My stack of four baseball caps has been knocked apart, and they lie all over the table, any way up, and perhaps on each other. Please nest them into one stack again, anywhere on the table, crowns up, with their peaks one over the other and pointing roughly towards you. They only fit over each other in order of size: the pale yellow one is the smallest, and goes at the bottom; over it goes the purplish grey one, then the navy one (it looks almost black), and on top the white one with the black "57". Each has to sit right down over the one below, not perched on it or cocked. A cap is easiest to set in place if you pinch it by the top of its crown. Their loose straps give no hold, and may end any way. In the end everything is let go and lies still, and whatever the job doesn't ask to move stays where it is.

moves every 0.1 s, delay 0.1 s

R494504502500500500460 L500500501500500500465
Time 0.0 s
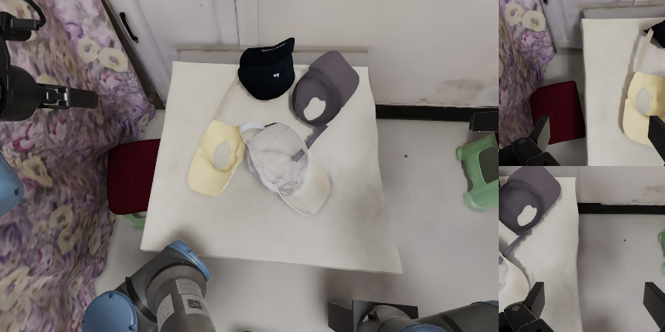C569 R594611307502589546600501495087 L415607321503587549600501491088

R487507504499499499460 L500500502499500500465
R471516509498499499460 L500501504499500499466
R461522513497498498476 L500501506498501499481
R448532517496498498492 L500502508497501499500
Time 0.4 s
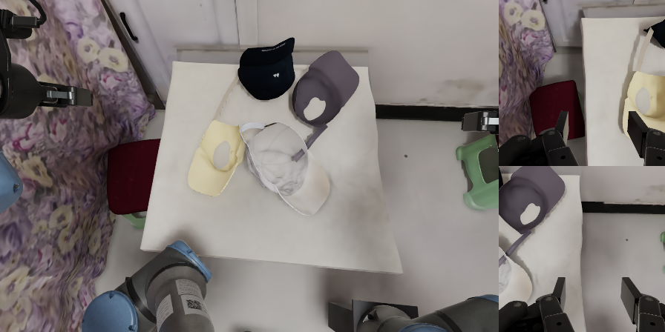C569 R588614309502589545600500496049 L415608322504587548600501491054

R443534519496497497500 L500502510496501499500
R439536520496497498500 L499503512496501499500
R439535520496497498500 L499503514496501498500
R439535520495497498500 L499504516495501498500
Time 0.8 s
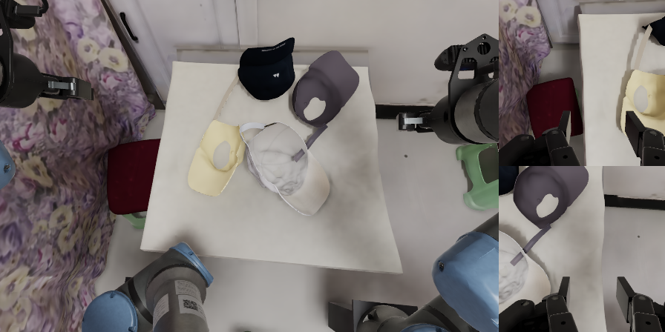C569 R567627315504591540600496499045 L415609325506590544599499490052

R439535520495497497500 L499504518494501498500
R439535520496497497500 L500504519493502498500
R439534521496497498500 L500504520493502497500
R439534520496497498500 L500504519493502497500
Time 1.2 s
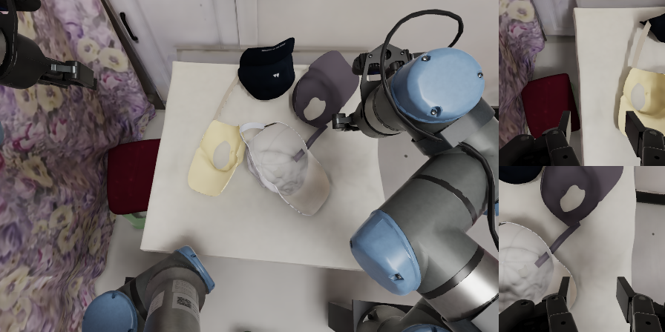C569 R545640322505594535600493503045 L415610332509592537599495488052

R439534520495497498500 L499505519493501498500
R438534520496497498500 L499504519494501498500
R439534521496496498500 L499504519494501498500
R438535520496496498500 L499504517494502498500
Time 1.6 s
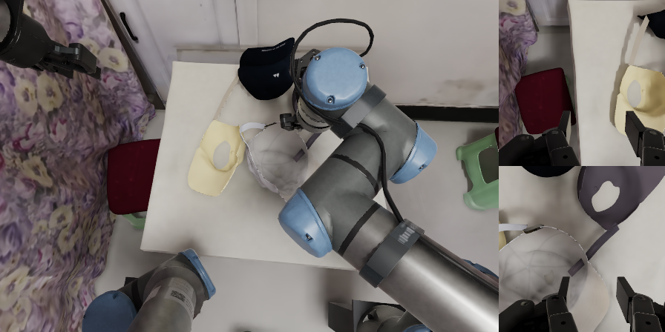C569 R523652330507595530599491508045 L414612339512595529599491487052

R439535520495497498500 L500504516494502498500
R438535520495497499500 L500503514495501498500
R439534520496497499500 L500502512496501498500
R443532518496497499500 L500502509497501499500
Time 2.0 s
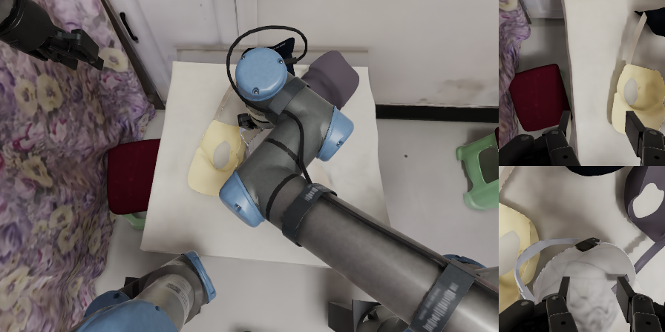C569 R501665337508597525599489513045 L414613344516596522598487486052

R448529517496497498500 L500502508
R462521512497498499500 L500501506498500500500
R474515508 L499501504
R489507503
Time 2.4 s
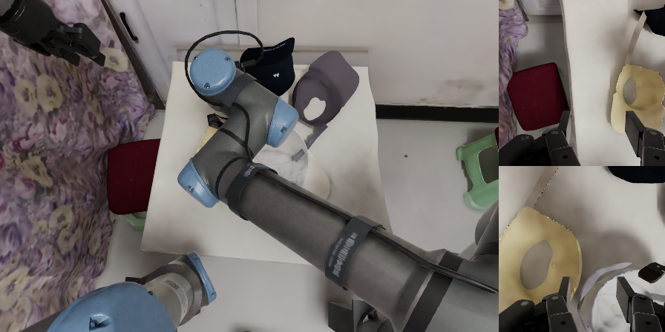C569 R484675342509597521598488516045 L414614347516597520598486486052

R494503502
hold
hold
R499508501
R499516502500500501500
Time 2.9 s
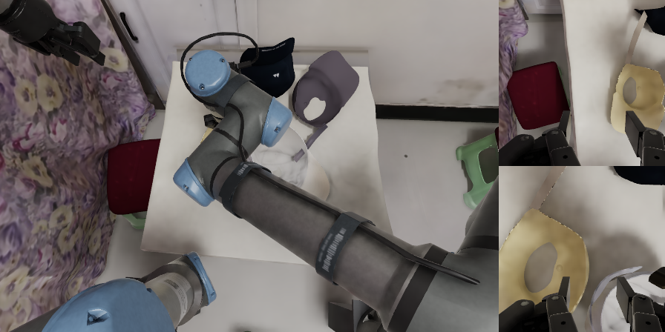C569 R482676343509597521598488516045 L414614347516597519598486486052

R500533505500499502500
R501545508501499503500
R502547509
R502540508
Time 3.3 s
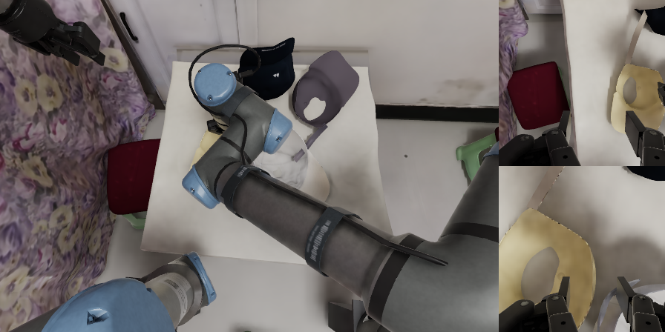C569 R482688345506597522598491517045 L414614347516597519598486486052

R502525505
R502516503
R501507501
R501504501
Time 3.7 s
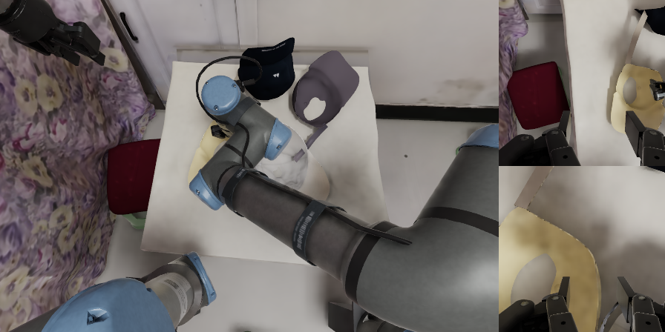C569 R482696347505597522598491517045 L414614347516597519598486486052

hold
hold
hold
R501501500500500501460
R500501500500500501460
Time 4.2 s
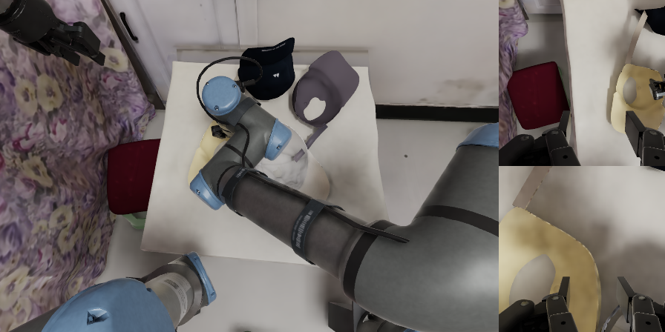C569 R482697347505597522598491517043 L414614347516597519598486486052

R500501500500500501460
R500499500500500500474
R500499500500500500490
R500499500500500500493
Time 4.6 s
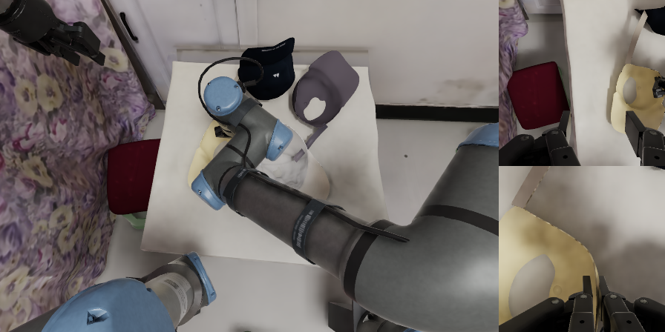C569 R483698347505598522598492517007 L414614347516597519598486486052

R500499500500500500493
R500499500500500500493
R499492500501502501492 L504497501499499498500
R499485501502503503493 L508495502498497496500
R500472501507512510492 L518490505495491491500
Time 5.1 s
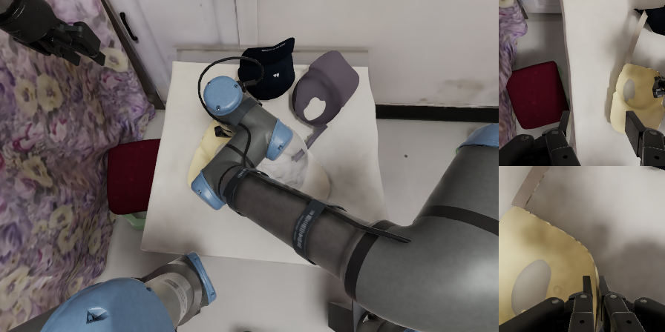C569 R483696347504597522598492516007 L415614347517597519598485487052

R501465500511519517493 L524487506492487489500
R503459499516530529492 L535481509487482485500
R503459499517534537493 L541478511484480483500
R505459499515536545493 L547476513481477481500
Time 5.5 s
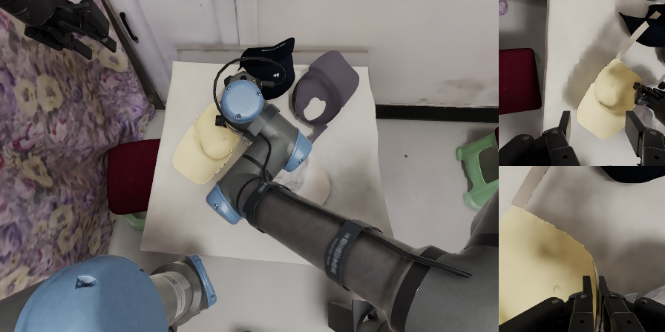C569 R483683347488592537598517490007 L424609350529595511595470507052

R505459499512534547492 L548477513479476481500
R506459498508531551492 L550479513477477482500
R507459498505528553493 L550480513476478483500
R507459497501523556493 L551483513474479485500
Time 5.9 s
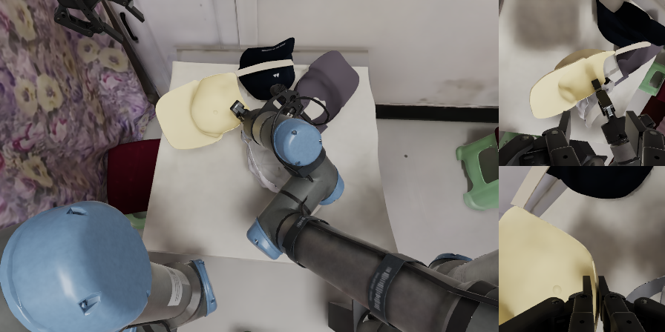C569 R484668347459567561558571461007 L442601355550587498579456543052

R507461497499519557492 L552485513473479485500
R507461497496514558492 L553492514471481487500
R508462497494510559492 L553496514470482487500
R508461497492503559493 L548510513469484489500
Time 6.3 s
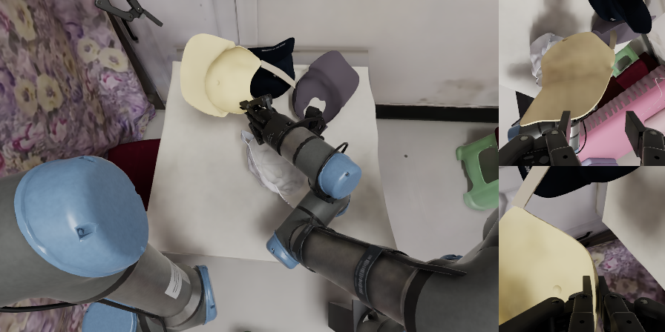C569 R487652346438529573486587453007 L461596359567573485556464575052

R508461496491499560492 L543519511470485490500
R507463497491493555492 L528528507474489492500
R507466497491490551492 L517529504477491493500
R506476499494490535492 L506523501484494496500
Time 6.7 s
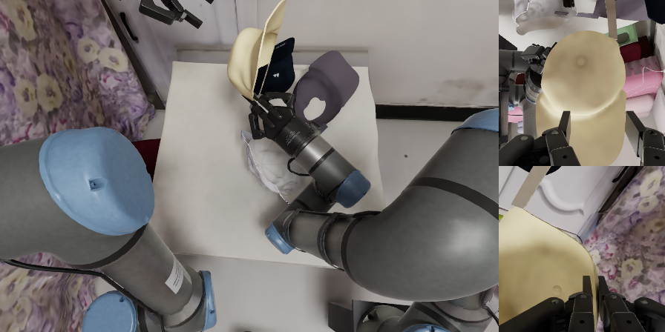C569 R490637345430487570434550444007 L474603363578556474539489592052

R504484498496493524492 L503516501489496497500
R502494499498497510492 L500507500495498499500
R500498500499499505493 L500503500
hold
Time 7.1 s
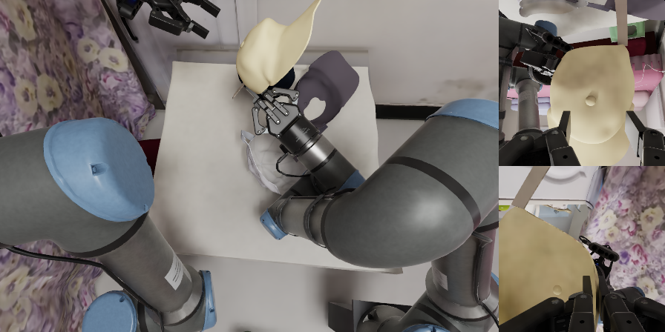C569 R491632344431470566428528436007 L475609363581550471534500594052

hold
R500502500
R500502500
hold
hold
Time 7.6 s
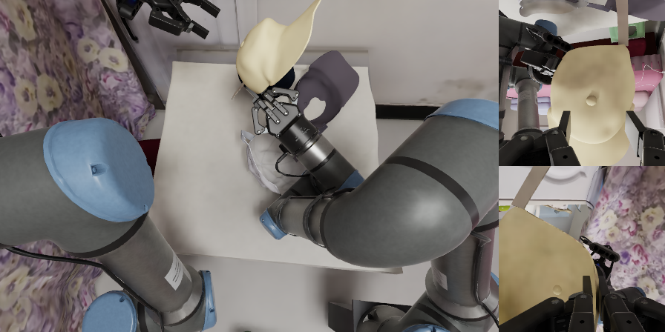C569 R491632345431470566428527437007 L475609363581550471534500594052

hold
L506504498
L513508496
L528517490501499500500
L538522487502499499500
L539523486
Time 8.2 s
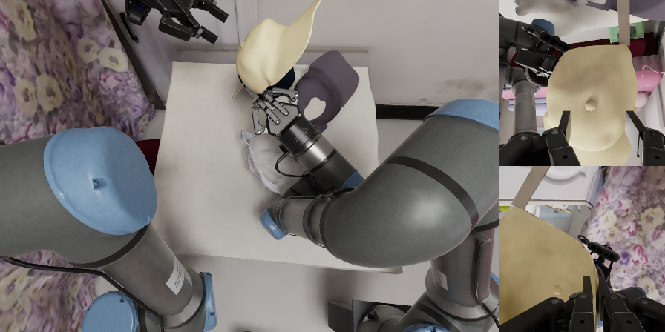C569 R491632345431470566428527436007 L481613361582550472533499594052

L533520489
L521513492
L514509495
L505503498
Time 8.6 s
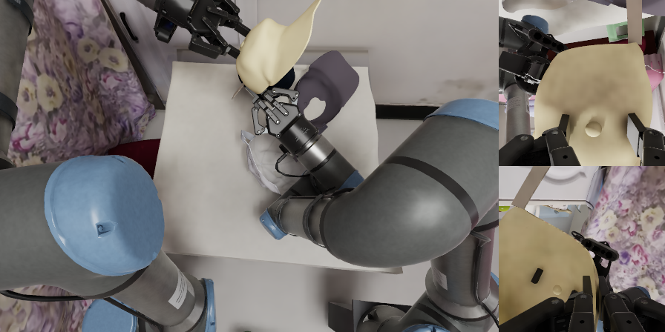C569 R491632345431470566428527436007 L492619358582550473533498595052

L503502499
hold
hold
L501501499500499500460
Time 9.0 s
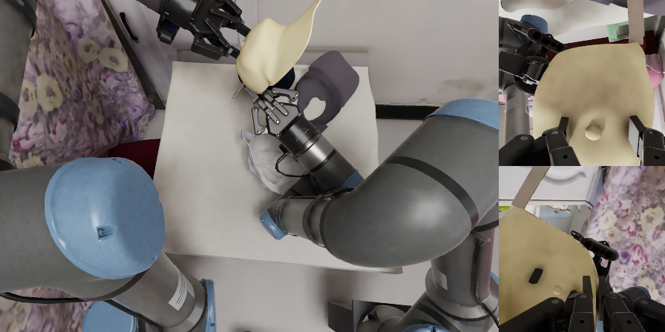C569 R491632345431470566428527436007 L493619358582550473533498595052

L501501499500499500460
L501501499500500500460
L500500500500500500465
L500500501501500500480
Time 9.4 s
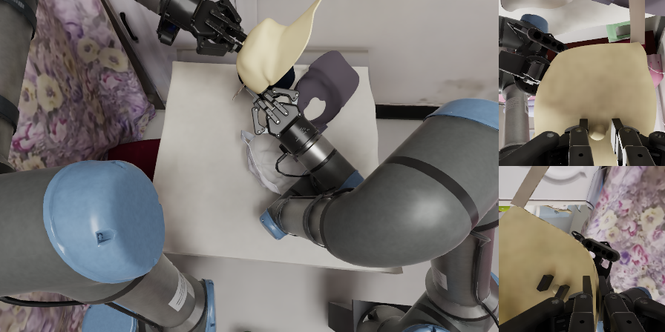C569 R491632345431470566428527437007 L493619357582550473532498595019

L500500501501500500483
L500500501501500500483
L500500501500500500483
hold
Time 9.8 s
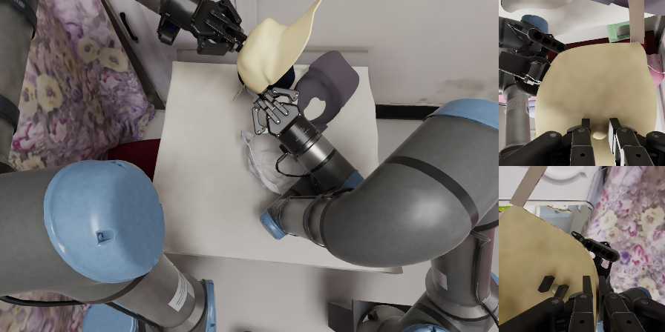C569 R491632345431470566428527437007 L493619357582550473533498595017

R499500499500499500538
R499500499500499500538
R499500499500500500537
R500500501500500500524
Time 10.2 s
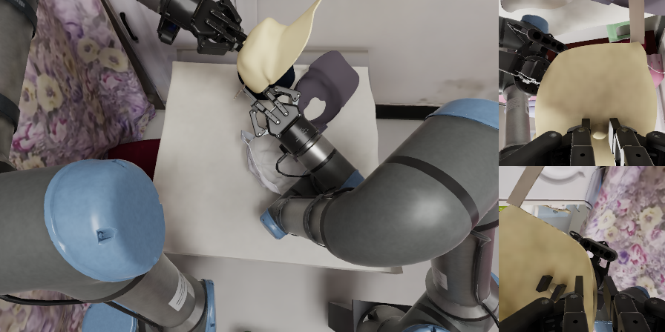C569 R491632344430470565428527436027 L493619357582550473533498595017

R500500500500500500511
hold
hold
hold
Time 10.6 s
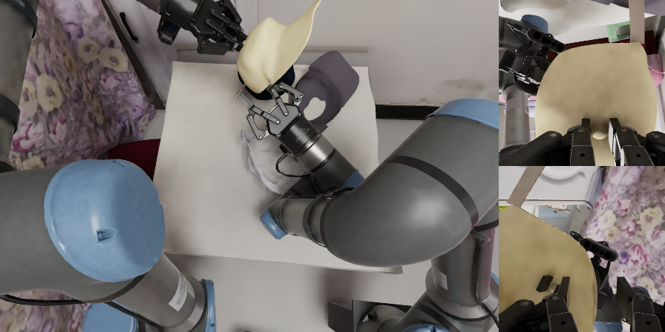C569 R491632344431470565428527436044 L493619357582550473532498595017

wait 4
R504502497 L493496502502500501490
R508504493 L487492504503501501490
R518510484500500499500 L473485513508504504490
R525514478500500497500 L465480520512507507490
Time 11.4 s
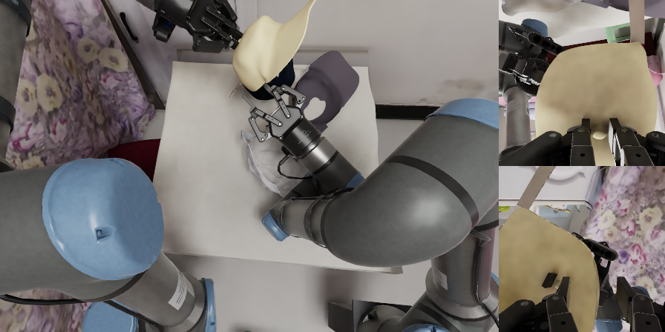C569 R493633343430470565428527436044 L490618358581552474533496594017

R536523476500499492500 L456502532519511511490
R541527479501499487500 L455526536522513513490
R547533494501497479500 L457549538523516514490
R547536506502496474500 L460553536522517515490
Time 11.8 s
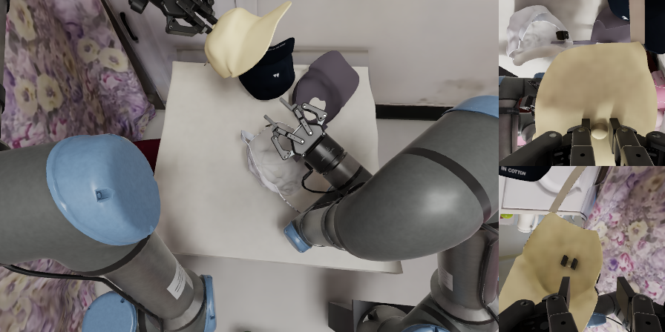C569 R505642335426479564433536435044 L475621369570568477547480586017

R548538518502493471500 L465558533521519515490
R547538519503492470500 L468562530520519515490
R547537521503490470500 L471564527518520516490
R546537521503489470500 L473566526517521516490
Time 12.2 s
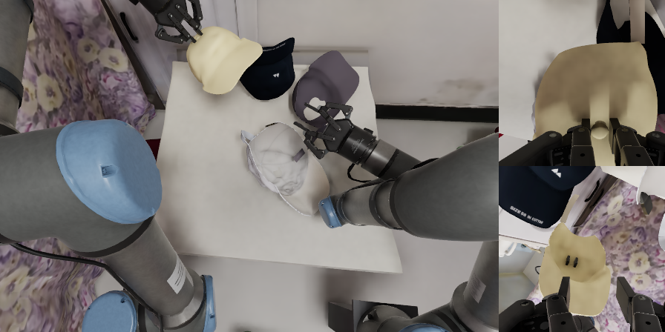C569 R522656341418506557456558431044 L462642381551585484569471566017

R546537522503487471500 L476567523516523517490
R546536523504486472500 L478569521515523517490
R546536523504485473500 L481571518513523518490
R546536524504483473500 L484572516512523518490
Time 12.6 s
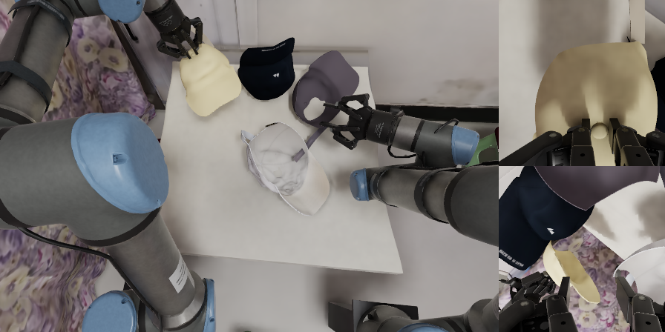C569 R539670348417535544492570429044 L453666390527596491590478538017

R545536524503482474500 L489570511509522517490
R545536524503480475500 L492567507507520516490
R540532522502482479500 L496555503504514512490
R535527519502483482500 L498544501503510508490
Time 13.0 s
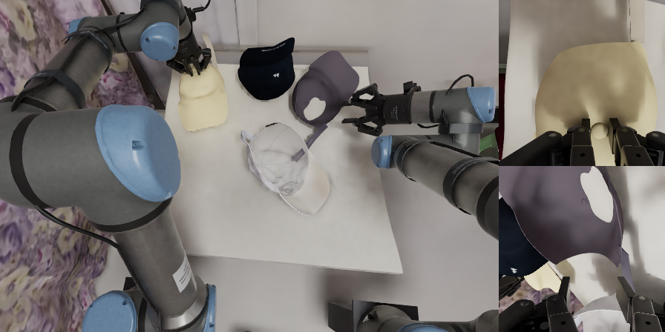C569 R555684357424560527531569434044 L448691394505600498599495512017

R525519514501489488500 L500527500501504503490
R517514510501492491500 L501517500
R508507505500497496500 L501506500
R504503502 L501503500
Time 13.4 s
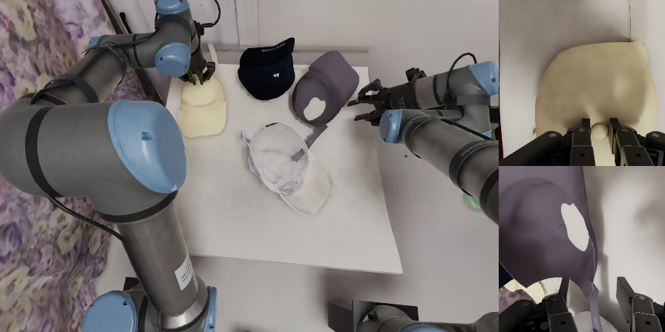C569 R564690362431570518550563441044 L448700394501600500600499506017

hold
hold
hold
hold
L500500500500500501523
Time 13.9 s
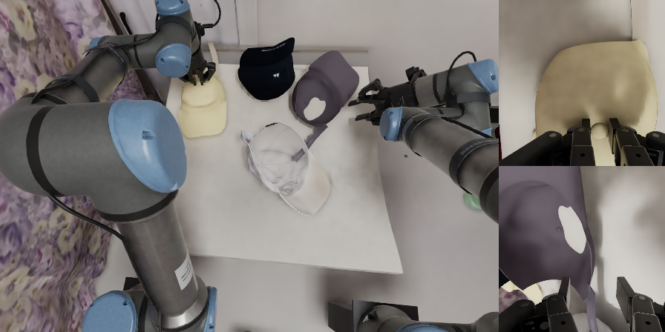C569 R564691362432571517551563441044 L448701394501600500600499506017

L500500500500500501523
L500500500500500500523
L500499500500500500514
hold
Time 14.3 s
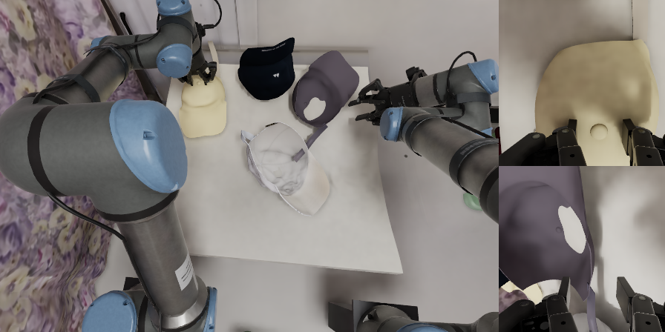C569 R564691362432571517551563441044 L448701394500600500600500506039

hold
hold
hold
R490510501
R481519503
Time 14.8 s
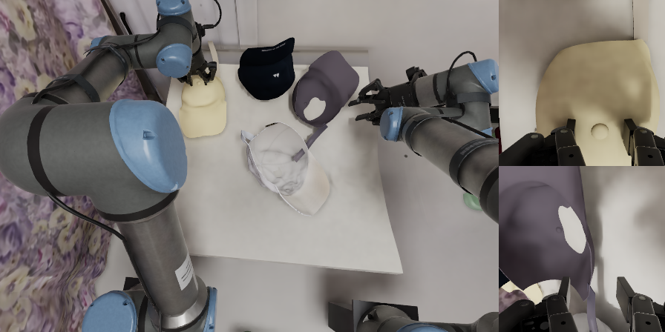C569 R564691362432571517551563441044 L448701394500600500600500506040

R468533505499501500500
R463539507
R470533505
R481521503
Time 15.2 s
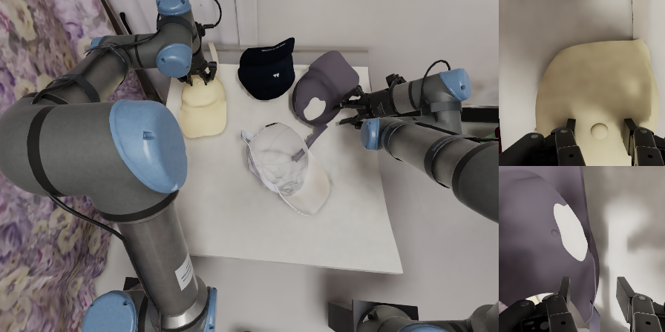C569 R553702364432571518550563440044 L448701394500600500600500506040

R494509501
R497505500
hold
hold
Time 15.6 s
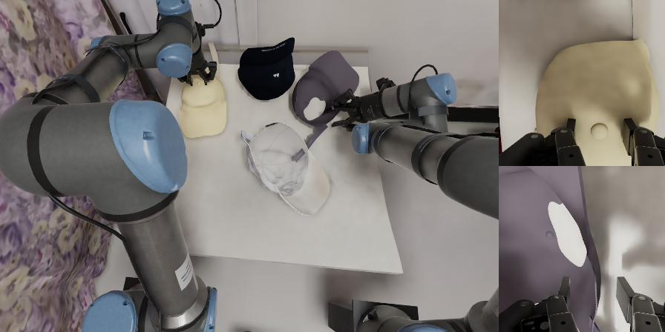C569 R550705365432571517550563440044 L448701394500600500600500506040

hold
R500501500500500500460
R499501500500500500460
R499501500500500500460
R499500500500500500474
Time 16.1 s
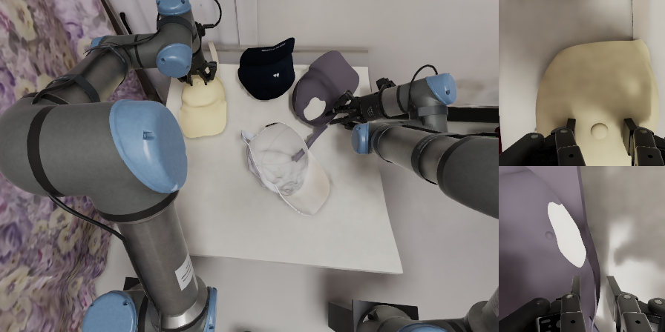C569 R550705365432571518550563440018 L448701394500600500600500506040

R500500499500500500489
R500500499500500500489
R500500500500500500489
R499494497 L500494500500500499512
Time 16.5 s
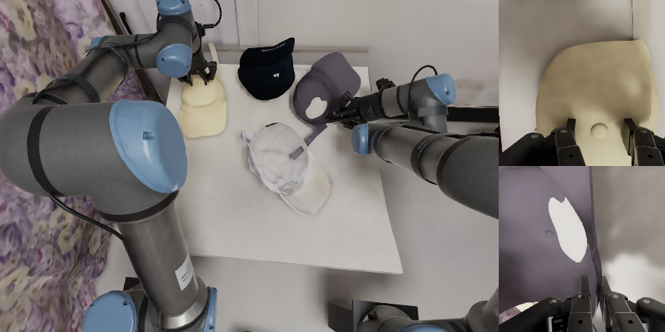C569 R550706364432571517550563440011 L448701394500600500600500506040

R499488493501500500490 L500487500499500499512
R497473484508496501490 L502471498495497496511
R495463480514492502490 L503460496492495493500
R486451480526485503490 L511449486485490488500
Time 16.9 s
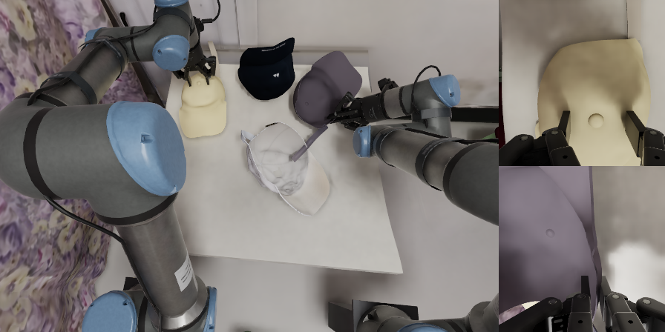C569 R550700361431570519551566445011 L449694393503600496600498507052

R480447484534482502490 L519447478480488486500
R473445487542480501490 L525446472474486484500
R472445488545481500490 L526448471473485484500
R471447490547483498490 L526450469471485485500
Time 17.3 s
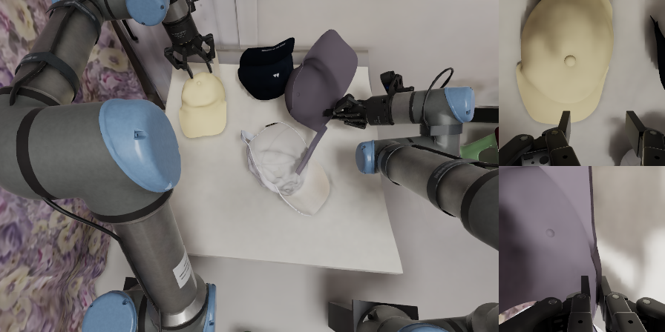C569 R542682355424557531557581490011 L456674386522594473596484525052

R471447490547484497490 L527450469470486486500
R469447490548487495490 L528451469468488487500
R469447490548489494490 L528451469468488487500
R467448490549492492490 L528451469467489489500
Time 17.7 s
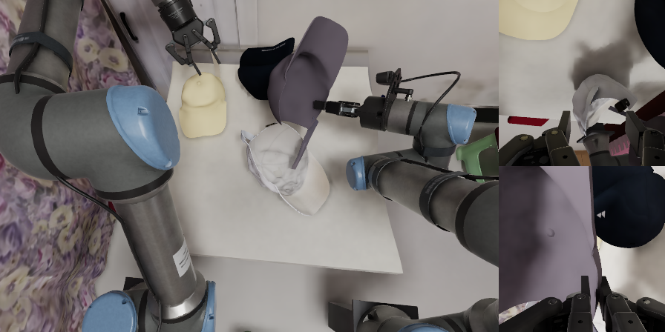C569 R531663352419537545557567547011 L466655374544572446586482547052

R467450490548494491490 L527450469467490489500
R466457490544496491490 L525455473469493491500
R467464491540498491490 L523460475473494492500
R477484494529500493490 L516473483480497495500
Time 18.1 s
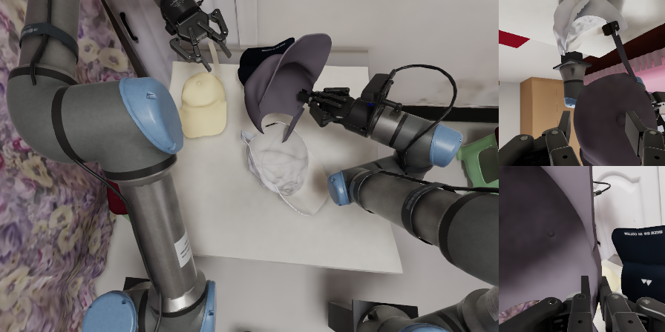C569 R519646348418517555557523579011 L476637363559540430578493562052

R487501496520501495490 L511482488486498496500
R497509499508501498490 L505494496494499498500
R498504499503500499490 L503498498
L500502500
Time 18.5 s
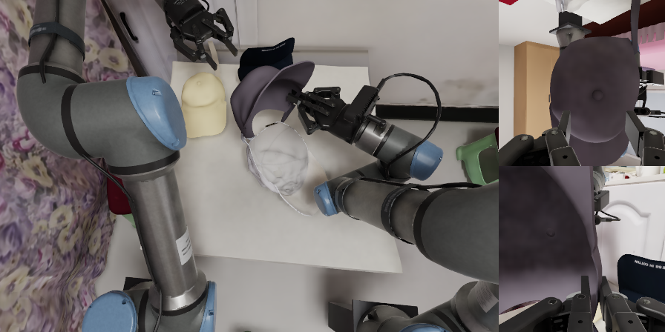C569 R514645347419508558558501581011 L480631359562526426577500564052

hold
hold
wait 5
L506503496499500500500
L512506492498501500500
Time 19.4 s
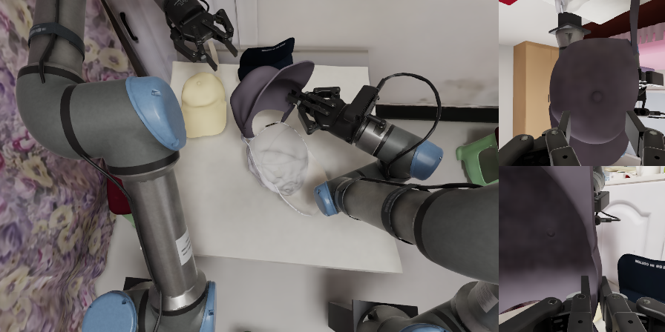C569 R514645347419508558558501581011 L480631359562526426576500565052

L523512481496501501500
L530515473496501502500
L530514469497501501500
L525510473498501501500
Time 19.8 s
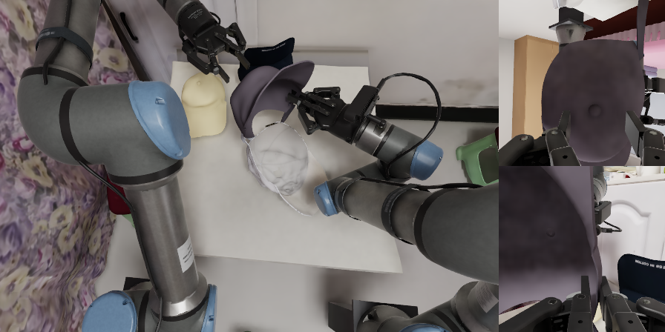C569 R514645347419508558558501581011 L488635352561523425577504564052

L515505482
L510503488
L504501496
L502501498
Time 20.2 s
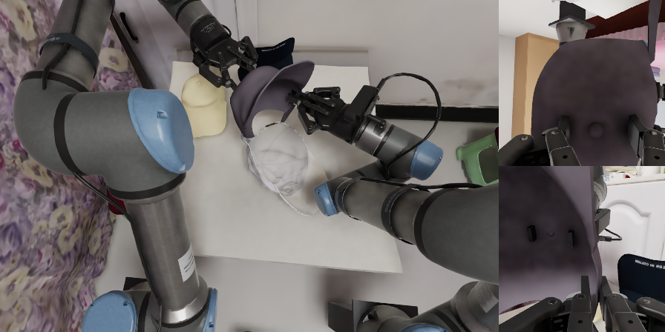C569 R514645347419508558558501581011 L493637346561523424577505563052

hold
hold
L501501500500500500460
L501501499500500500460
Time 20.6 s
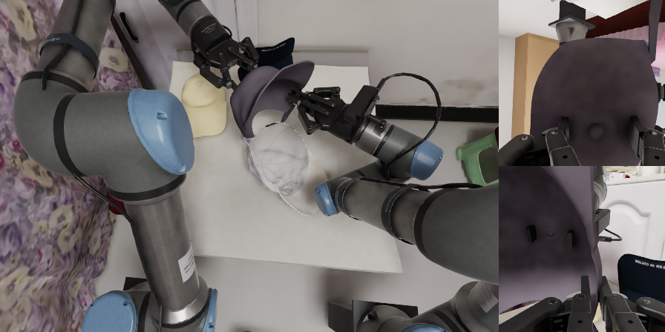C569 R514645347419508558558501581011 L493637345561523424577505563052

L501501499500500500460
L501500499500500500465
L501499500500500500480
L501499500500500500483
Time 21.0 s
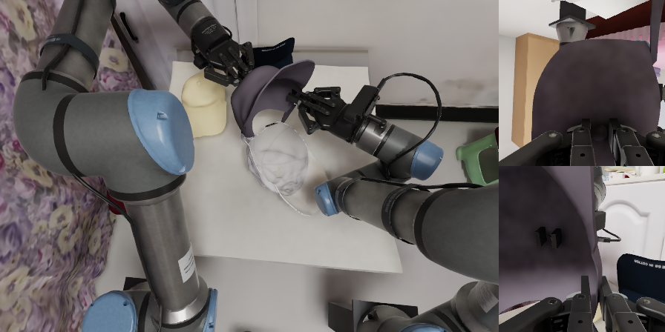C569 R515645347419508558558501581011 L493638345561523424577505563017

L501499500500500500483
L501500501500500500483
hold
hold
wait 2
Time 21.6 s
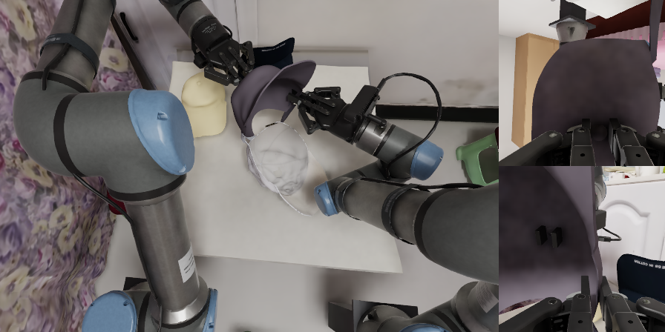C569 R515645347419508558558501581011 L493637345561523424577505563017

R499500500500500500534
R499500500500500500534
R499500500500500500534
R501500500500500500522
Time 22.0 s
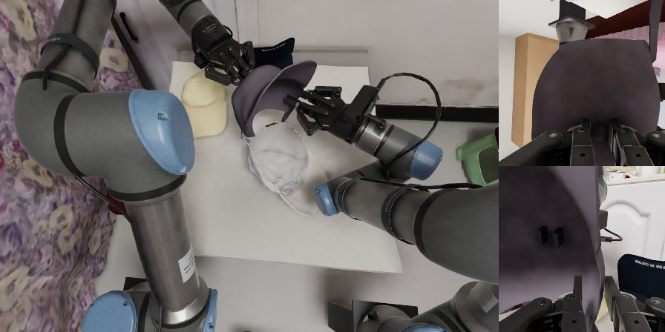C569 R514645347419508558558501581029 L494637345561523424577505563017

R501500500500500500509
hold
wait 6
R504500497 L495499505502500500490
R507501495 L491497510
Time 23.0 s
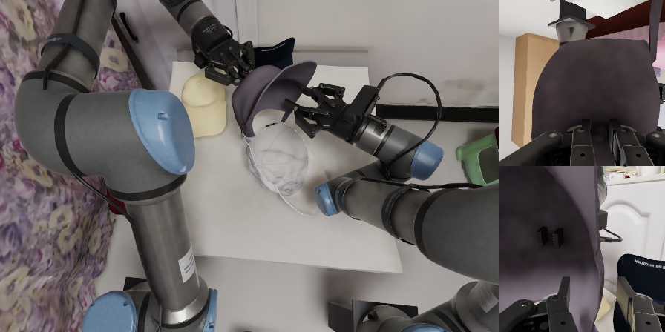C569 R515645347419508558558501581045 L493638345561523424577505563017

R516500488 L483485520508501502490
R522500483 L479474525512501504490
R532499478499499495500 L469468535521503506490
R537500477498498492500 L462471541524504507490
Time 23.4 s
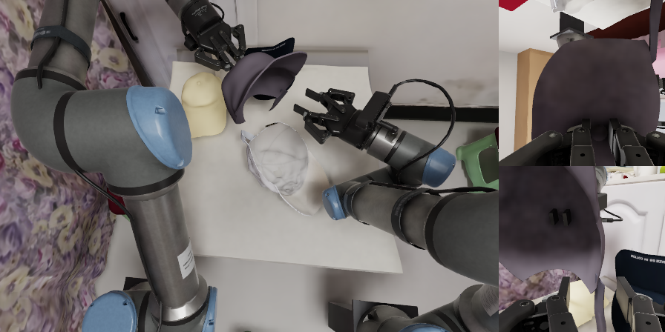C569 R521645342419509558558501581045 L487631353559534426578500562017

R519495502497496486500 L454483548527505509490
R498493527496494483500 L452493550527505510490
R479489545495492477500 L452510550527507510490
R479490542494491476500 L454519549527508510490
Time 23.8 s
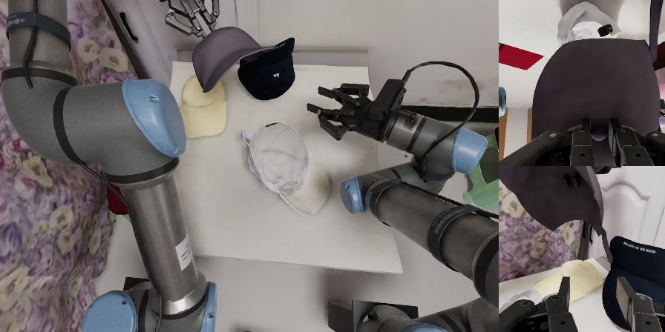C569 R526644345419526553553495584045 L471626370549563439583489555017

R477490542493490474500 L458536543526509511490
R477491542493490475500 L462544538525509512490
R476491542493489475500 L470553529525510513490
R476491541493488476500 L475558525525510513490
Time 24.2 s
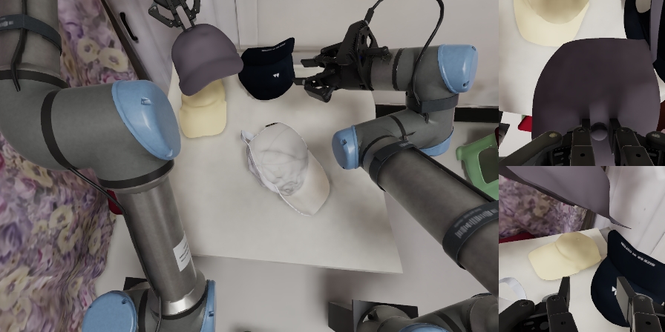C569 R518640361427556539540487591045 L456640386532585459590486541017

R477493541492487477500 L483563517524511513490
R477493540491487477500 L487565513524511514490
R480495534492489481500 L492560507521510513490
R482495529493490484500 L495555504518509513490
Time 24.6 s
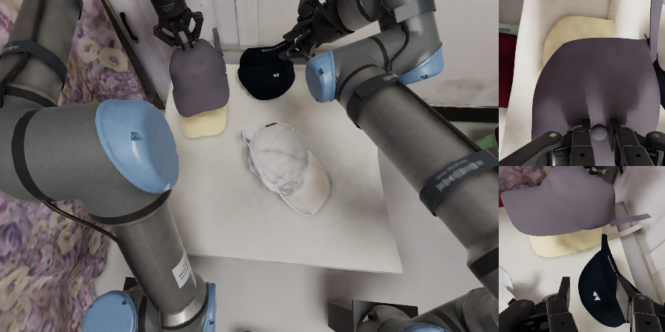C569 R510637375442578522521488597045 L449663392512598485597492525017

R488498519496493490500 L498538502512507509490
R491498514497495493500 L500527500508505507490
R496501506498498497500 L500510500504502502490
R497501503 L501504499
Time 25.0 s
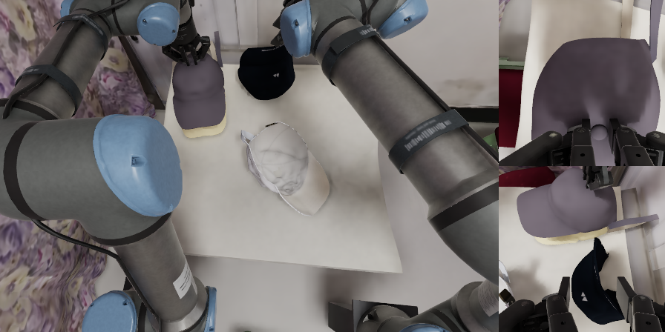C569 R506636382451586513512491599045 L448677393501600499599500516017

R499502500 L501498499
hold
hold
hold
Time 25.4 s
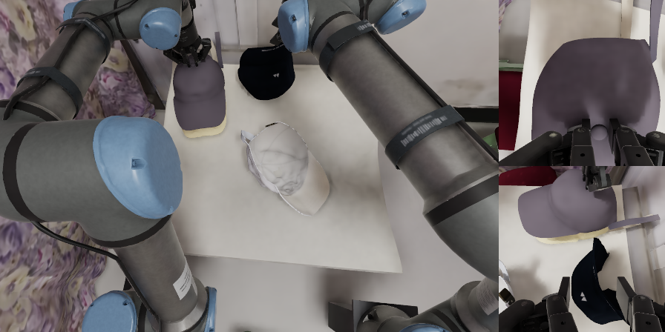C569 R506636382452587512511492599045 L448677393500600500599500516017

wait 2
L499507501
L498515502
L498528502
L499535501
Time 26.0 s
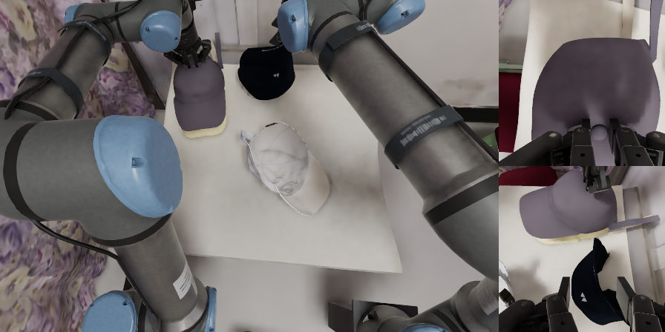C569 R506636382452587512511492599045 L448680394501600500599499516017

L500536500
L500532500
L500524500
L500517500
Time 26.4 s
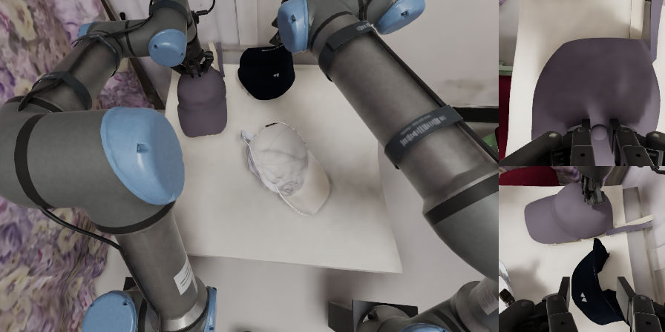C569 R506636382452587512511492599045 L448691394501600500599499516017

L500509500
L500505499
L500503499
L500502499
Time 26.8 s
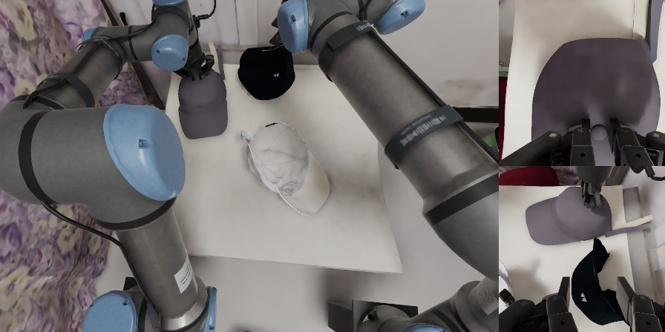C569 R506636382452587512511492599045 L448694394501600500599499516017

hold
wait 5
L500500500500500500523
L500500500500500500523
L500500500500500500523
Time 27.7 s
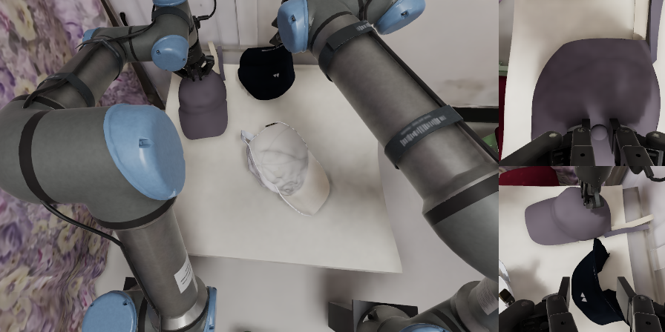C569 R506636382452587512511492599045 L448695394501600500599499516022

L500500500500500500514
hold
hold
hold
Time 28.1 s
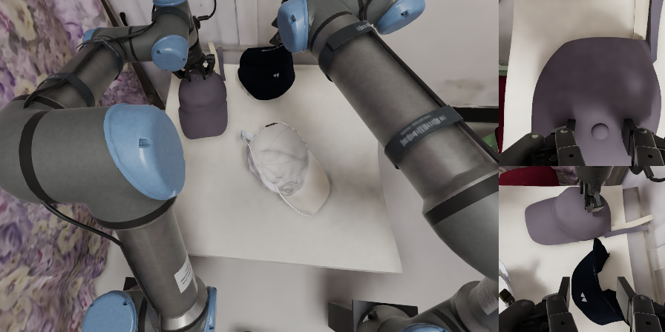C569 R506636382452587512511492599045 L448695394501600500599499516040

R495507502
R491514503501499499500
R481530506
R476540508
R475543508501500500500
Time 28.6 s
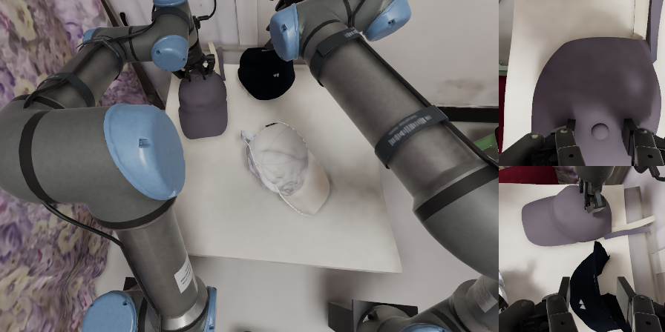C569 R501643384452587513510491599045 L448695394501600500599499516040

R480537506
R487524504
R492515502
R497505501
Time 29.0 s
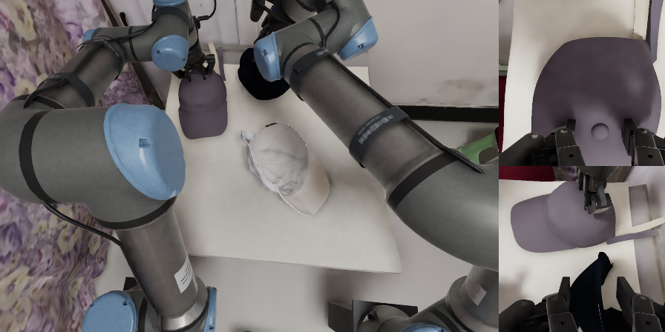C569 R494655386452587513510490599045 L448695394501600500599499516040

R499502500
hold
hold
hold
R500500501500500499460
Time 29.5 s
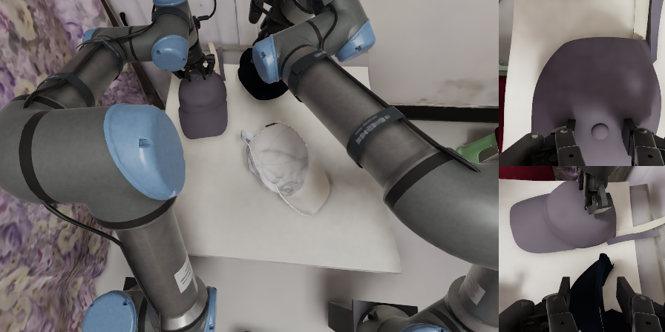C569 R494656386452587513510490599045 L448695394501600500599499516040

R500500501500500499460
R500500501500500500460
R500500500500500500474
R500500500500500500490
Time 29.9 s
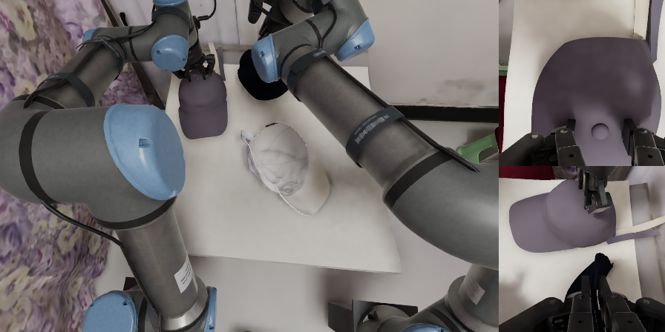C569 R494656386453587513510490599008 L448695394501600500599499516040

R501501500500500500495
R501500500500500500495
R501500500500500500495
R501494500499501500495 L500493500500500500512
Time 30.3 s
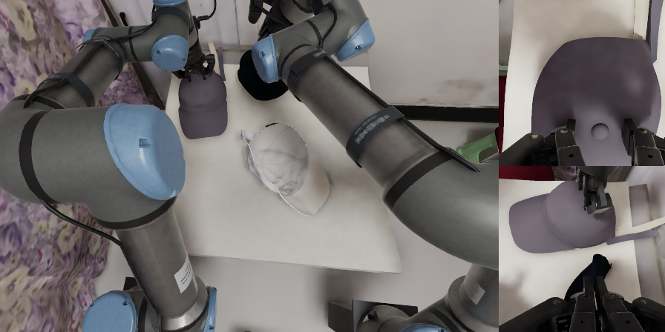C569 R494656386452587513510490599005 L448695394501600500599499516040

R500487500499503501495 L500486500500499500512
R504473499499512504495 L502469499501495497511
R507463497498520507495 L505457497502492494500
R519460491496533513495 L513444490502486488500
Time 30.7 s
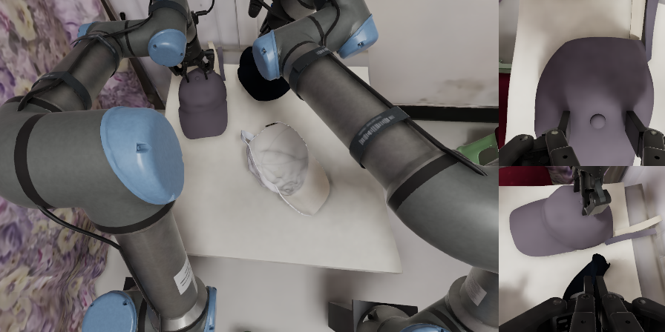C569 R494651386452586516518492598005 L448688393503600500598497519052

R527464488494540517495 L520440483502482485500
R535468484493545522495 L526438478501477482500
R535469485492544524495 L528440476500477481500
R536472483491542528495 L529441476499477480500
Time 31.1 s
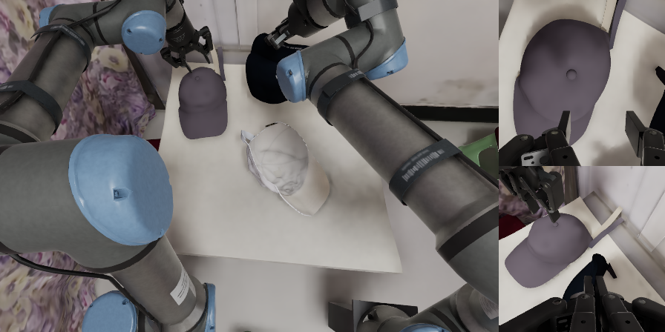C569 R504639381446577535563509577005 L456667388521598505589479541052

R536472483491541530495 L529441475498477479500
R537474482491538532495 L529442474496477479500
R538474483491537534495 L529442474494478479500
R538475483491534536495 L530442474493479479500
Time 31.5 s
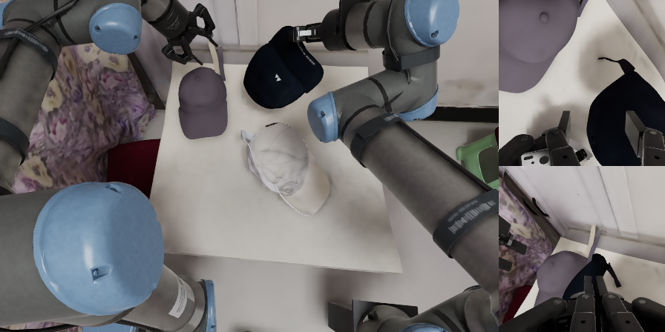C569 R517630375444561555582544535005 L466645379543589512565460565052

R538475482490533538495 L530442474492480478500
R535477483491528537495 L527448476492483480500
R532479484492524535495 L524454478492485482500
R523485489496516526495 L517468484494489487500
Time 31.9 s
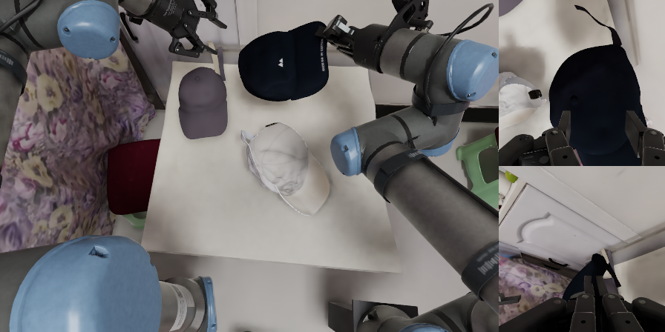C569 R530622369445543572559581498005 L477625370562577516536454581052

R516489492497510518495 L512477489496492491500
R508494497499504508495 L505490495498497496500
R504497498499502504495 L503496497
R500498499
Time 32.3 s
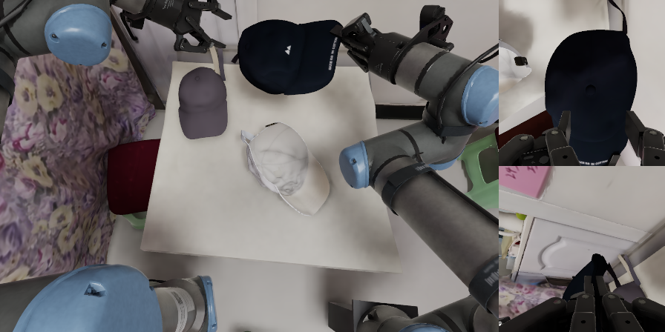C569 R536619367446535577540591488005 L481618366568571519524454586052

R500498499
R500497499
R500497499
hold
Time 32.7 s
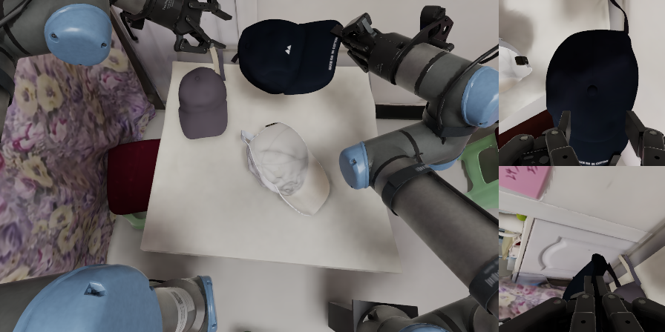C569 R536618366446534577540591488005 L481618366568571519524454586052

hold
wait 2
L504506503
L508512506
L518525511501500499500
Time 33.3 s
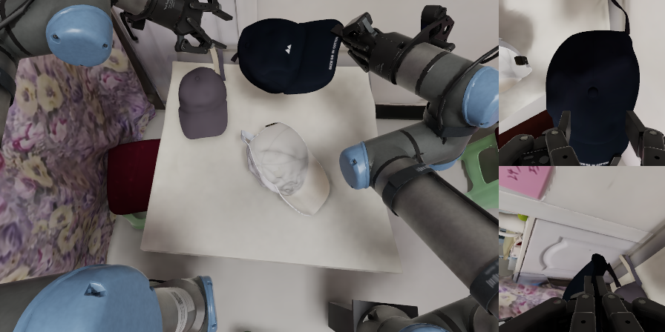C569 R536618366446534577540591488005 L482618367568571519524454586052

L524534514
L527534512
L524528509
L516518504
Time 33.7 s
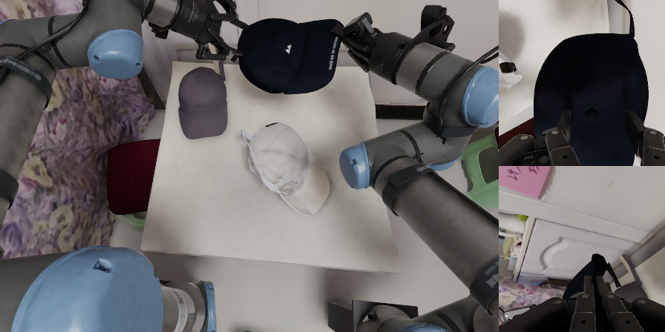C569 R536618366446534577540591488005 L490629371569570519523453585052

L510512503
L503505501
L501503501
L500502500
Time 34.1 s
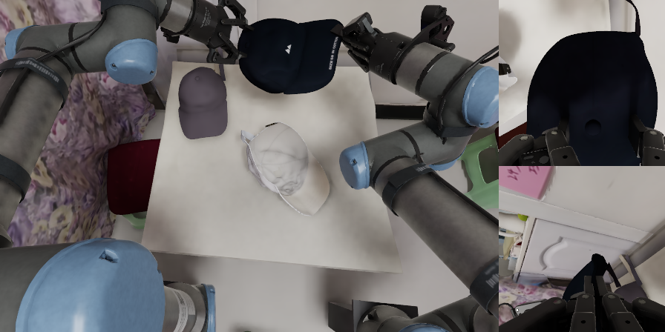C569 R536618366446534577540591488005 L493632372569570519523453585052

hold
hold
L500501501501500500460
L500501501501500500460
L500501500501500500460
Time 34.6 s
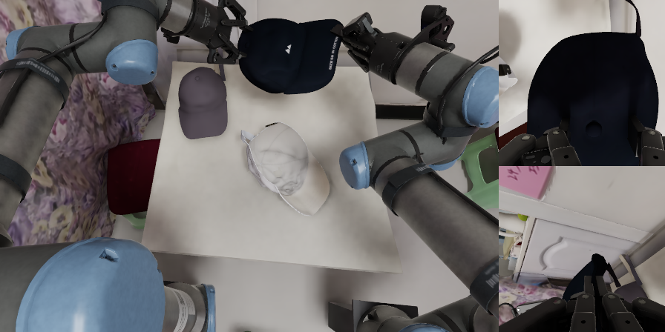C569 R536618366446534577540591488005 L493633372569570520523453585043

L500500500500500500465
L500500500500500500480
L500499500500500500483
L500499500500500500483
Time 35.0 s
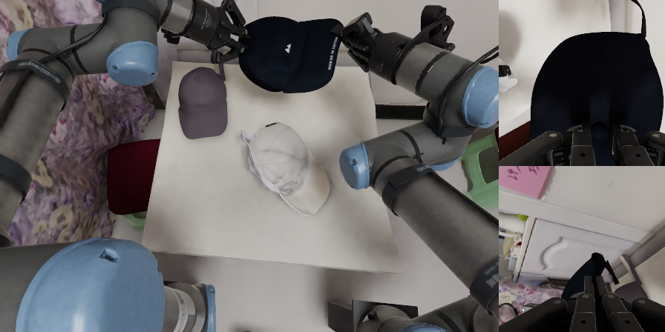C569 R536618366446534577540591488004 L493633372569570520523453585017

R500500500501500499540 L500499500500500500483
R500500500501500499540
R500500500500500500540
R500501501500500500527
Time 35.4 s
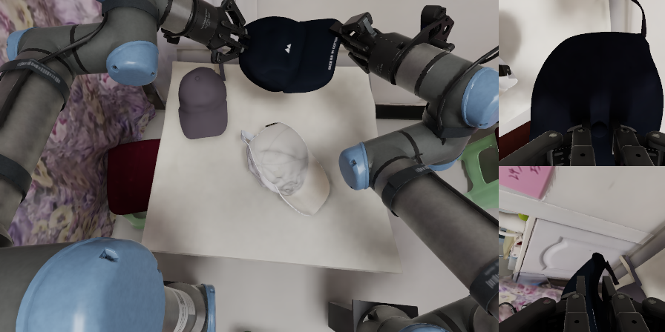C569 R536618366446534577540591489024 L493633372569570520523453585017

R500501501500500500514
hold
hold
hold
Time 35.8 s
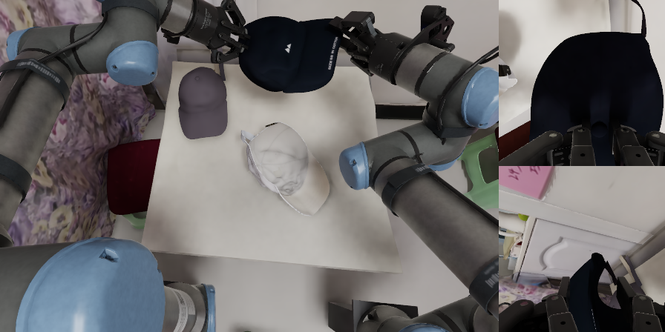C569 R536618366446534577540591489045 L493633372569570520523453585017

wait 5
R506496494 L497497499500501501490
R511493489 L494493498501501502490
R526486474500499497500 L483490499503504505490
R535481464500498495500 L474490500504507508490
R517501452502495487500 L463503509507512514490
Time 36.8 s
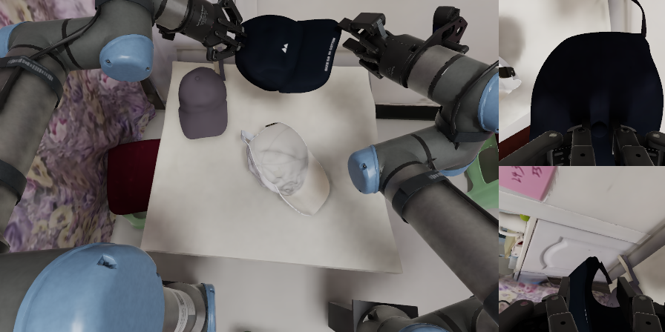C569 R541615361446535577542590489045 L490630371567572519528452583017

R490525448503492481500 L458517516508515518490
R466547449504489474500 L456531523509519521490
R462547453504487473500 L457535523508521523490
R458550456504485472500 L460538524507523523490
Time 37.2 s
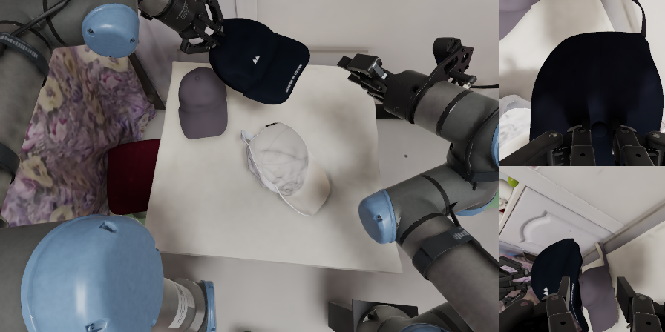C569 R538623343448545573563577497045 L475636377552584515554454570017

R458550457504484472500 L461539523505524523490
R458551458504483473500 L463540523503525522490
R457551459504482473500 L464541523502526522490
R457551460503481474500 L466543522501526521490
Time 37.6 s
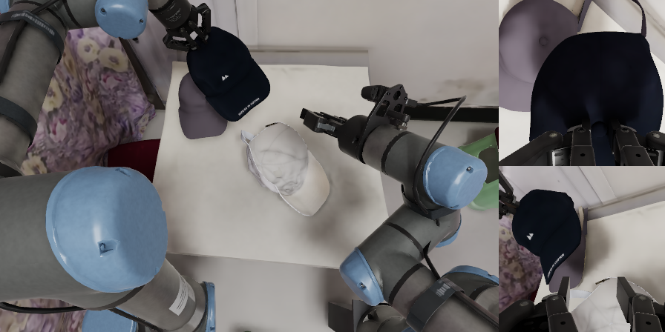C569 R522642328452559566585551516045 L461650385530595508583470546017

R456551460503481474500 L467544521500525520490
R459548463502481477500 L474540517499522517490
R462546466501482479500 L480535514498518514490
R473533476500486485500 L489525508498513509490
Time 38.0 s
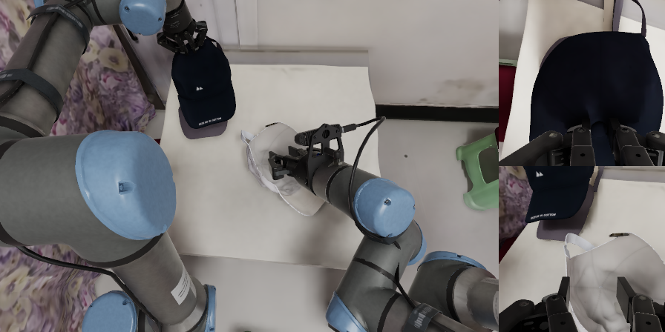C569 R507659314458570557589522539045 L450664392508600503598492519017

R481524483500490489500 L494519504498508507490
R493511492501495495500 L498510501499504503490
R497505496 L499506501
L499502500
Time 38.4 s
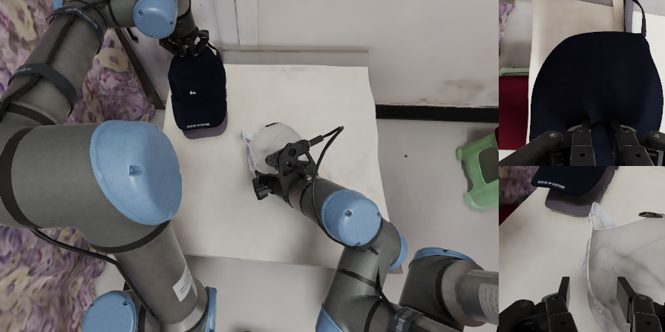C569 R500667308460575553586511549045 L448670394500600500600500509017

L499502500
L499502500
L499502500
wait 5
L500508499
L500516498
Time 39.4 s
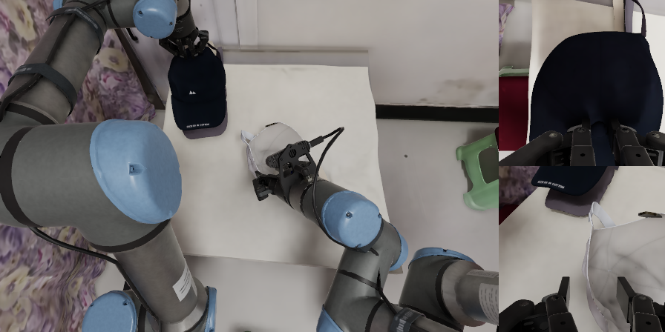C569 R500667308460575553586511549045 L448670394500600500600500509017

L500527498
L500533499
L500534500
L500530500
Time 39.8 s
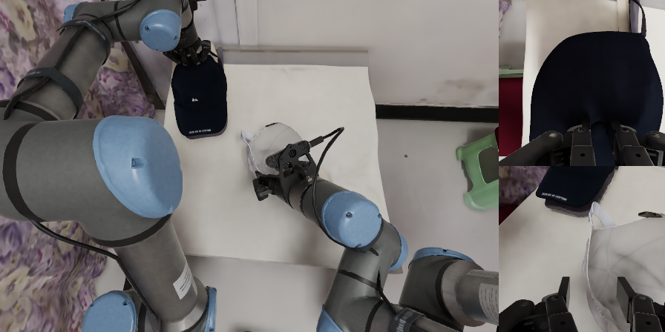C569 R500667308460575553586511549045 L448680393500600500600500509017

L500521500
L500515499
L500507500
L500503500
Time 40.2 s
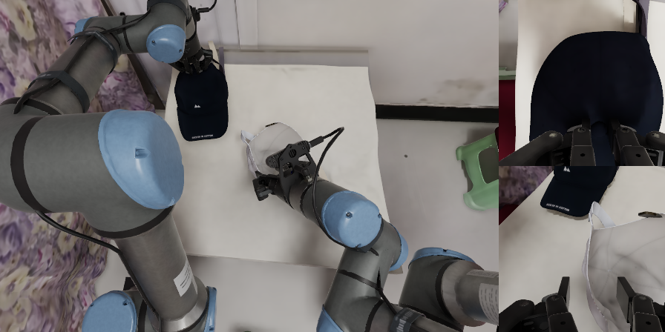C569 R500667308460575553586511549045 L448688393500600500600500509017

hold
hold
L500499500500500500523
L500499500500500500523
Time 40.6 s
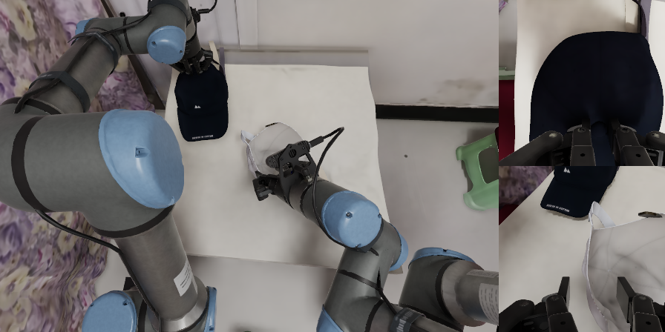C569 R500667308460575553586511549045 L448688393500600500600500509017

L500499500500500500523
L500499500500500500514
hold
hold
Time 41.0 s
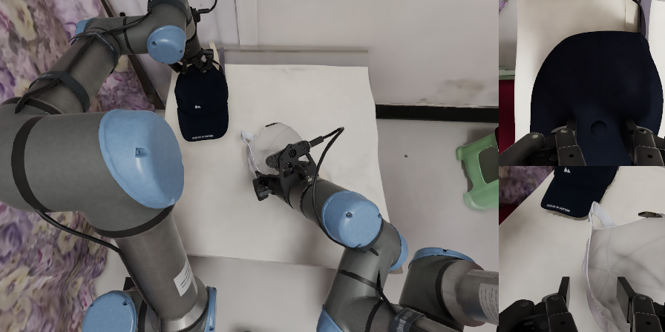C569 R500667308460575553586511549045 L448688393500600500600500509040

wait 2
R497507505499500500500
R494513509498500500500
R486527519497499499500
R481534524496498499500
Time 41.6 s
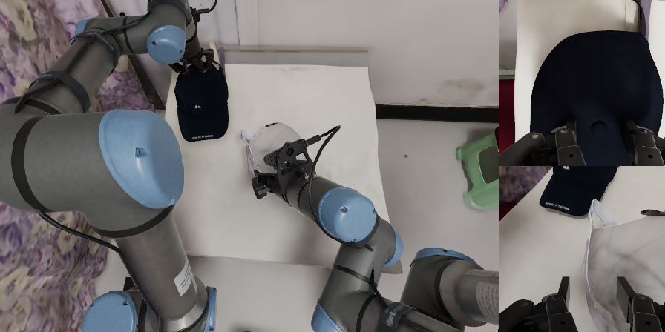C569 R499670310460576552586512549045 L448688393500600500600500509040

R480537525497498499500
R484532521
R489521513
R493513509
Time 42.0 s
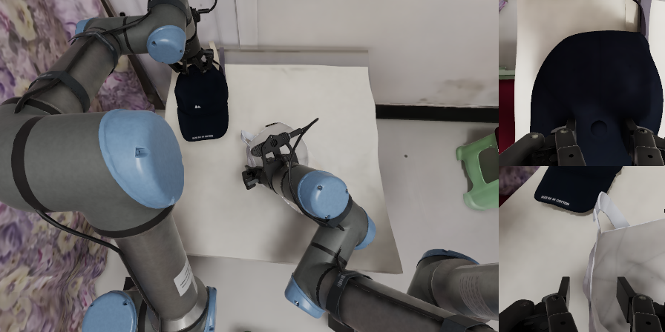C569 R493683318460578548585512551045 L448688393500600500600500509040

R497503503
R499501502
hold
hold
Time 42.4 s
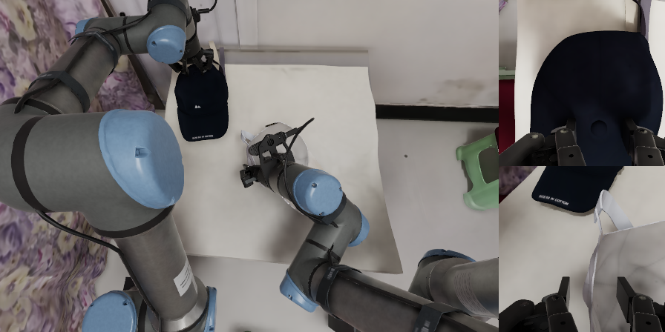C569 R492685319460578548585512551045 L448688393500600500600500509040

hold
R499500501499500500460
R499500501499500500460
R499501501500500500460
R500501500500500500474
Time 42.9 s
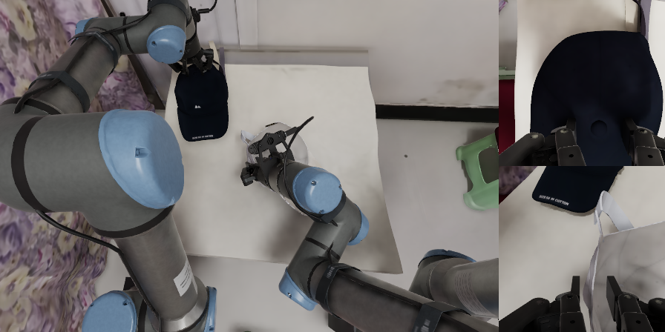C569 R491684320460578548585513550018 L448688393500600500600500509040

R500501500500500499490
R501500499500500499490
R500499500500500500490
hold
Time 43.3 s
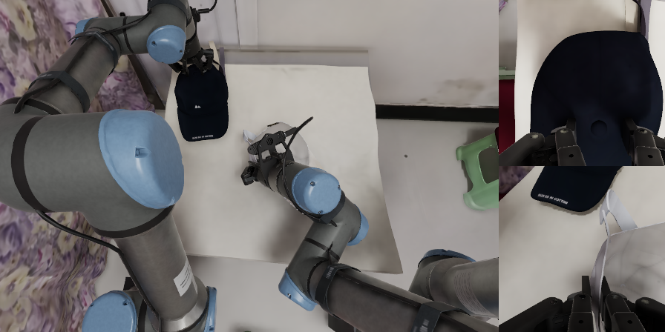C569 R491685320461578548586512550009 L448688393500600500600500509040

R500494500500501501490 L500493500500500500512
R500487500500501502490 L500487500500500499512
R502471504500506510490 L502470498498503495511
R505460508500510518490 L505459496497506490500
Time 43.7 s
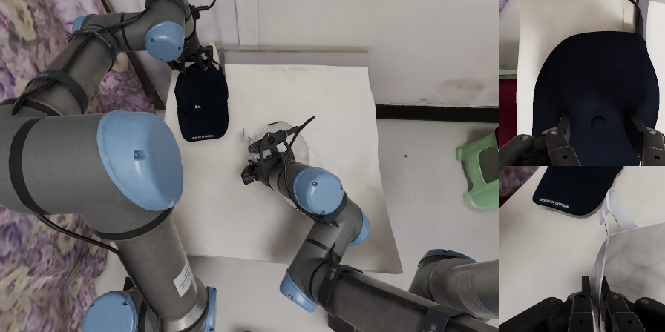C569 R491682320459577549586514549009 L448685393501600500600499508052

R514449519500517531490 L513446486495511482500
R522447526499519538490 L521444478494514477500
R528447533496519546490 L526442471494516472500
R528449534493517548490 L528443471495516471500
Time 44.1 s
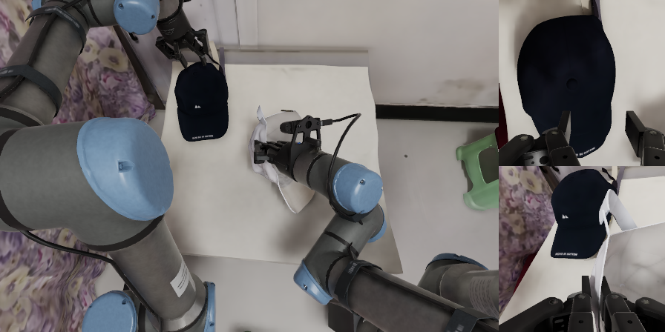C569 R496663327443558558582548532009 L453666387523597491597476495052

R529451536491513550490 L528444469497516469500
R529450536490511550490 L530444468498516468500
R530451537489506551490 L529445467500515467500
R530451536487502551490 L530444468501513468500
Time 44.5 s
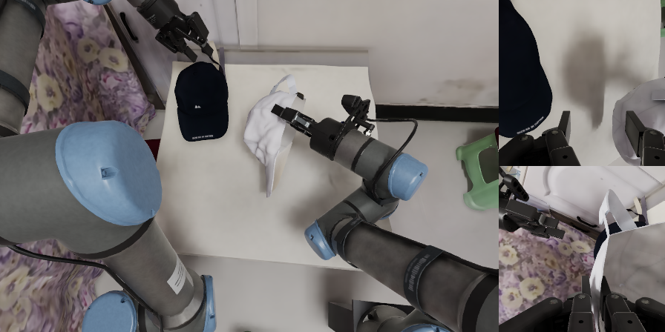C569 R507645340427523564540591513009 L464645376556580480578441479052

R528456533488497546490 L527450471502511471500
R525462529489495540490 L524455474502509473500
R518474521492496528490 L516469482502506481500
R512482515494497520490 L511479488501504487500
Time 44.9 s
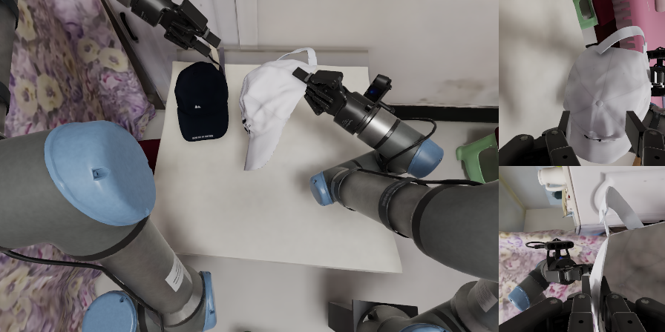C569 R516629351422489562485599499009 L473628365578556472548418469052

R505493506498498509490 L505491495500502495500
R502497503499499504490 L503497498
L500502500
L500502500
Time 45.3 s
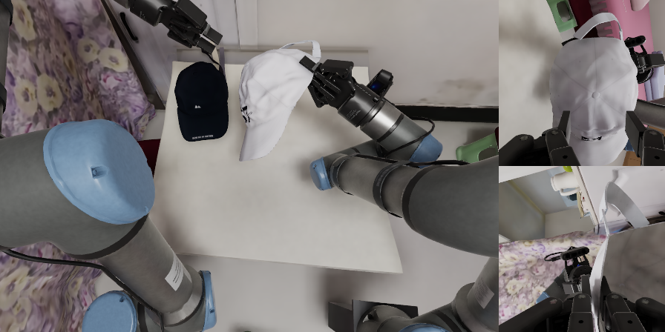C569 R519626354423481560473596495009 L475623363581550470541415467052

hold
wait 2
L508504499
L516506497499502501500
L533513492498504502500
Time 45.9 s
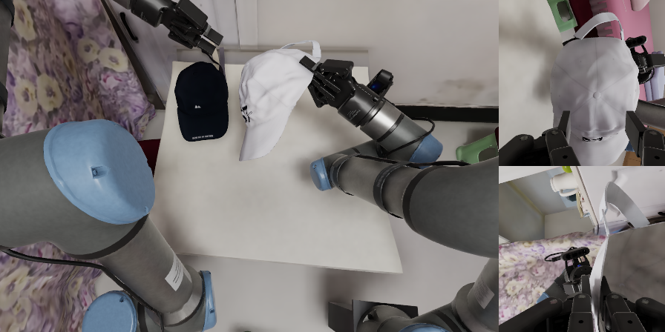C569 R519626354423481560473596495009 L476624363581550470541415467052

L544516488497506503500
L543521485497505502500
L536520485498503501500
L522515489
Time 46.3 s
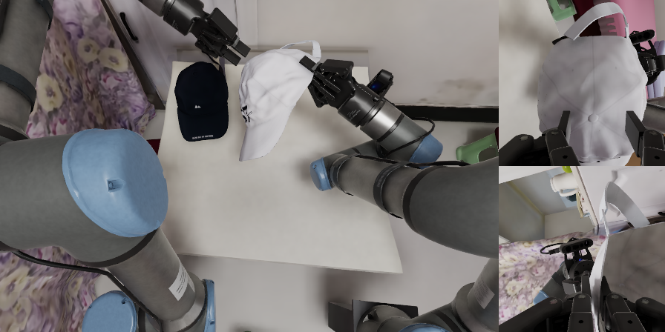C569 R519626354423481560473596495009 L490630359578551463541415468052

L514507493
L505502498
L503500498
hold
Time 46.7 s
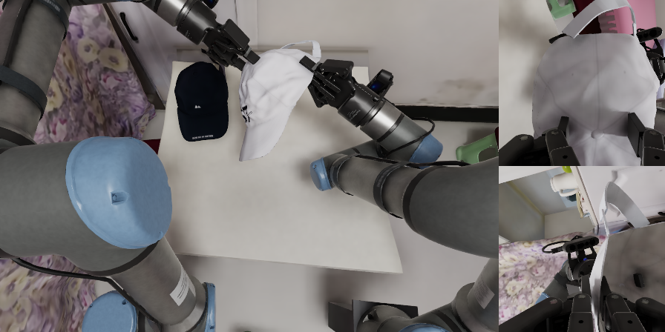C569 R519626354423481560473596495009 L495634357577551463541415468052

hold
L501499500501500500460
L501499499501500500460
L501499499500500500460
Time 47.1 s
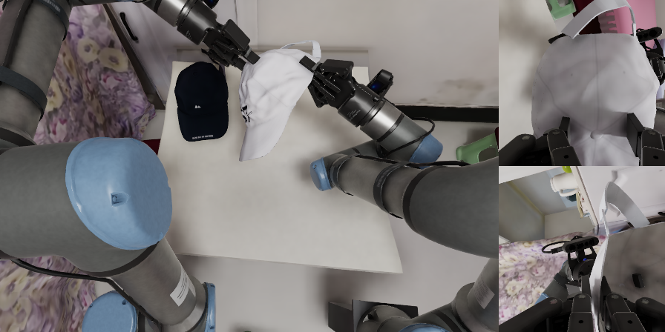C569 R519626354423481560473596495009 L495634357577551463541415467043

L501500499500500500465
L500500500500500500480
L500500501500500500483
L500500500500500500483
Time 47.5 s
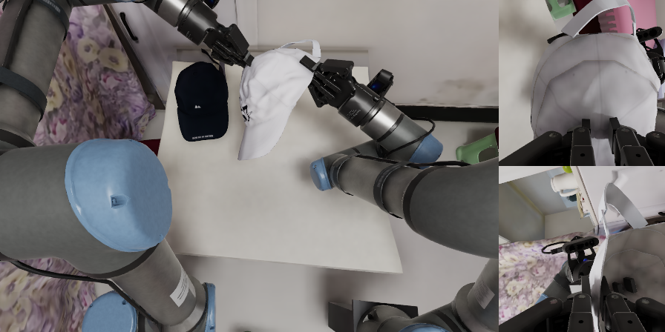C569 R519626354423481561473596495009 L495634356577551463541415467017

L500500500500500500483
hold
R500501500500500499535
R500501500500500499535
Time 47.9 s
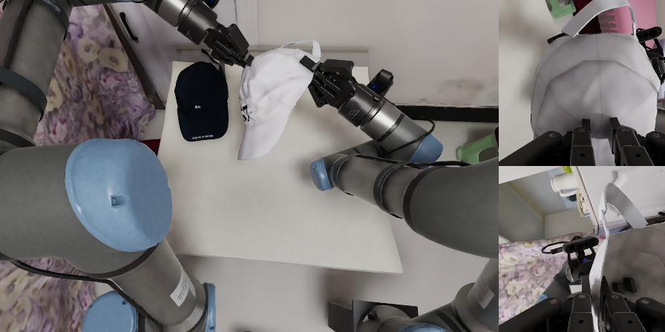C569 R519626354423481561473596495009 L495634356577551463541415468017

R500501500500500500535
R501499500501500501523
R501499500500500500510
hold
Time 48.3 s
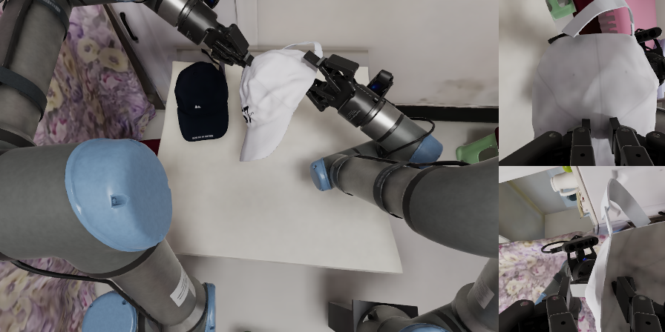C569 R519626354423481560473596495044 L495634356577551463541415467017

hold
hold
hold
hold
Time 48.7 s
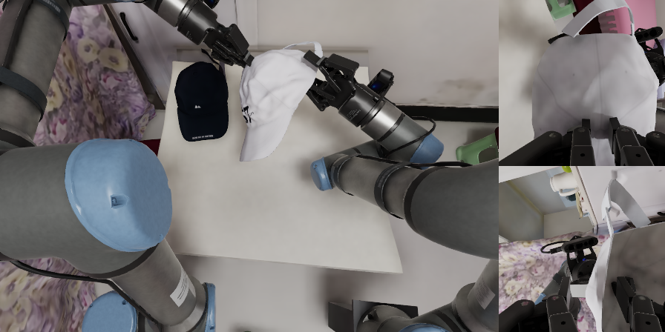C569 R519626354422482560473596495044 L495634356577551463541415467017

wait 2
R505502497 L493496504500500502490
R511503493 L487491507500499504490
R526507483499500499500 L469491519500496512490
R535508476498500497500 L457495528499494518490
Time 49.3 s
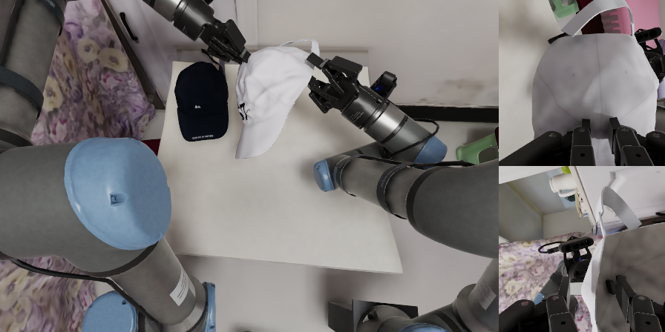C569 R521627352422482560474596495044 L492632358576554464544416468017

R525519474494500492500 L445505540500490528490
R508529478491499487500 L442514545501487533490
R479538490485498480500 L441525548503483536490
R463538499483498477500 L442529547504483535490
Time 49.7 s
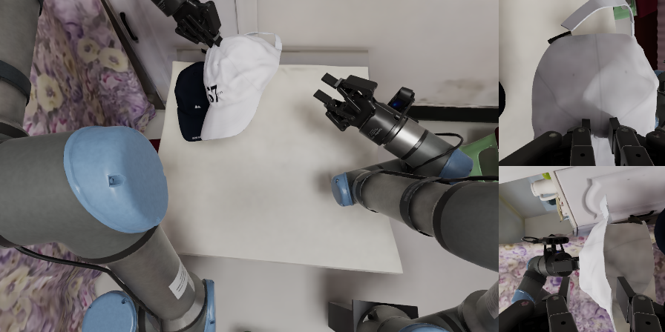C569 R528635345421497561485598485044 L473634372557578473574437475017

R450537505481498474500 L447539544506481534490
R451536506481498474500 L451545542507481533490
R455531506482498476500 L462552532508481530490
R459526506485498479500 L471554525509483527490
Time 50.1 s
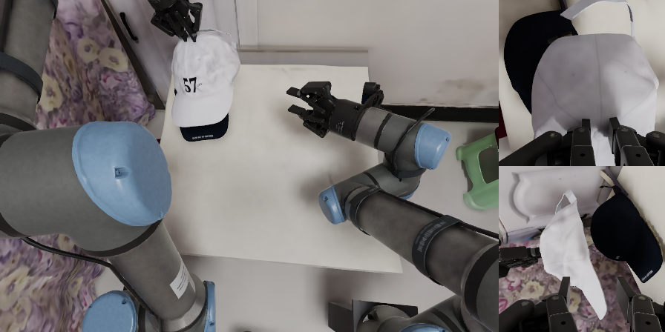C569 R512650346425537555517591462044 L454648387523597490597476492017

R470518505489499485500 L485545512507488519490
R479512504493499490500 L492532506505492512490
R491504502497500496500 L498515501502496505490
R496500501 L500507501501498502490
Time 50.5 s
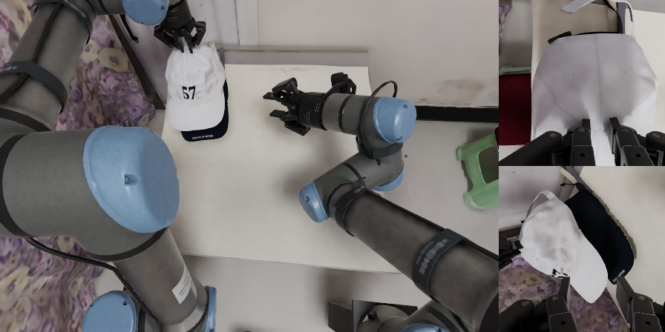C569 R502656348433557547533580450044 L448662392501600500600499506017

hold
hold
hold
hold
hold
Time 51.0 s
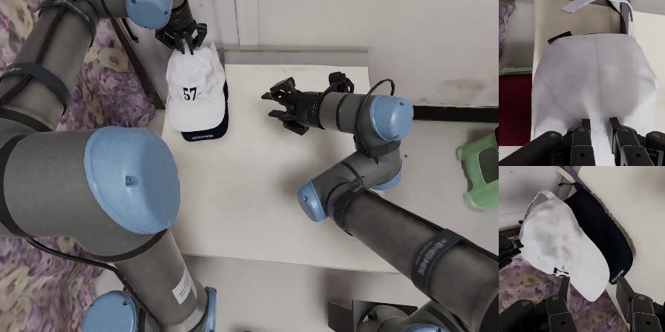C569 R501657348433557547533580450044 L448663392500600500600499507017

hold
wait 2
L499508501
L499515501
L499527501
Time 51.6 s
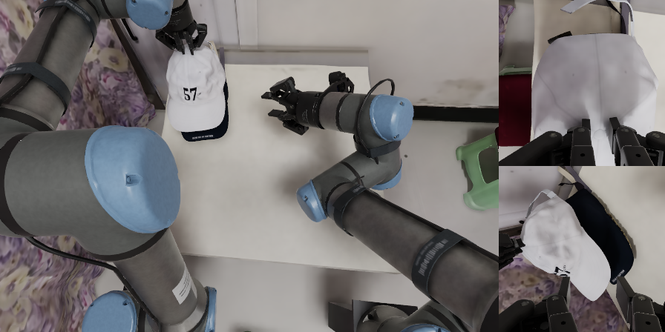C569 R501656348433557547533580450044 L448664393500600500600499507017

L500534501
L500535500
L500531500
L500522499
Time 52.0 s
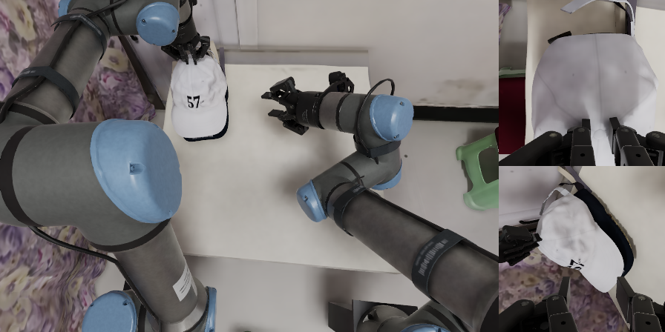C569 R501656348433557547533580450044 L448675393500600500600500507017

L499516500
L499508499
L499504499
L500502499
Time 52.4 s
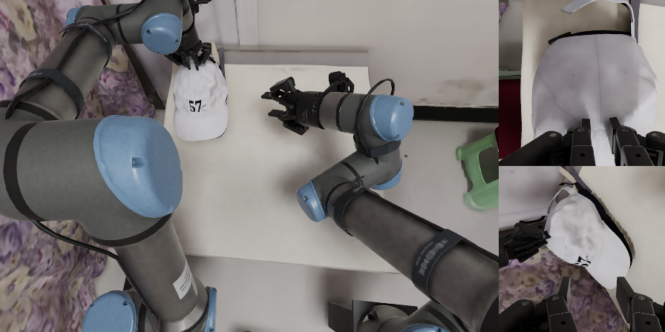C569 R501656348433557547533580450044 L448680393500600500600500507017

hold
hold
L499501499500500500523
L499500499500500500523
L500500500500500500523
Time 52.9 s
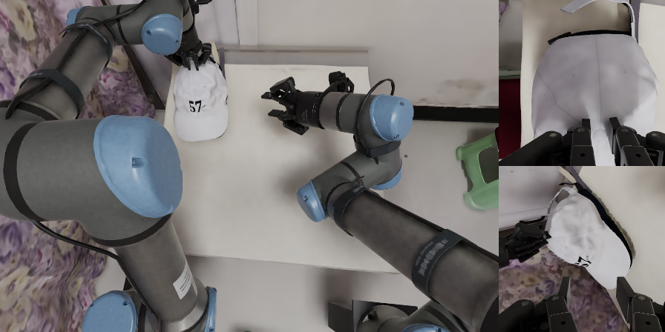C569 R501656348433557547533580450044 L448681393500600500600500507022

L500498501500500500514
L500498501
hold
hold
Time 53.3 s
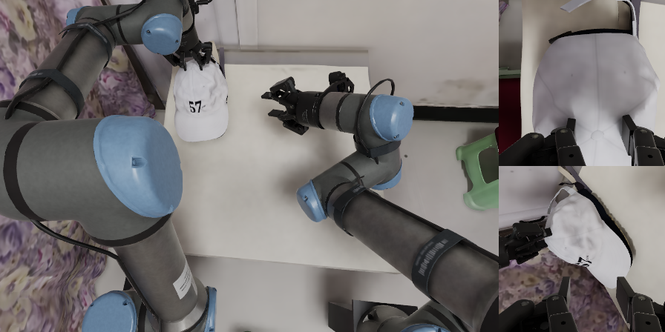C569 R501656348433557547533580450044 L448680393500600500600500507040

hold
L500491500
L500483500
L500463500
L500449500
L500438500
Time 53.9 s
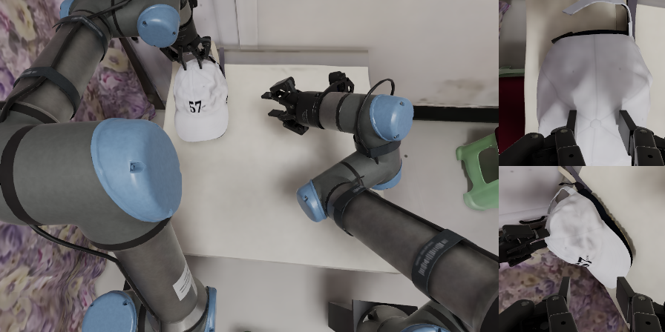C569 R501656348433557547533580450044 L448673393501600500600500507040

L500439500
L500452500
L500466500
L500484500
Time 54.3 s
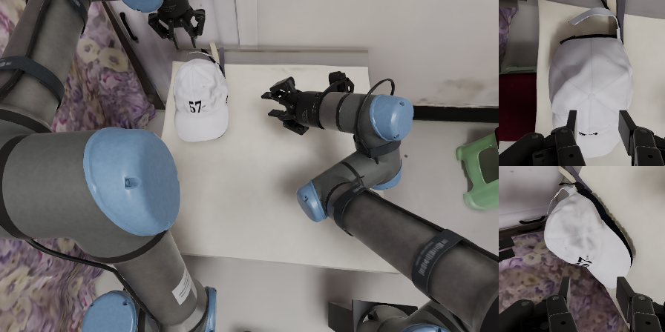C569 R501656348433557547533580450044 L448653393501600500600500507040

L500492500
hold
hold
hold
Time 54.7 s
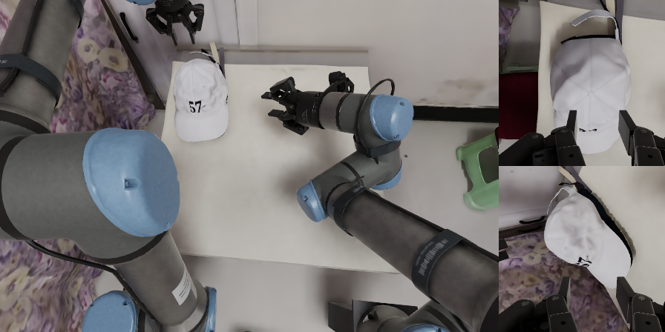C569 R501656348433557547533580450044 L448651393501600500600500507040

hold
hold
hold
hold
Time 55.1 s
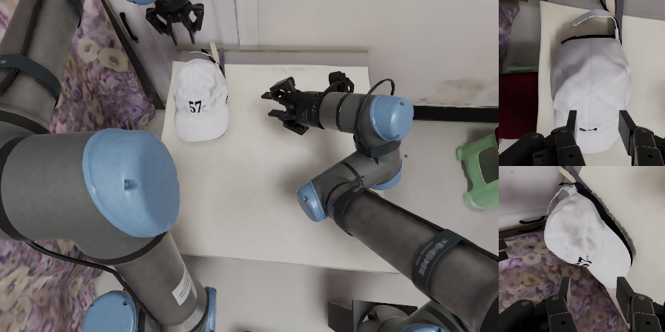C569 R501656348433557547533580450044 L448650393500600500600500507040

hold
hold
hold
hold
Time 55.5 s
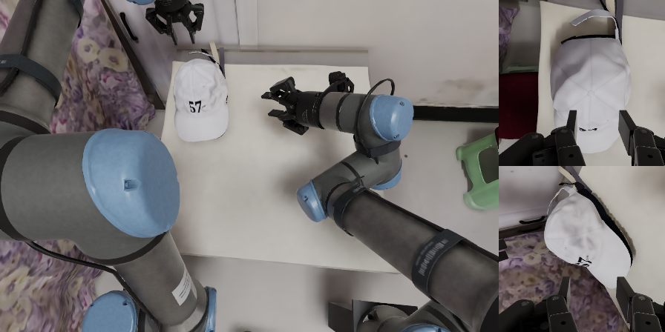C569 R501656348433557547533580450044 L448650393500600500600500507040

hold
hold
hold
hold
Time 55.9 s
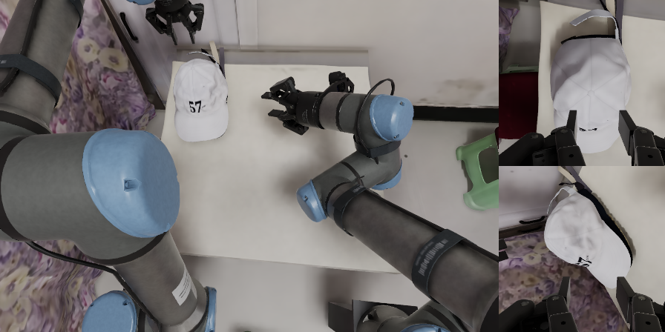C569 R501656348433557547533580450044 L448650393500600500600500507040

done
